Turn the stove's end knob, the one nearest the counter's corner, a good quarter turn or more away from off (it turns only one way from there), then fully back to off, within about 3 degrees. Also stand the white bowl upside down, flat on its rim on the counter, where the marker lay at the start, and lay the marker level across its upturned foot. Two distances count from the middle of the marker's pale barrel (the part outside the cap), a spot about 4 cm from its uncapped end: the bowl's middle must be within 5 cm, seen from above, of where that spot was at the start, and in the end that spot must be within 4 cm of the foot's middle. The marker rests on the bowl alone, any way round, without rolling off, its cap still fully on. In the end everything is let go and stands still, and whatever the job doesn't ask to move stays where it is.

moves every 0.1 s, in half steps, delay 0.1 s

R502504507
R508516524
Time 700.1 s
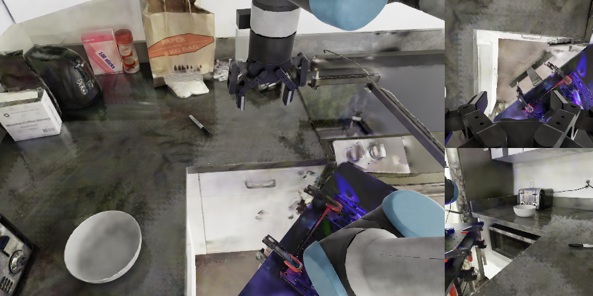C547 R520594364500600500599499517085

R518532549502502504500
R534556579502502507500
R555580609502504510500
R579602633503504511500
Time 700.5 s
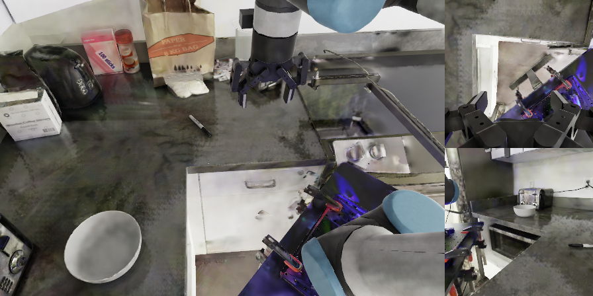C547 R523598371499600502599501516085

R607620650505504512500
R639636657508506512500
R668648654512506514500
R639618614510504509500
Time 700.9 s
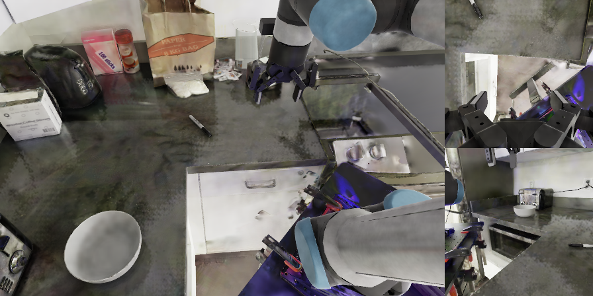C547 R536612390494600505599506514085

R660622601512504508500
R679626585516506506500
R705636574517506505500
R666610552514506505500
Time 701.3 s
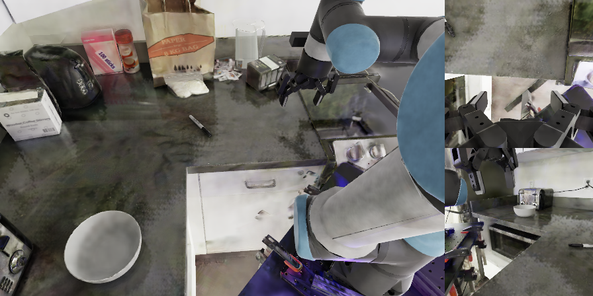C547 R556626403491599511599508513085

R677610533517504502500
R681608514517504499500
R693610498520506496500
R693610483521506495500
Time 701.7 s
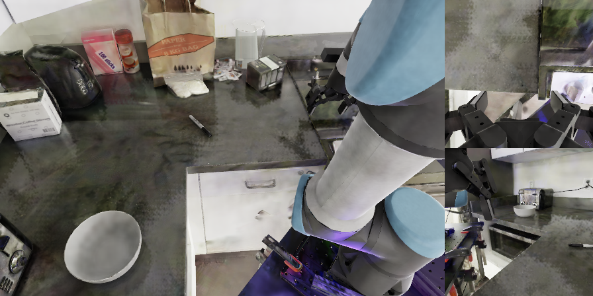C547 R578639408491598519599507511085

R682600468519506493500
R661588456518506492500
R633574453515504492500
R602558455512504492500
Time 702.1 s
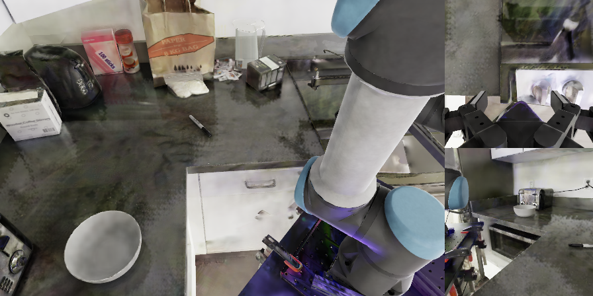C547 R600650405495596527600503509085

R572542462508502494500
R543528474505502497500
R522518482
R508512488
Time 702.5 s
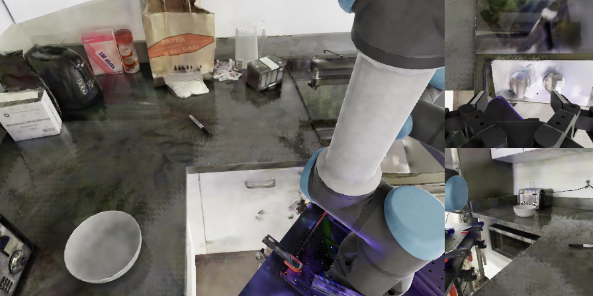C547 R609654401498595531600500508085

R501508493
R497506495
R496506496
R494506497
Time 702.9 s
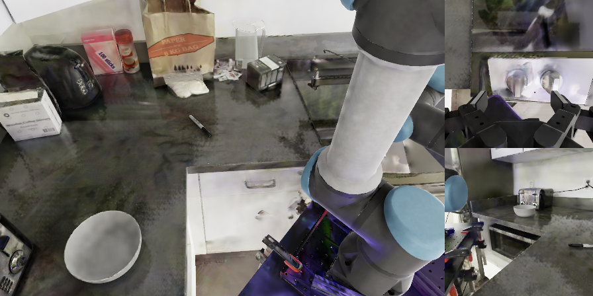C547 R610655401498595531600500508085

R496504499
hold
hold
hold
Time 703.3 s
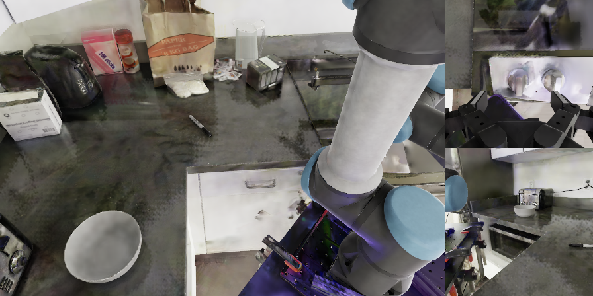C547 R609656400497595531600500508085

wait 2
R501502501
R505514507503500500500
R509530511506500500500
R511548515510500501500
R509564516514500502500
R508572515519498503500
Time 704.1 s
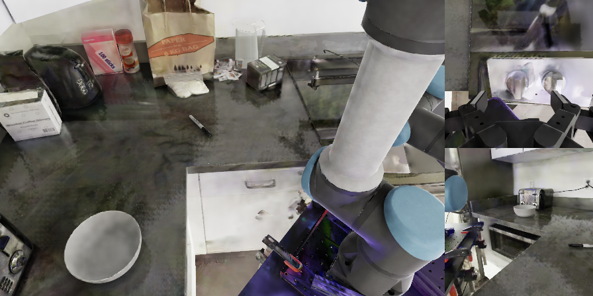C547 R610660402497594534600500508085

R504576514521498503500
R499572510523498502500
R495564506523498502500
R490552502521500500500
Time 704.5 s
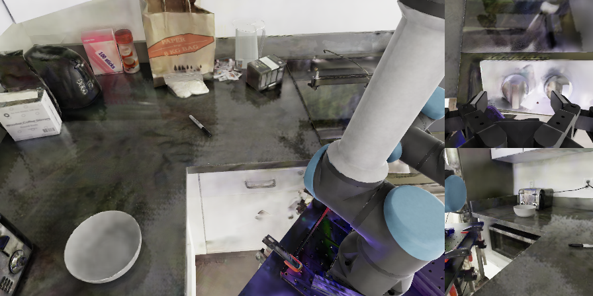C547 R611669404496591542600501509085

R489540501517500499500
R490528499514500499500
R493516499508500500500
R496508499
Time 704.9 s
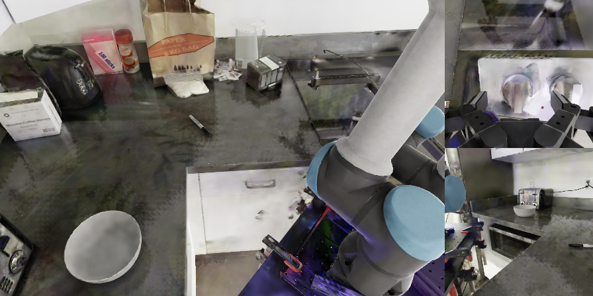C547 R609673404496588548600500509085

R499504499
hold
hold
R501500499500500500460
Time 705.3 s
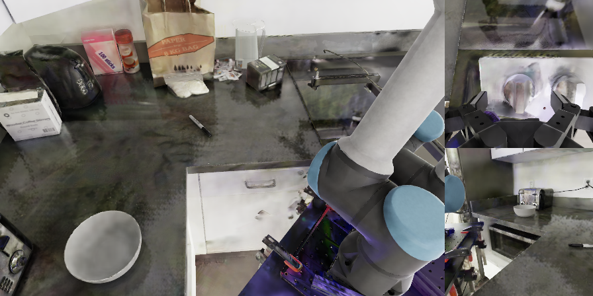C547 R609674404496587549600500509085

R503500500500500500460
R503500500500500500460
hold
R501500499500500500460
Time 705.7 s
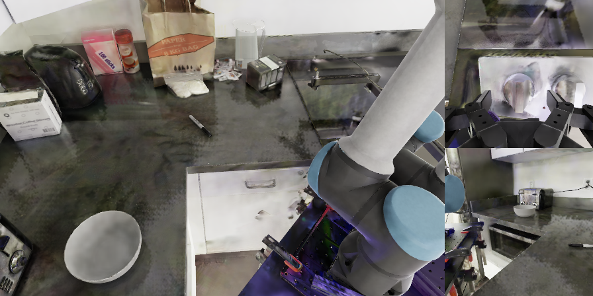C547 R609674403496587549600500509060

R500500500500500500460
R500500500500500500467
R500500500500500500468
R500500500501482490475
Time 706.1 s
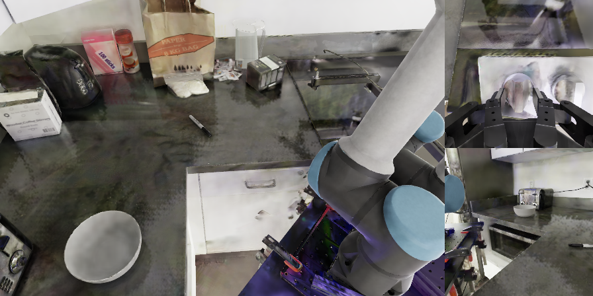C547 R609674403496587549600500509026

R500500500502464480488
R500500500504428460500
R500500500505396440500
R500500500507370426500
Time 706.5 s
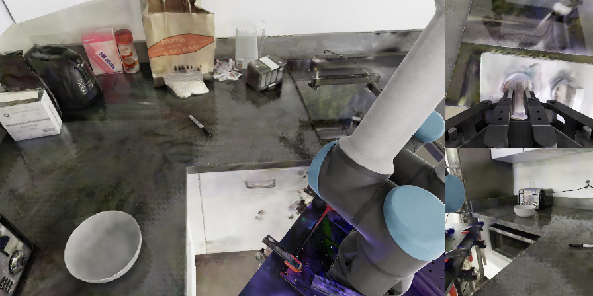C547 R609674403495587549595489528013

R500500500508352416500
R500500500508342410500
R499500499508338408500
R499500499508334408500
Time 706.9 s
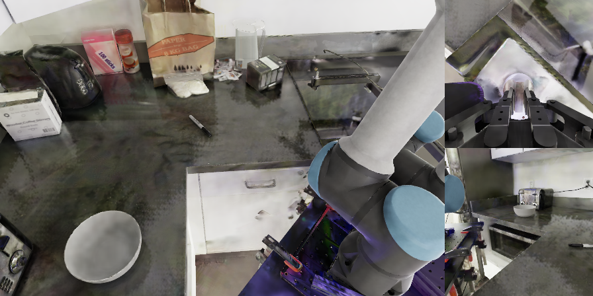C547 R610674404496587549555461574013

R499500499508332405500
R499502499508336408500
R499502499508340410500
R497502497505368426500
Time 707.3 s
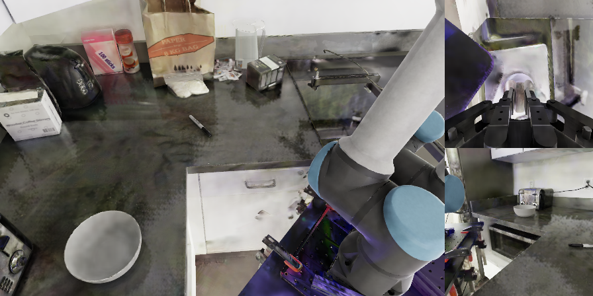C547 R610674404496587550487450586014

R497502497504398442500
R497502497500456476500
R497502497497510506500
R497504497495566539500
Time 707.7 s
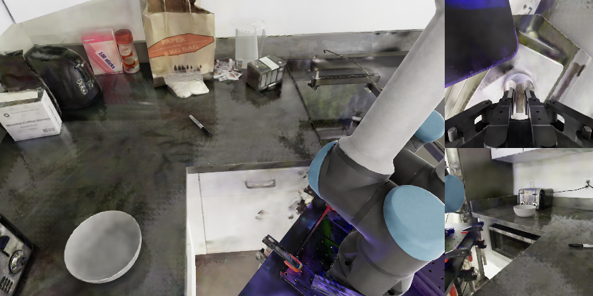C547 R609674404495587550449455573014

R498502496492604560500
R500502497491632576500
R500502497492648584500
R500502497491658588500
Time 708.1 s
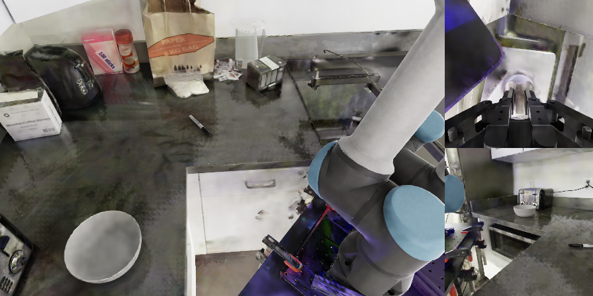C547 R609674404495587550497450587014

R500502497491664591500
R500502497491666594500
R500502497489670595500
R500502497489662593500
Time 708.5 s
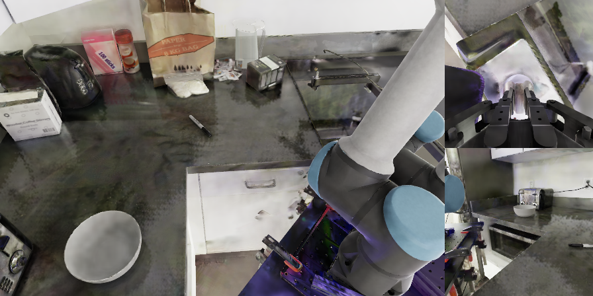C547 R609674404495587550563464569014

R500502497491654588500
R500502497491634576500
R501502499492616566500
R501502499494584546500
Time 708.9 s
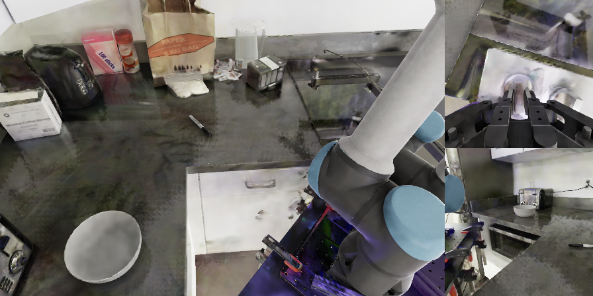C547 R609674404495587550598494520013

R501502499496556531500
R501502499498532517500
R501502499498516509500
R500502497499508504500
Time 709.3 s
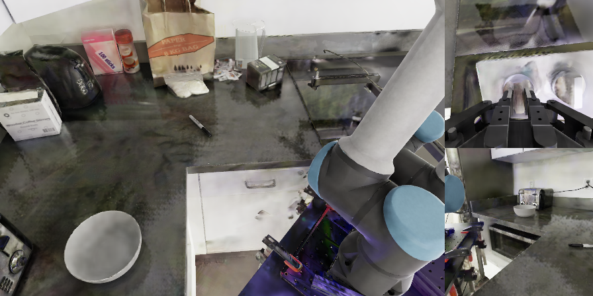C547 R609674404495587550600506498014

hold
R500500497499498499530
R500498497498494496530
R501490493493488493530
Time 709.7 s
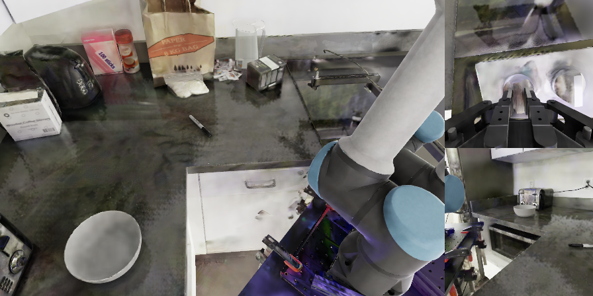C547 R609674404495587549600507498014

R501480487485482489530
R502470483484480488520
R503462481482478487506
R505468486487482488500
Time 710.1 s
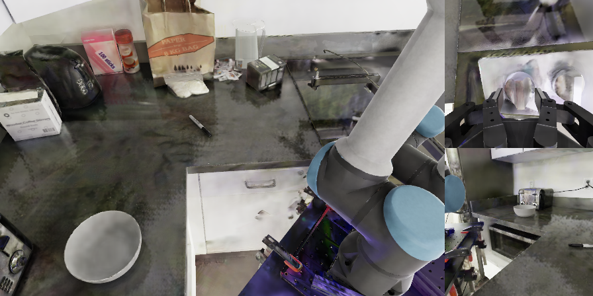C547 R609672402495590544600504504044

R505464486487488491500
R506462484487492494500
R505470488490496496500
R505478491493498496500
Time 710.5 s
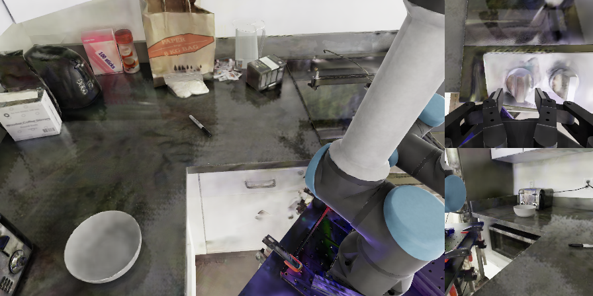C547 R609668400495592539600501509044

R504486496
R504492498
R504494501
R504496501
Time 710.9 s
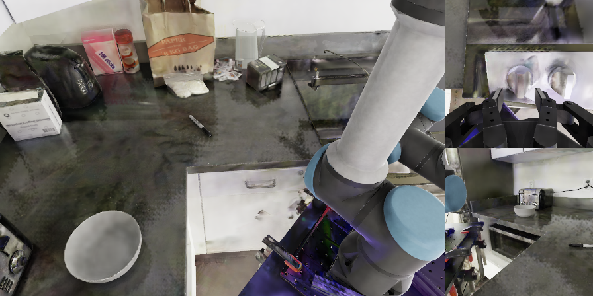C547 R609666399496593537600501509044

R504496501
R504498501
hold
hold
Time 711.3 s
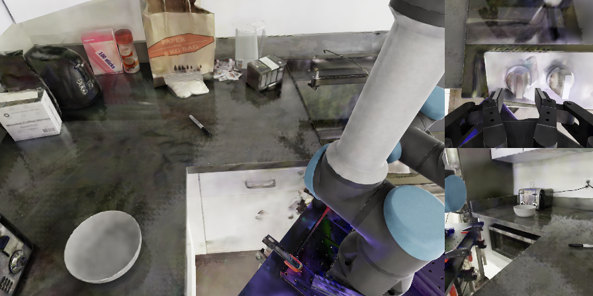C547 R610666400497593537600500509044

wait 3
R496500504
R491500516497498503500
R483500533495494503500
R470500557492490506500
R453500582488484508500
R432500606485480508500
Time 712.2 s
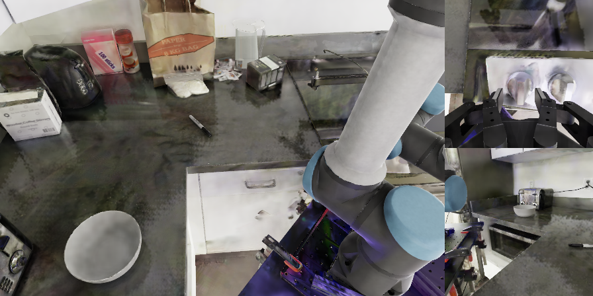C547 R608666404494593535599501512044

R405498627481476507500
R373498644476472506500
R337496655475470504500
R299494658473468500500
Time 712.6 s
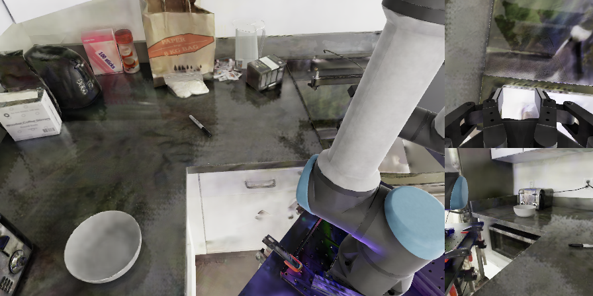C547 R596665420488596527597506522044

R332496621479476500500
R301494614479474497500
R269494604478472494500
R310496577484478494500
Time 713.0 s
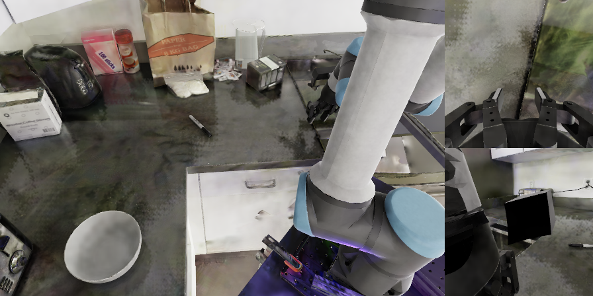C547 R574664436486598516594508533044

R273494570483476492500
R240494556484474491500
R287494540487480491500
R255494524488478489500
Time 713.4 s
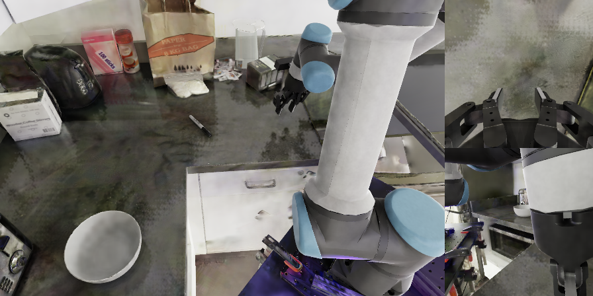C547 R546663445488599508590507542044

R233492504488476486500
R286496496491480489500
R268494480492480488500
R264494463492480488500
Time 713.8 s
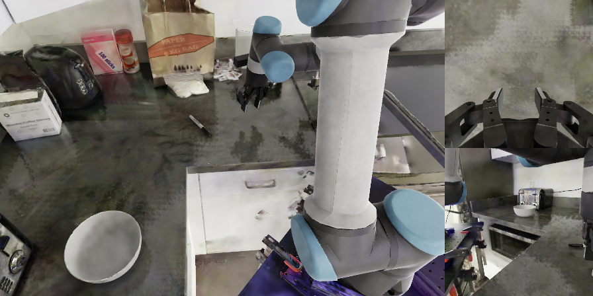C547 R518662447492600504587505550044

R258494449494480486500
R269494440494480486500
R303496438495484488500
R353498448497488492500
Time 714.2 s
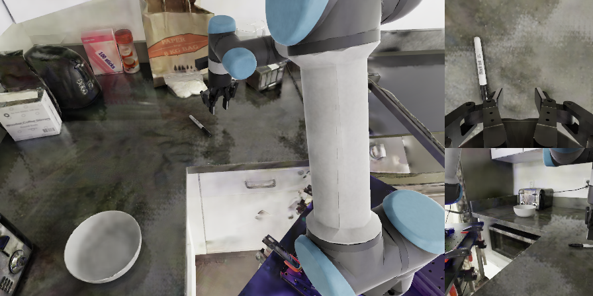C547 R490661441497600501582502557044

R405500463498492493500
R445502477498496496500
R474504487
R488504492
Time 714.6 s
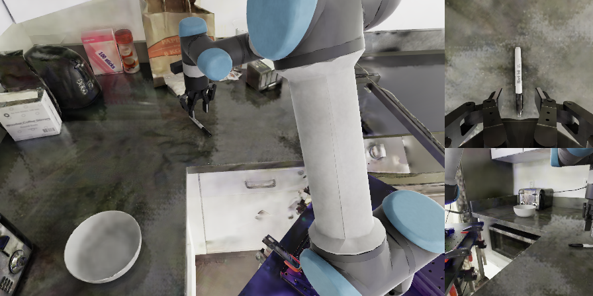C547 R478660437500600500580500559044

R496504496
R498504496
R500504497
hold
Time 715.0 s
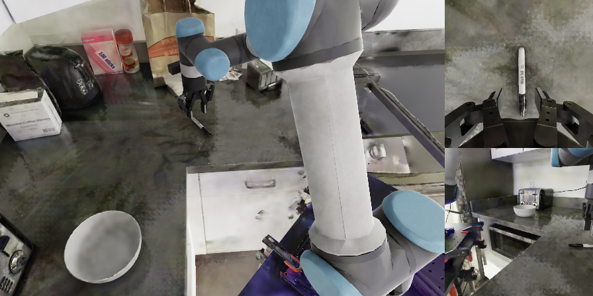C547 R478661437500600500580500559044

hold
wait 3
R502526504
R503574511500498500500
R506600514
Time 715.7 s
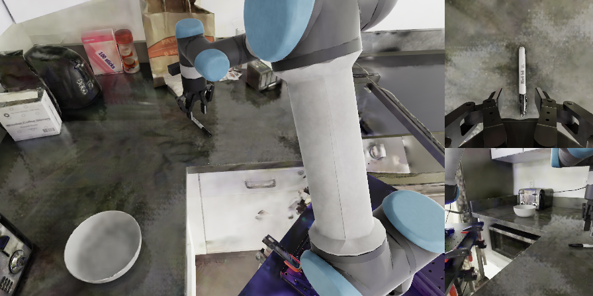C547 R478662437500600500580500559044

R506588511
R507566507
R506538503
R506520500
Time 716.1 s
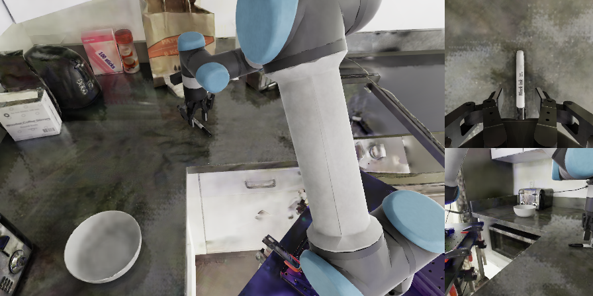C547 R478672438500600500580500560044

R504512498
R504506498
R504504498
hold
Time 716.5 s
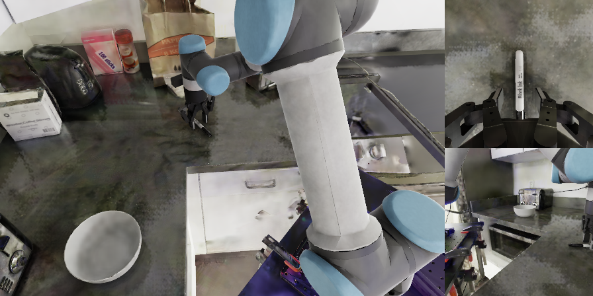C547 R478673438500600500580500560044

hold
hold
hold
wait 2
R499498501500498500460
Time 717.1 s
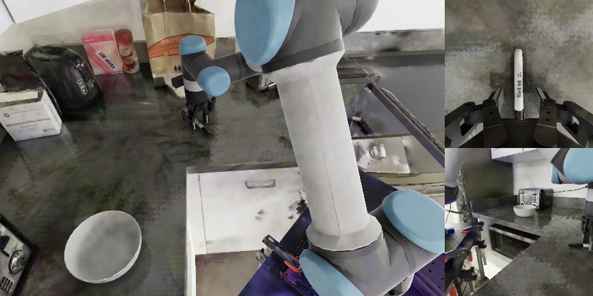C547 R479674438500600500580500560044

R499498501500498500460
R499498501500498500460
hold
R499498501501500501467
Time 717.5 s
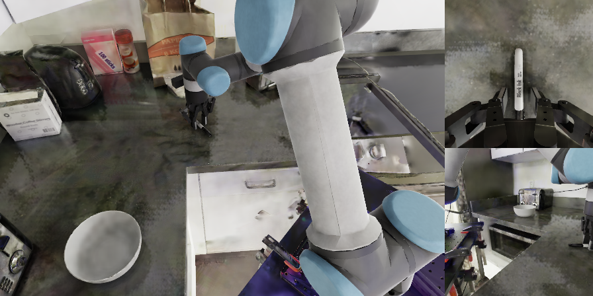C547 R479674438500600499579500561019

R499498501501500501481
R499498501501500501490
R500498500500500500490
R499492499500500500490
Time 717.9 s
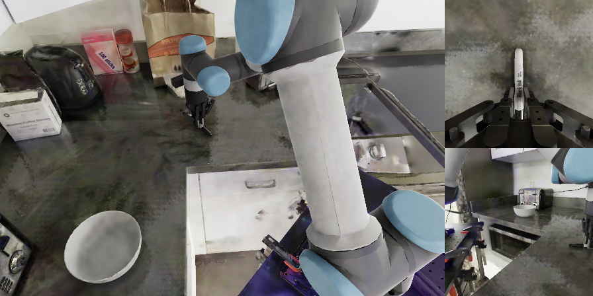C547 R479674438500600500579500561011

R500484497
R499472499
R500460500
R500466500
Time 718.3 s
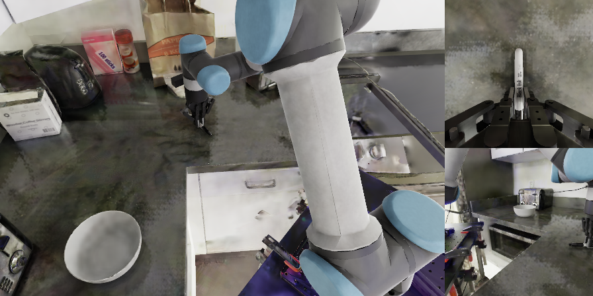C547 R479672438500600500579500561011

R499472501
R499480501
R499488501
R499490501
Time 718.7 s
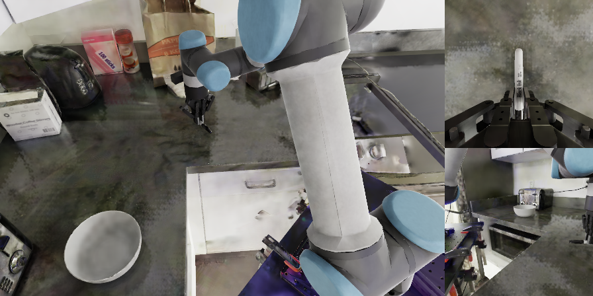C547 R479670438500600499579500561011

R497492503
R497494503
R499496501
hold
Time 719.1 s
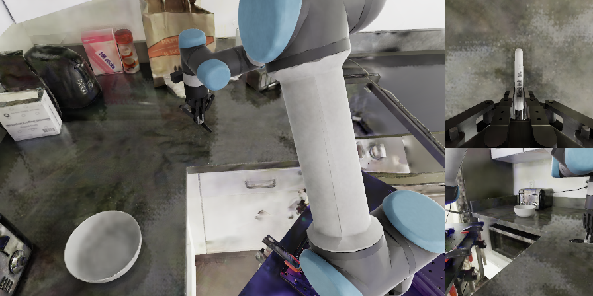C547 R479669438500600500579500561011

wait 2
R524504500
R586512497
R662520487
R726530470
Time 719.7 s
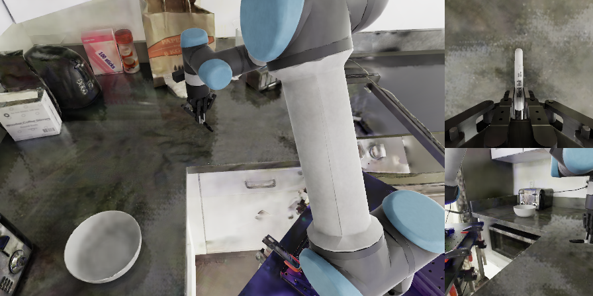C547 R484669438500600500579500561011

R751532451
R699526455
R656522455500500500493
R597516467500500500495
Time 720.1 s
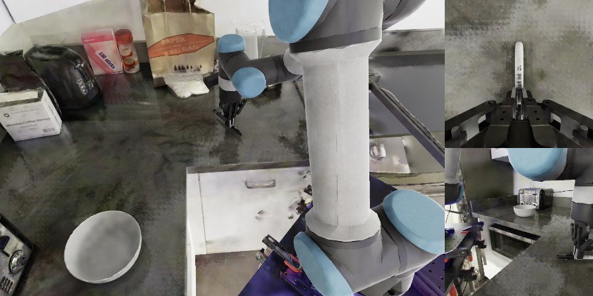C547 R511672434500600500579500561005

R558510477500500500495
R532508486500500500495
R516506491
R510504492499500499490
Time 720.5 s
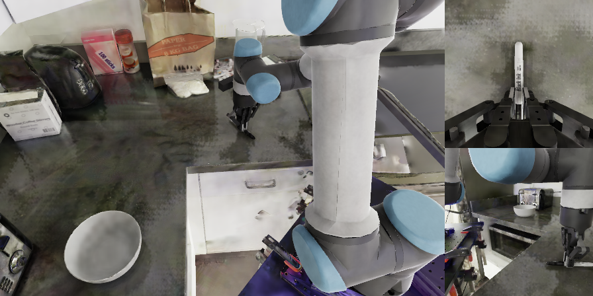C547 R517673432500600501579500561010

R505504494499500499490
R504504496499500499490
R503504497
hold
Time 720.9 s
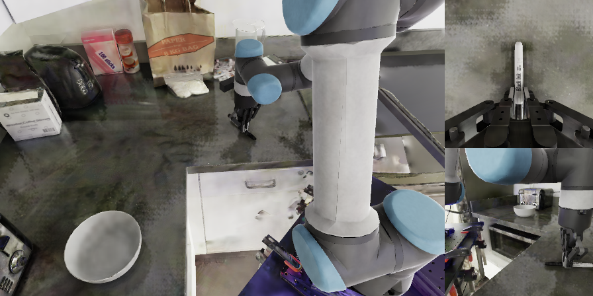C547 R518673432500600500579500561010

hold
R500502500499500501526
R500500500499500501526
R500500500499500501526
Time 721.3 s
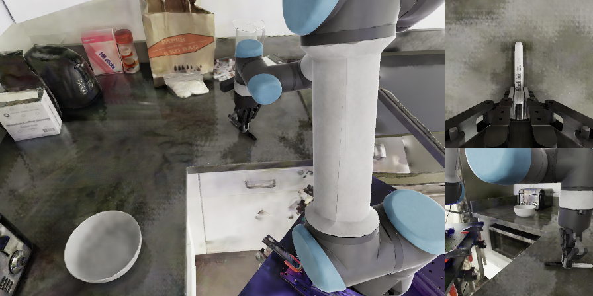C547 R518673431501600500579500561010

R497498500500500500526
R497492500500500500520
R497484500501500501505
R496474502
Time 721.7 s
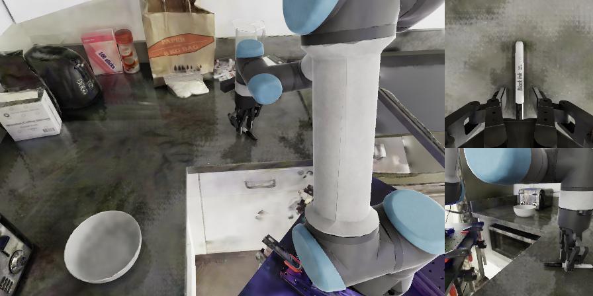C547 R518673431501600499579500561036

R497464503
R496456502
R497452503
R496460504
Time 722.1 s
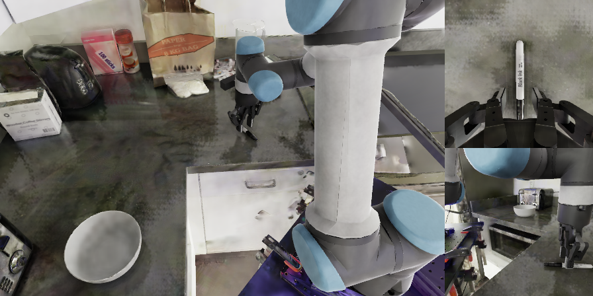C547 R518669431500600499579500561036

R496470504
R496480504
R496486504
R496490504
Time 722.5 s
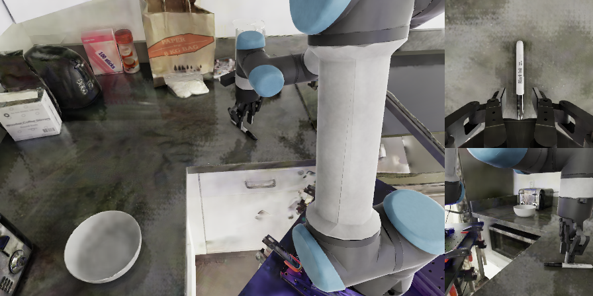C547 R518666431500600500579500561036

R496492504
R496494504
R497498503
hold
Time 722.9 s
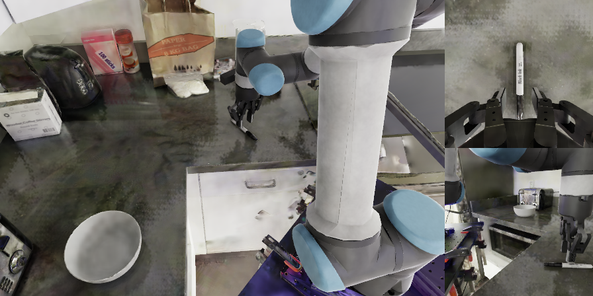C547 R518665431500600500579500561036

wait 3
R491502495499498499500
R465498482500492497500
R424496462500482497500
R376490432501470496500
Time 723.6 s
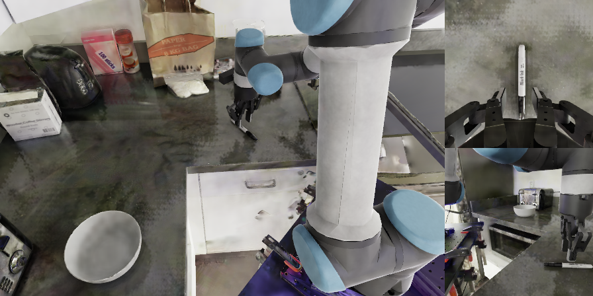C547 R515665430500600500578500562036

R329486397504458493500
R289480358505446491500
R326484379505456494500
R308482346507448493500
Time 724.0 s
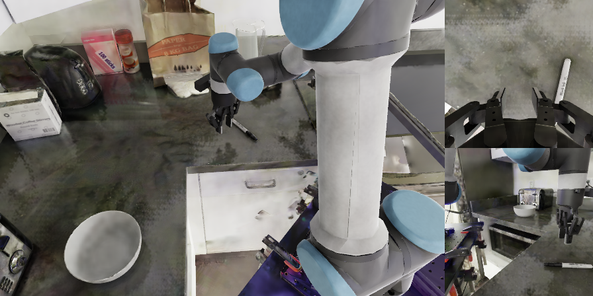C547 R494663418502600502566497575036

R294478307508442494500
R336482339507452493500
R319478294508444494500
R370484343507458495500
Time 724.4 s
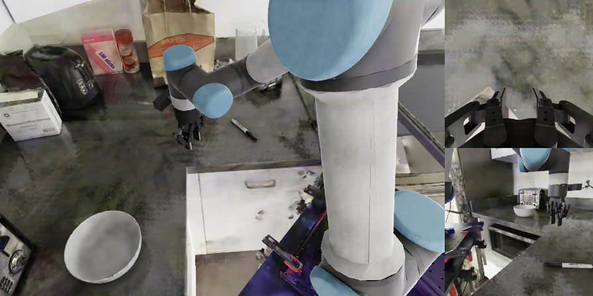C547 R471660398503600506548494587036

R355478294508448494500
R346474243510440495500
R377478284510450495500
R376474240510442495500
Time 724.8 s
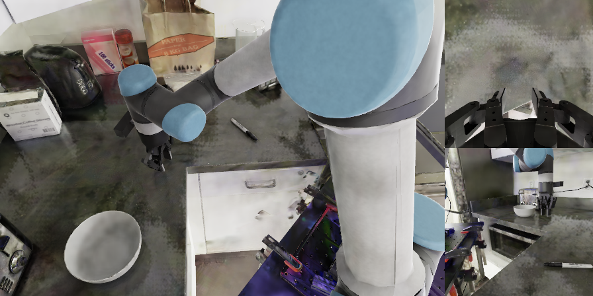C547 R453657372503600510528490596036

R416480306508458497500
R417478266508450497500
R424474235510446498500
R443480282508456500500
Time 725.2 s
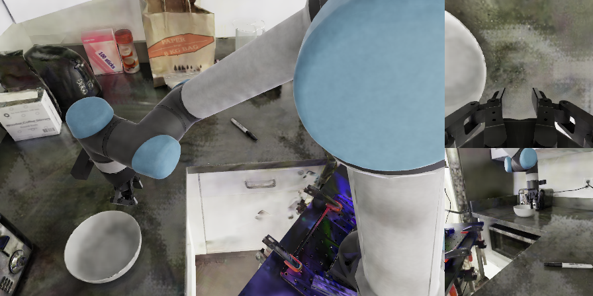C547 R441654345501599513508487599036

R452478260508452500500
R467478261508454500500
R477476262508454500500
R489478285508458500500
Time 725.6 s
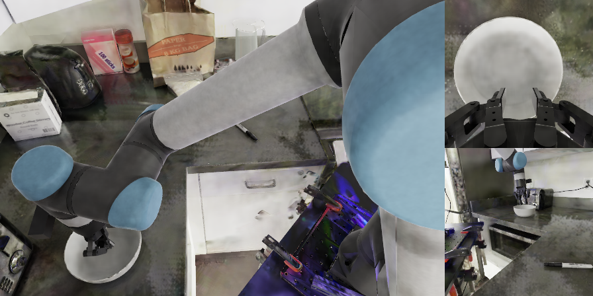C547 R435652315498599516488484598036

R495484335507468501500
R501490391506478500500
R502496438504488501500
R503498470503494500500
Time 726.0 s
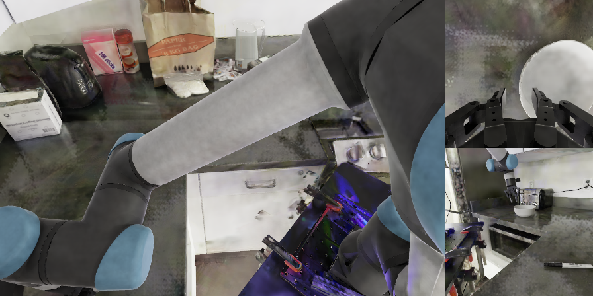C547 R434650296495598518475481595036

R502500489
hold
hold
hold
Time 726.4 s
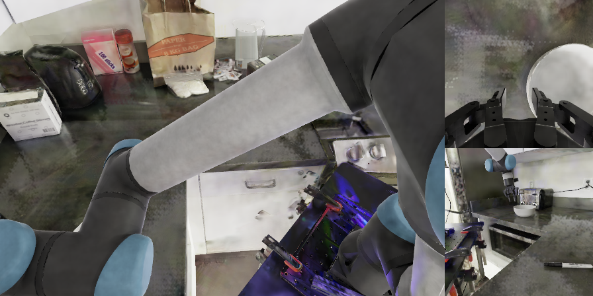C547 R434649294495598518474481595036

hold
hold
R502528518
R508580545
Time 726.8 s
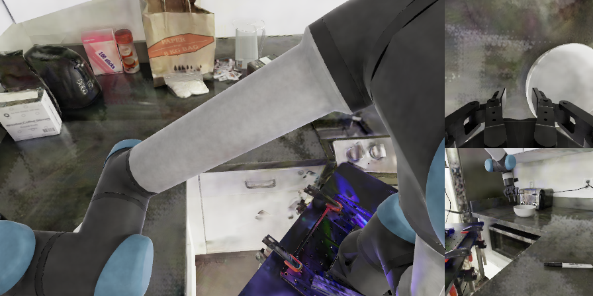C547 R434649295495598519474480595036

R514606559
R515596552
R515570537
R511544521
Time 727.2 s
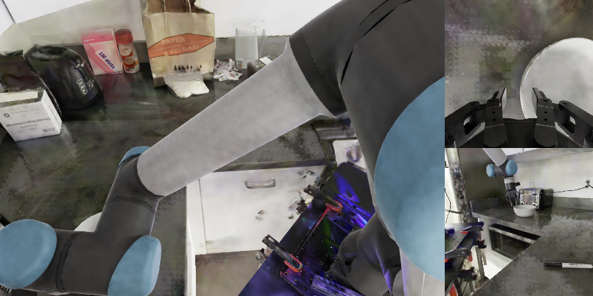C547 R435659301494598519474480595036

R508524510
R506516505
R506512503
R504508501
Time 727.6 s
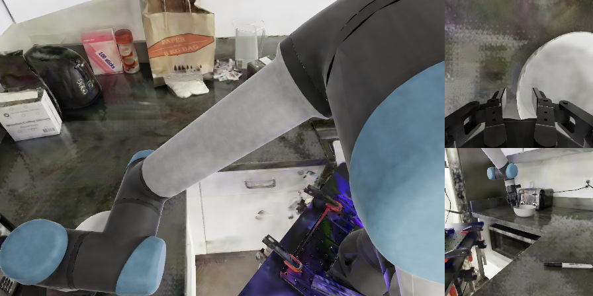C547 R436662302495598519474480595036

R503506500
hold
hold
hold
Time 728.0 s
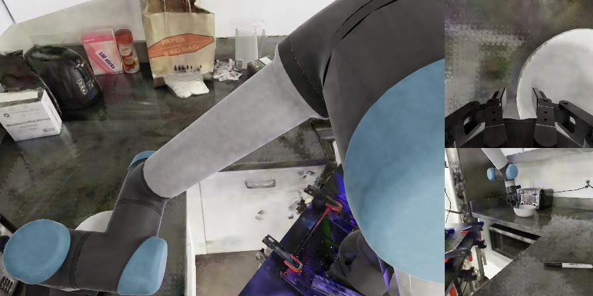C547 R436663302495598519474480595036

hold
hold
R499498499500500500464
R499496499500500500464
R500496500500500500464
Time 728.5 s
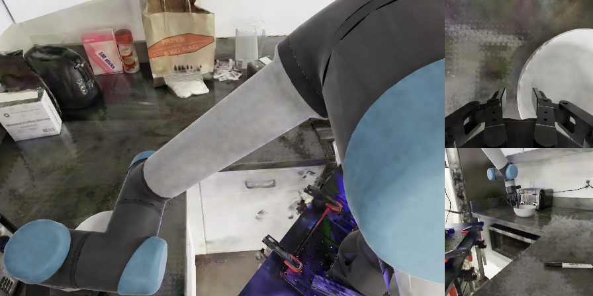C547 R436663302495598519474481595036

R499496499
R499496499500500500474
R497496500500500500488
hold
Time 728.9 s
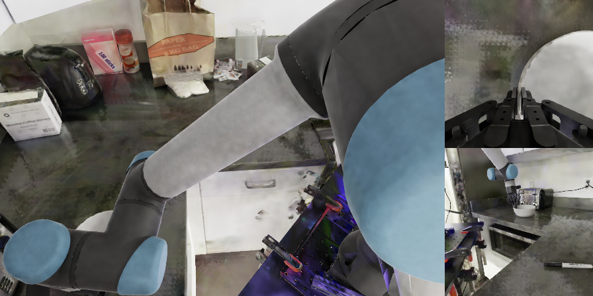C547 R436663302496598519474481595004

hold
R499490499
R500484500
R500472500
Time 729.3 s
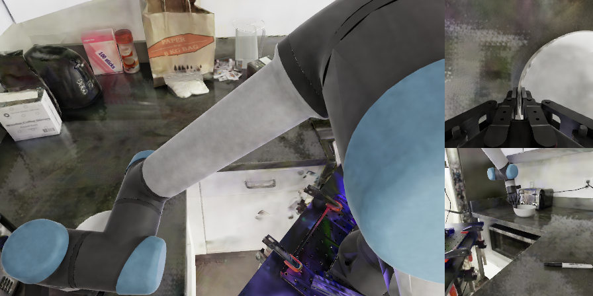C547 R436662302496598519474481595004

R500462500
R500466500
R500462500
R500458500
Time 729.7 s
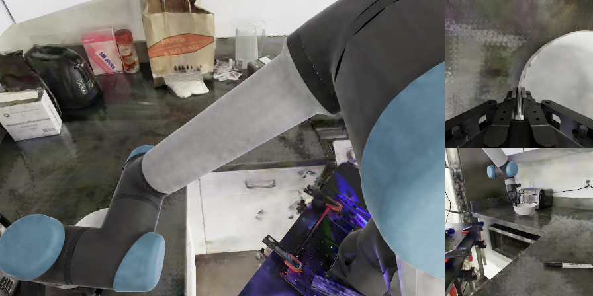C547 R436659302496598519474481595004

R500464500
R500460500
R500458500
R500464500
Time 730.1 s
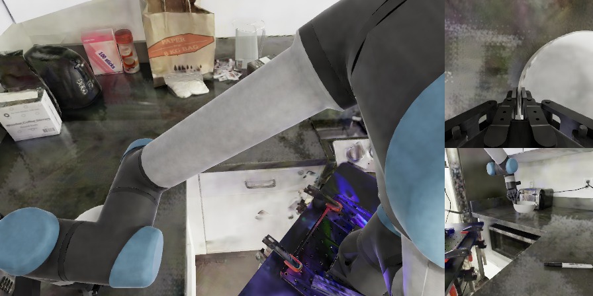C547 R436654302496598519474481595004

R500462500
R500460500
R500466500
R500474500
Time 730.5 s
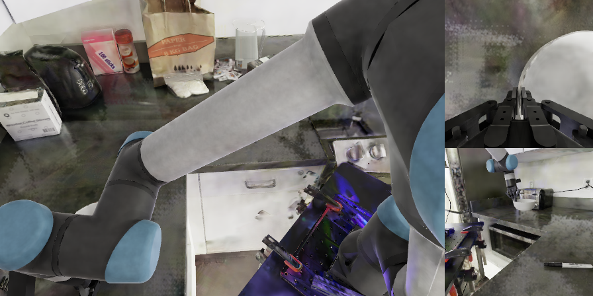C547 R436650302496598519474481595004

R500482500
R499490501
R499494501
hold
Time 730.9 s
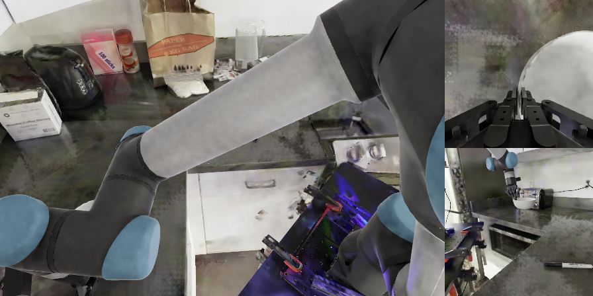C547 R436648302496598519474481595004

hold
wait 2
R500502506
R507506522505498497496
R514510547511496491496
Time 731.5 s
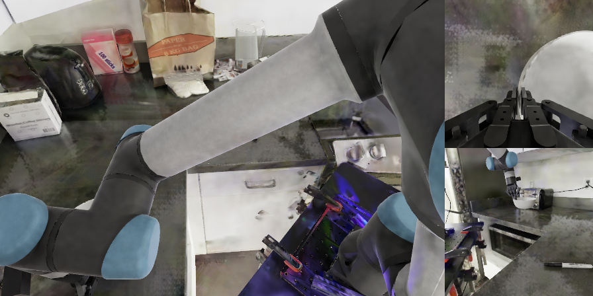C547 R436647302496598519474481595004

R527516581519494482496
R542522615528490472496
R557526648535488461496
R572524677540484450496
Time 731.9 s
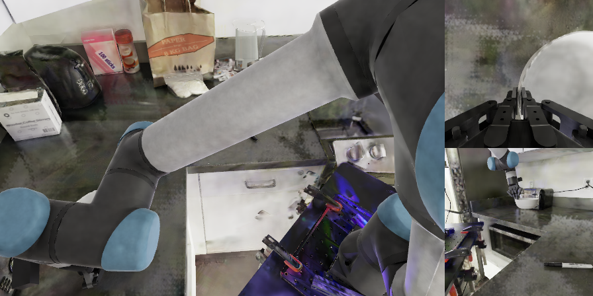C547 R439649312502596527470475592004

R586520701544478440496
R600510721546474428496
R610498736545470417496
R621484746543468407496
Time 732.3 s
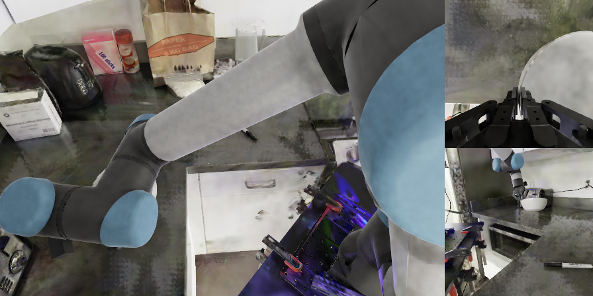C547 R450650337522587545454468583004

R594484689533474425496
R597472692530472419496
R597462695525470409496
R603448711523466394496
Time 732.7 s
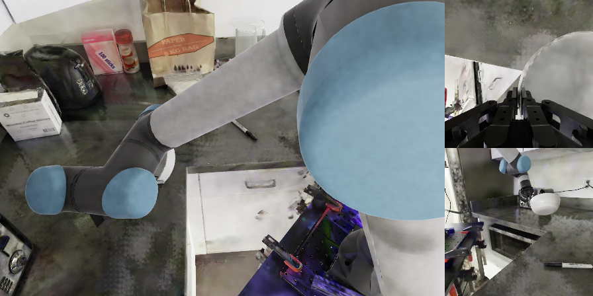C547 R462647362542568560435476572004

R605436724519462380496
R600428727513460372496
R587426723507460367496
R571428717500460363496
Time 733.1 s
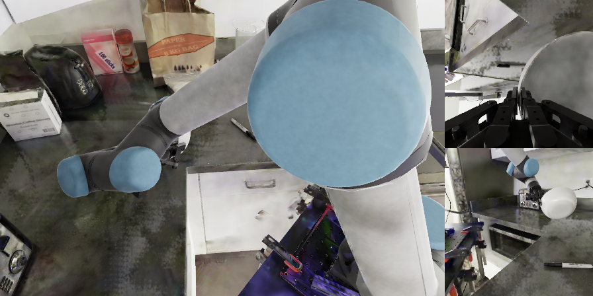C547 R475639388558538572420507560004

R554434710494462360496
R538444701488462360496
R524458691484464365496
R510474681480466369496
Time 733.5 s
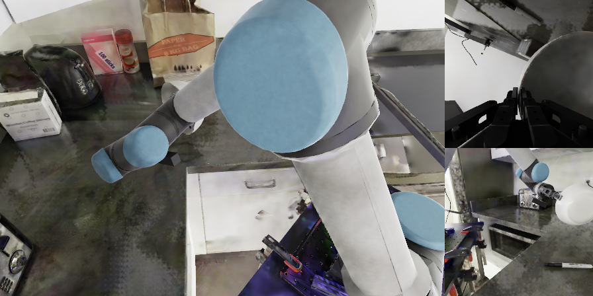C547 R481630413558505581429553547004

R499490669478468375496
R493506655477470382496
R488518642476472392496
R485530627476474401496
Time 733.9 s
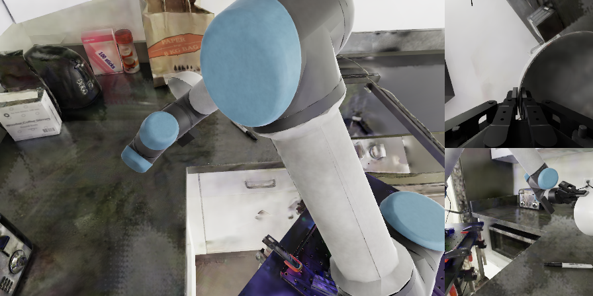C547 R482627433544486588460585534004

R485538610477476412496
R485544594480478423496
R487544577482480436496
R489540560486484450496
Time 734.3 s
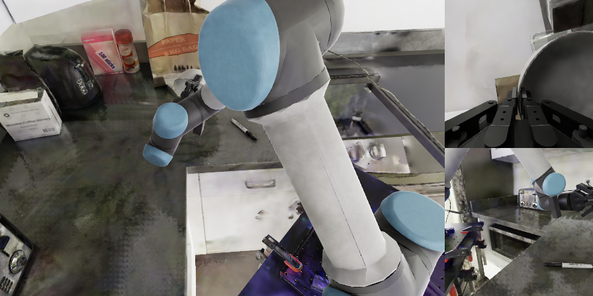C547 R480631446530481593490597523004

R491534543490488464496
R494526527492492476496
R495520514494494486496
R496516507497496492496
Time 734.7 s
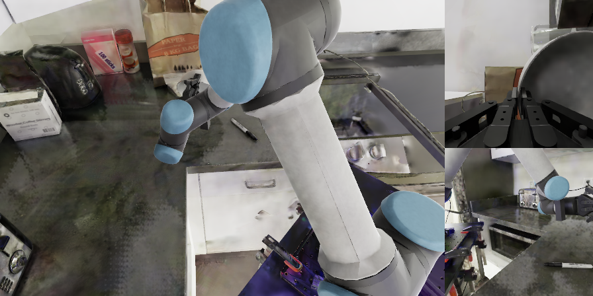C547 R479633451523481595502598519004

R497512503
R497512503
R499510501
R500508500
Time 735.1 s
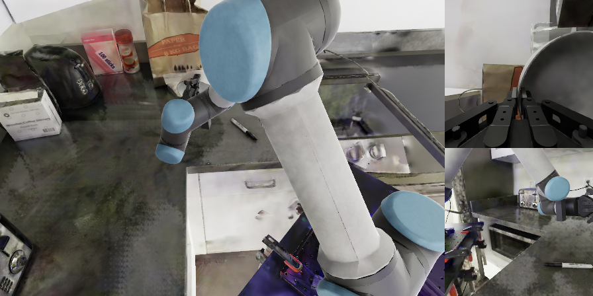C547 R479634452522481596504598518004

R500506500
hold
hold
hold
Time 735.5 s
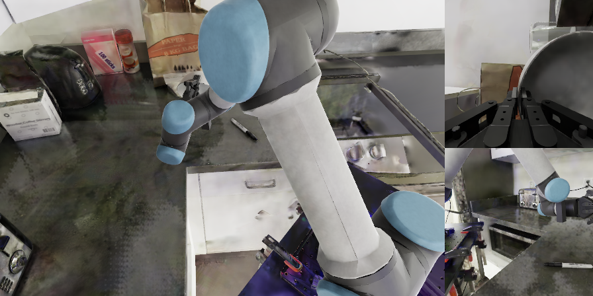C547 R479635452521481596505598518004

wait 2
R499504489
R498508482499502501496
R494512471496502502496
R492516464
R493516466
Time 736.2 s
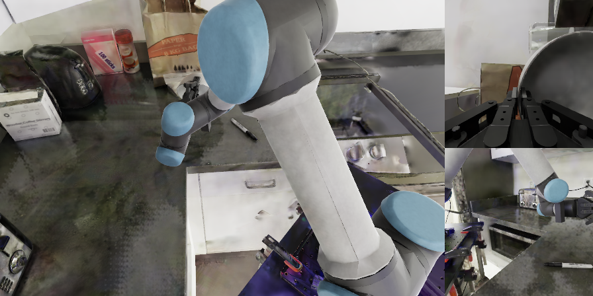C547 R478636450522482596504598518004

R492518464494500500496
R492518461493500502496
R495518463492500500495
R495520461492500500494
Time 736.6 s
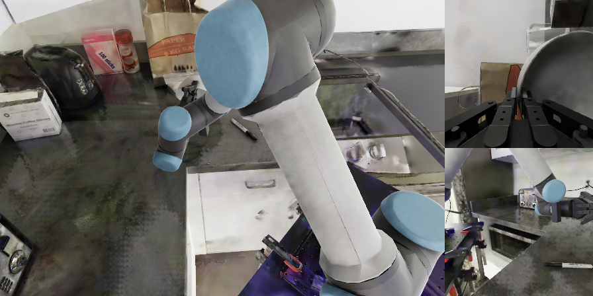C547 R477638446522484596503599516006

R495520458490500502494
R495518463492502500493
R497520462492502500493
R495522461492502500491
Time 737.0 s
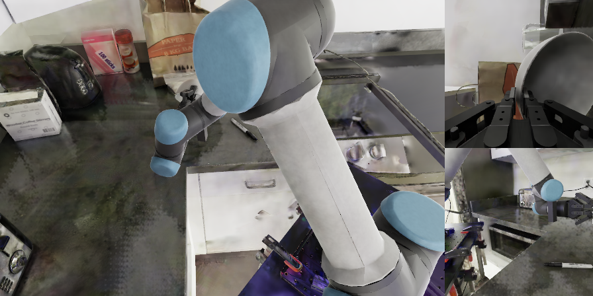C547 R476640441522487597502599513009

R497518468492502500491
R495520466490500502490
R495522463489500501490
R496518472490500502490
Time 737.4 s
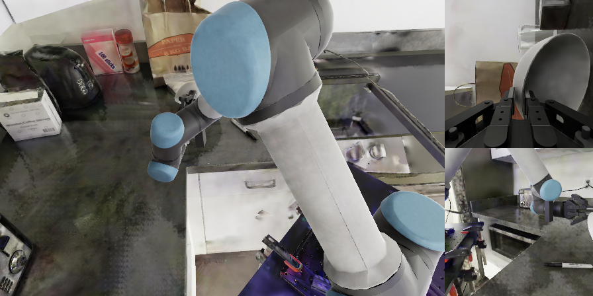C547 R475642438522490597502600510012

R496520469489502501490
R496522469489502501490
R496516475490502502490
R497518473487502502514
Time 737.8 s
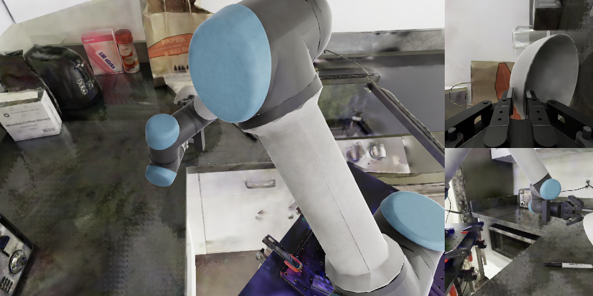C547 R475644434522495597501600505015

R496518472483502504509
R494522471478500504515
R494526468475500504515
R494530468473500506522
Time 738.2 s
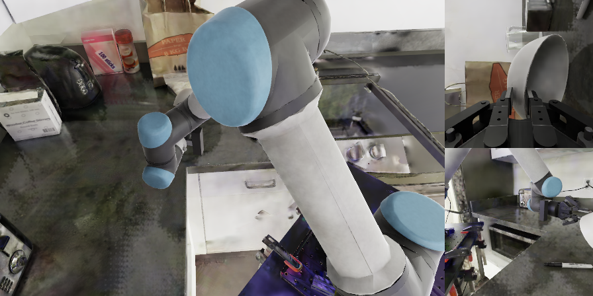C547 R474647431522502598499600498025

R494530471473500506515
R494532476473502506523
R495532482473502506520
R495534488473502506523
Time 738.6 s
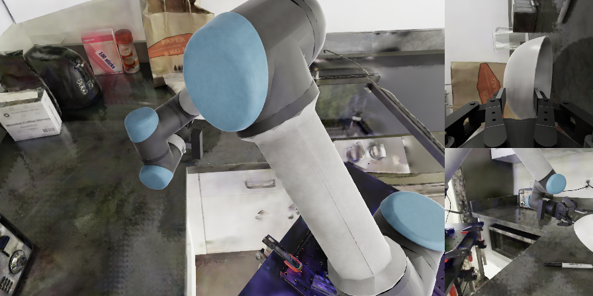C547 R474651428522514597497599487040

R494536492473500506520
R496538496472500507523
R496538502472500507519
R497540506472500507523
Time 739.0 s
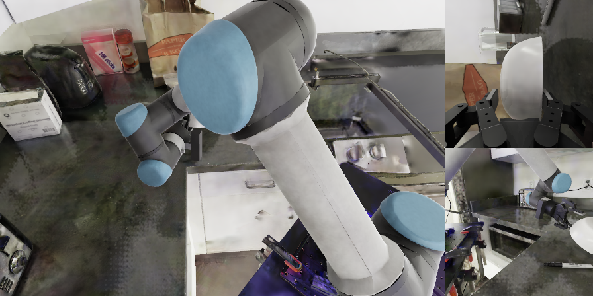C547 R474656427522525594495597475060

R499542510472500507520
R499542510472500507519
R500542508472500507515
R497534500473500506509
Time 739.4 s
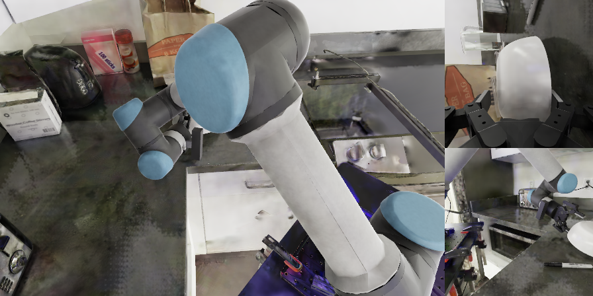C547 R474661427521537591492593464080

R495526490473500506506
R493518483476500506500
R492512479476500506500
R492508476476500506500
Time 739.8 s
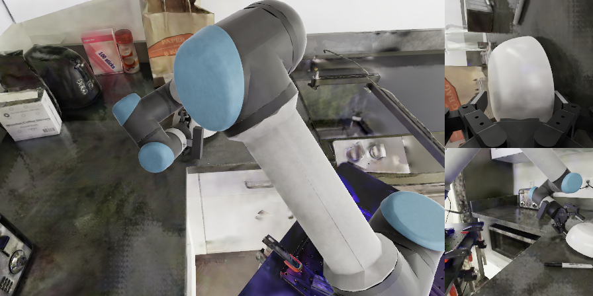C547 R474664426520546586490589455085

R490506475475500507500
R490504472476500506500
R490502469479500505500
R490496469482500505500
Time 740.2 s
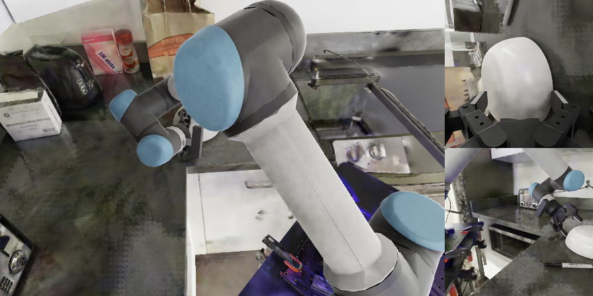C547 R473666423519555581488583446085

R488492468483500504500
R488484468482500505500
R487476470481500507500
R494468471475500507460
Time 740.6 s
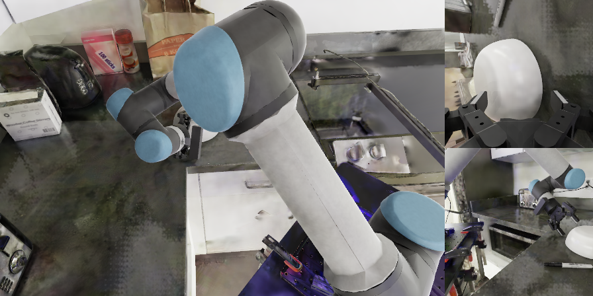C547 R472666419518562576487579439085

R501462472469500510460
R510460474462500512460
R514458475455500514490
R518458474450500514466
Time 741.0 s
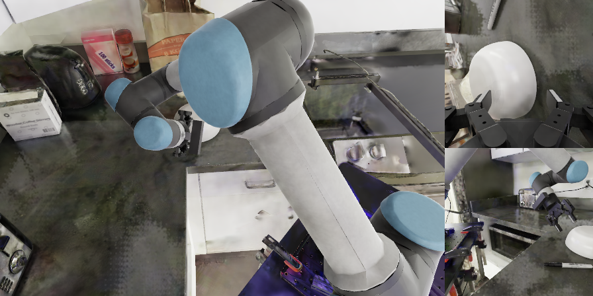C547 R473663415516572567485569429060

R520458475447500514480
R515466481460500512494
R509472487474500508495
R504478493485500505500
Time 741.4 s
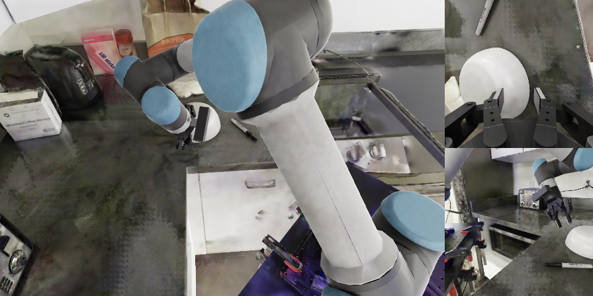C547 R476660412513585551482553417041

R500484497493500505500
R499486501
R497488503
R497488503
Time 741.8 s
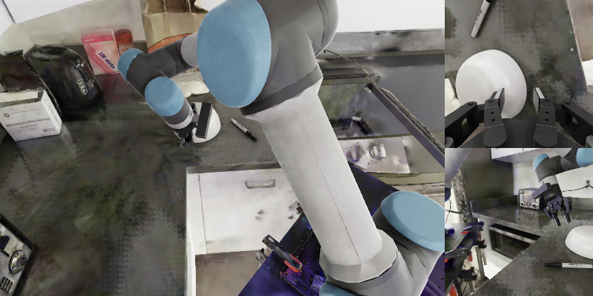C547 R476659412511587548481550415040

R497492503
R497494503
hold
hold
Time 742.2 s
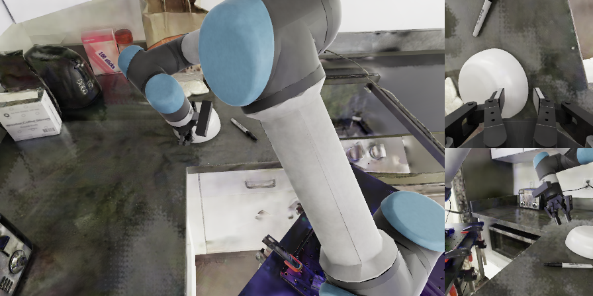C547 R476657412511587548480550415040

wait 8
R512506508497504500500
R541512529486518504500
R584520556471536511500
R629526584456558522500
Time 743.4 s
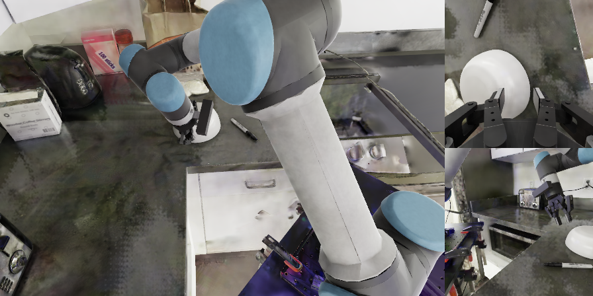C547 R478658414512588546477547415040

R668526600445578531500
R691520605438592539500
R695510597438596542500
R679500583444592541500
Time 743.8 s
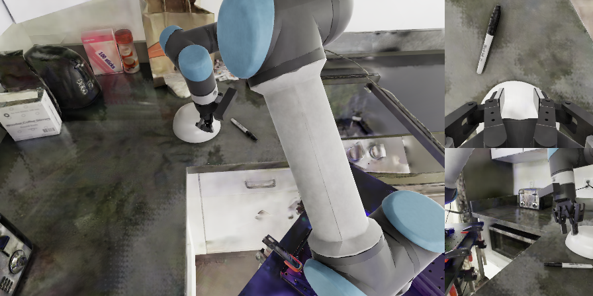C547 R499661426511597521445523420040

R641494559456574533500
R594494539470550524500
R555494523482530514500
R528498511490516508500
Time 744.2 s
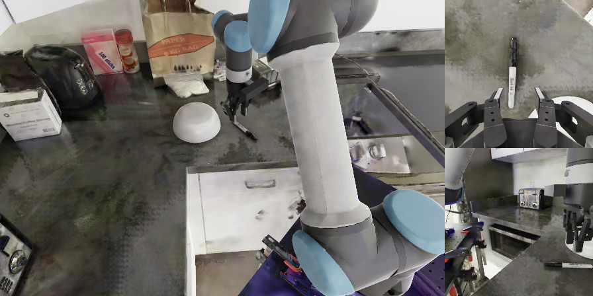C547 R515660433502600502423503437040

R512500505495508503500
R504500501
hold
hold
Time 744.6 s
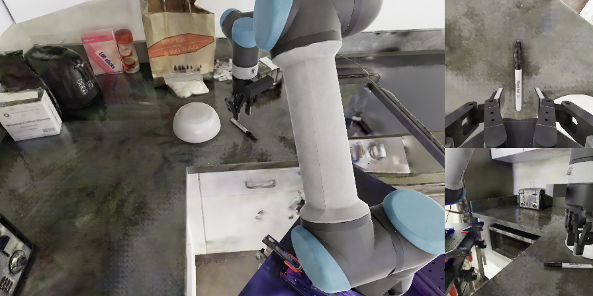C547 R516660434501600500421501439040

hold
hold
hold
R499528501
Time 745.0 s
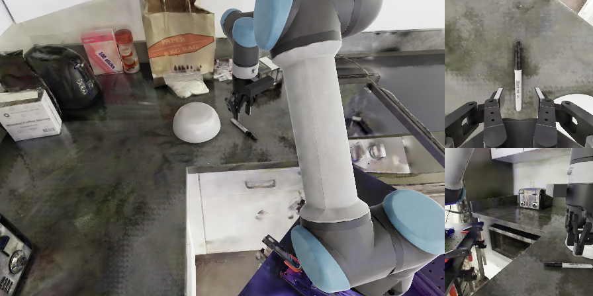C547 R516660434500600500420500439040

R500578503
R502604504
R501594501
R503568500
R503540497
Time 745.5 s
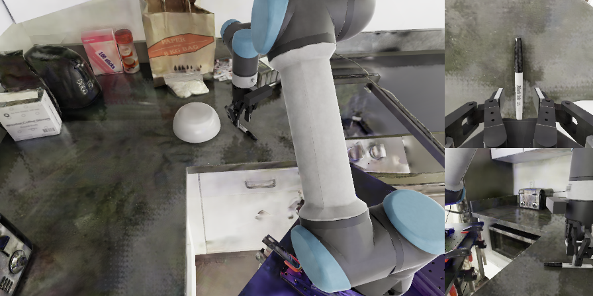C547 R516671435500600500420500439040

R503520497
R503510497
R503506497
hold
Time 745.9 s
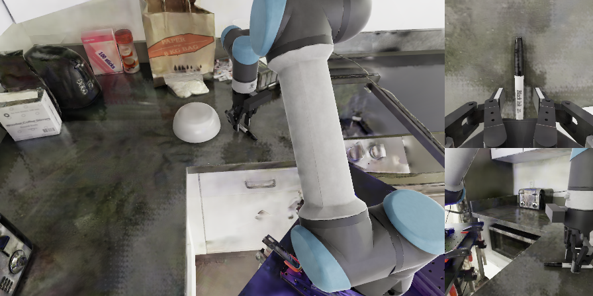C547 R516673434500600500420500439040

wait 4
R499496501
R499496501
hold
hold
hold
R499498501501500501460
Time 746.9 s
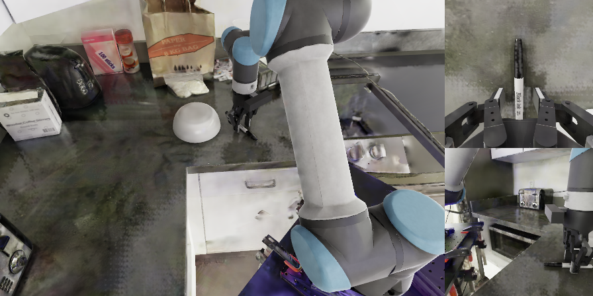C547 R517673434500600499420500439040

R499498501501498501460
R499498501501498501460
hold
R500498500500500500470
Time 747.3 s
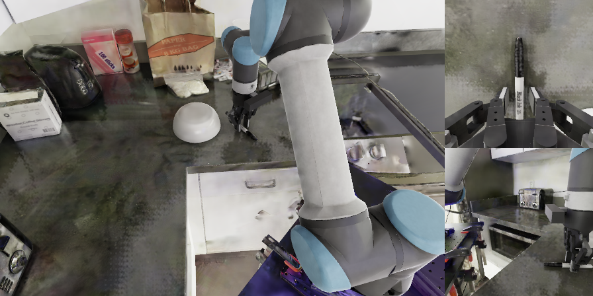C547 R516673434500600500421500439016

R499500499500500500484
R500500497500500500490
R500500497500500500490
R500492497500500500490
R500484500
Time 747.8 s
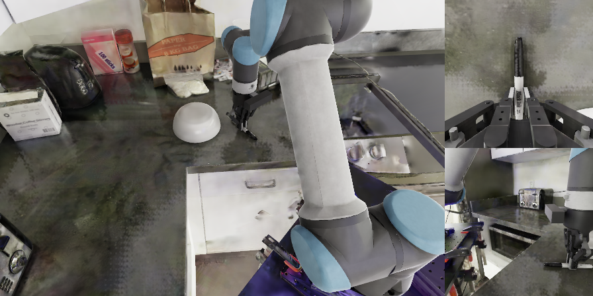C547 R516673434500600500421500439011

R500474500
R500464500
R500468500
R499476501
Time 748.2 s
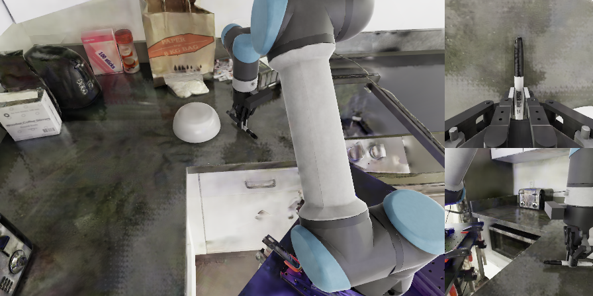C547 R517670434500600500421500439011

R499484501
R499492504
R499494504
R499496504
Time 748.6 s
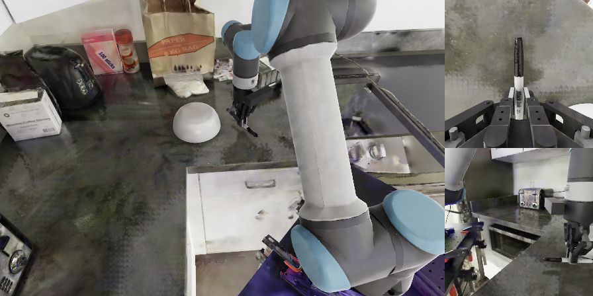C547 R517669434500600500421500439011

R499498504
R499498501
hold
hold
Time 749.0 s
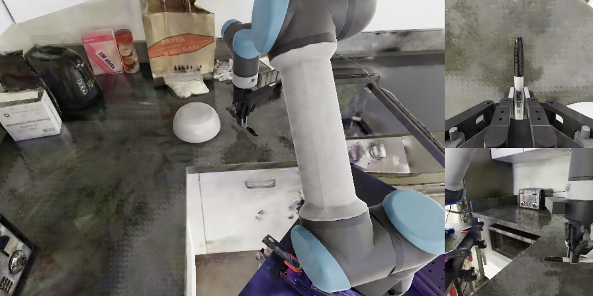C547 R516668434500600500421500439011

R486490504
R451464513
R405428519
R365398518
R347384508
R365398500
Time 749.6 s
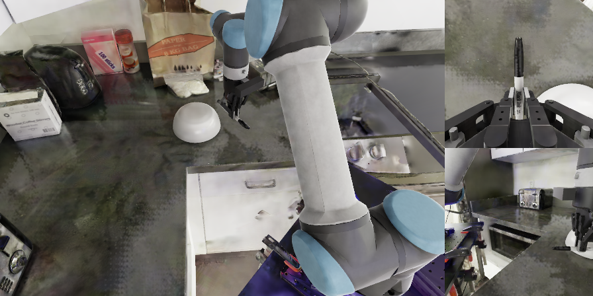C547 R504658437500600501421501439011

R402428495
R442460493
R470484495
R487498496
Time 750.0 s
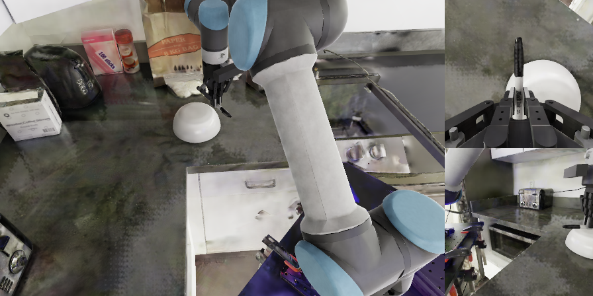C547 R493649437500600501421500439011

R494504497
R497508497
R499508499
R501508499
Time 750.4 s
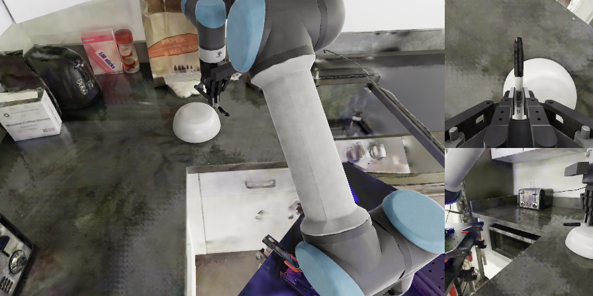C547 R492648437500600501421500439011

R501506499
hold
hold
hold
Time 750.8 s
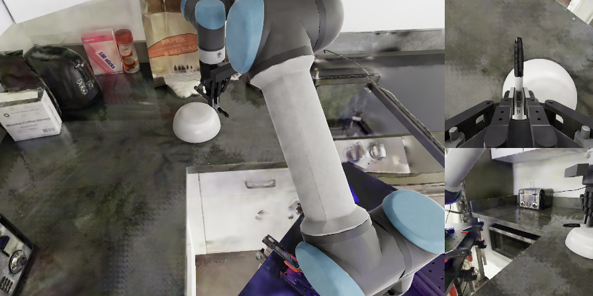C547 R492649436500600500421500439011

hold
R480508504
R437524510
R394544513
R382548512
R403540507
R435526503
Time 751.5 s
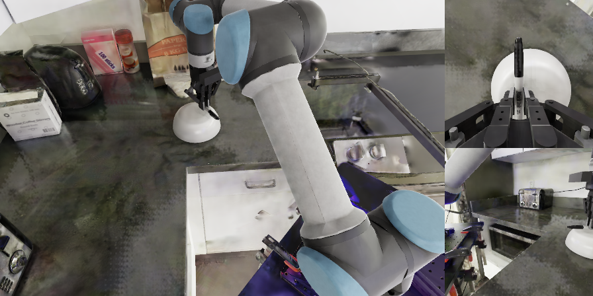C547 R481654438500600500421500439011

R463514499
R482506500
R492502500
R496498502
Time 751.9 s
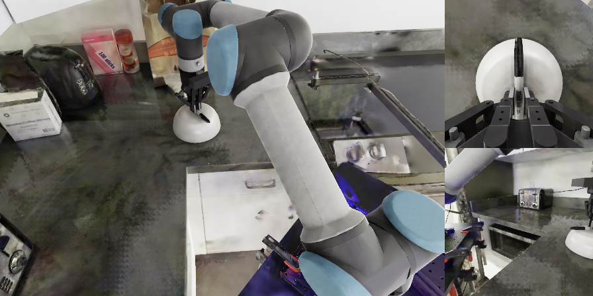C547 R477656438500600500421500439011

hold
hold
hold
R500498500500500500530
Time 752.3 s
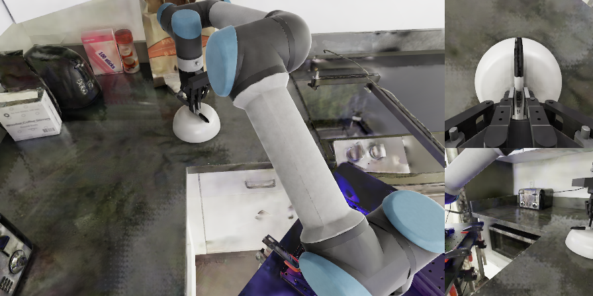C547 R476656438500600500421500439011

R500500500500500500530
R501500499500500500530
R501500499500500500530
R501494499500500500523
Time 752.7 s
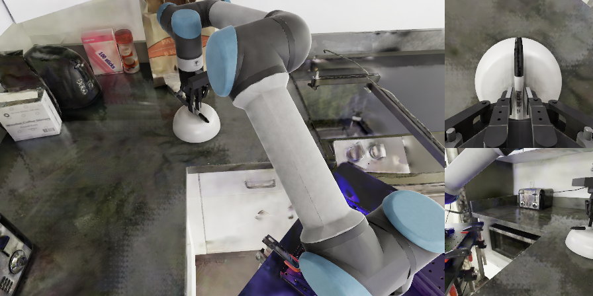C547 R476656438500600500421500439032

R500488500500500500508
R500478500
R500466500
R500458500
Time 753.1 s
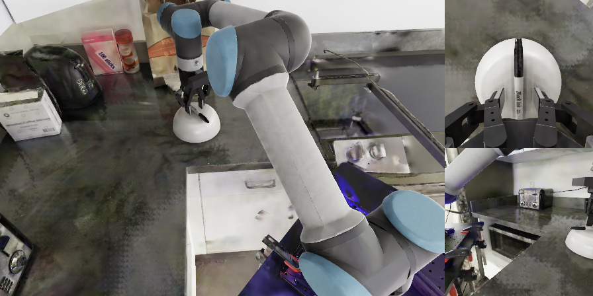C547 R476655438501600500421500439040

R499450501
R499458501
R500466503
R500476503
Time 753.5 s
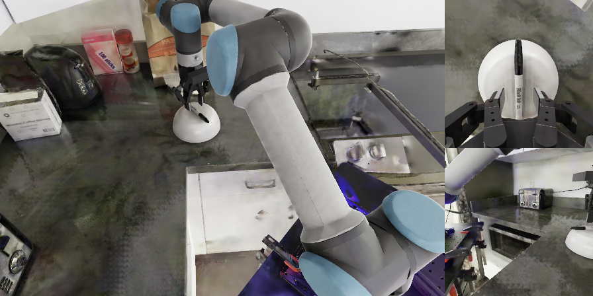C547 R476651438501600499421500439040

R500482503
R499486501
R499486501
R499488501
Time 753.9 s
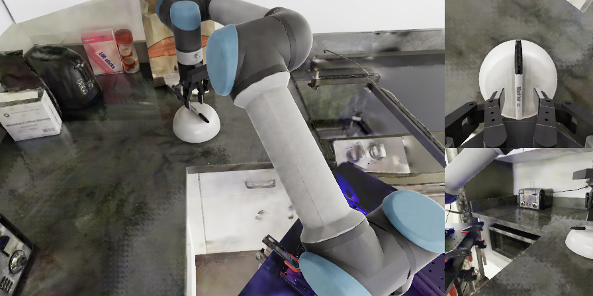C547 R476650438501600499421500439040

R499490501
R499494501
hold
hold
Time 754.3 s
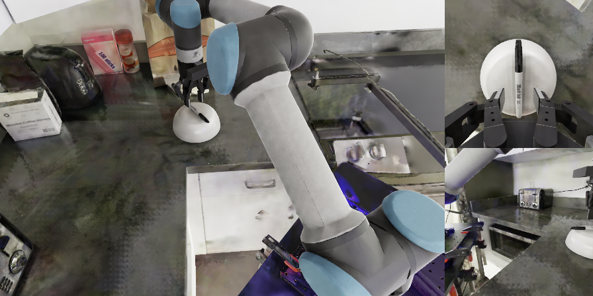C547 R476649438500600500421500439040

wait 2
R501504499
R501504499
R501504499
R501504499
hold
R504500496
R515494486
R530486470
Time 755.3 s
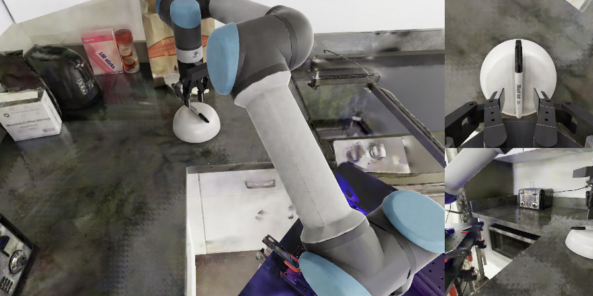C547 R476649437500600500421500439040

R548476452
R564472431
R576470415
R581472406
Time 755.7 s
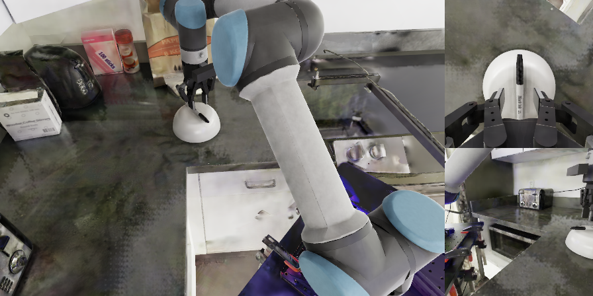C547 R482647431500600500421500439040

R577476408
R563482424
R544488448
R527494467
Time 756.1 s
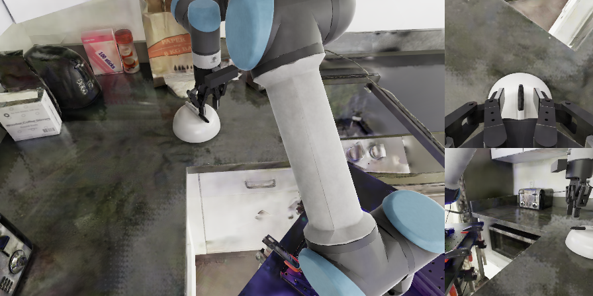C547 R491644421500600500421500439040

R515496484
R507498493
R504498498
hold
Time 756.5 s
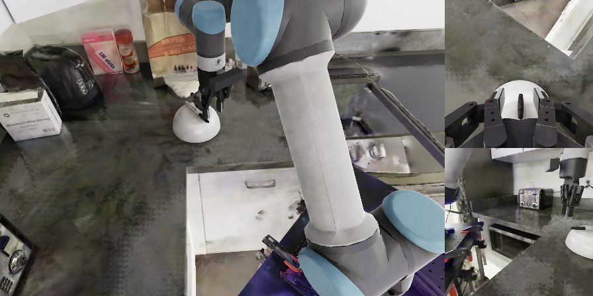C547 R492644419500600500421500439040

hold
hold
hold
hold
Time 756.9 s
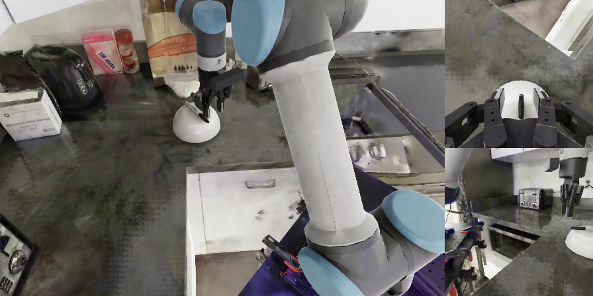C547 R492644419500600500421500439040

hold
hold
hold
hold
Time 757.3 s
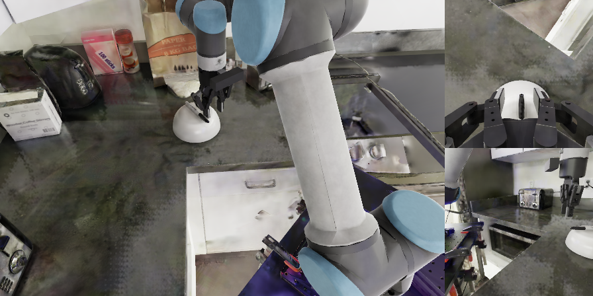C547 R493644419500600500421500439040

hold
hold
hold
hold
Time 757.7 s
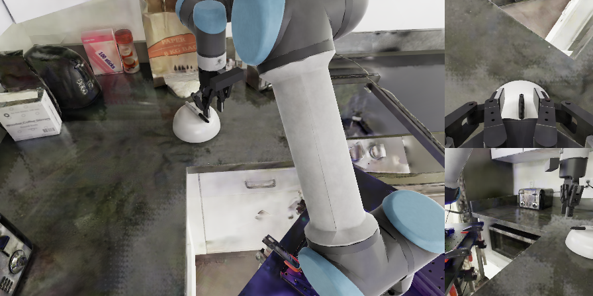C547 R493644419500600500421500439040

done
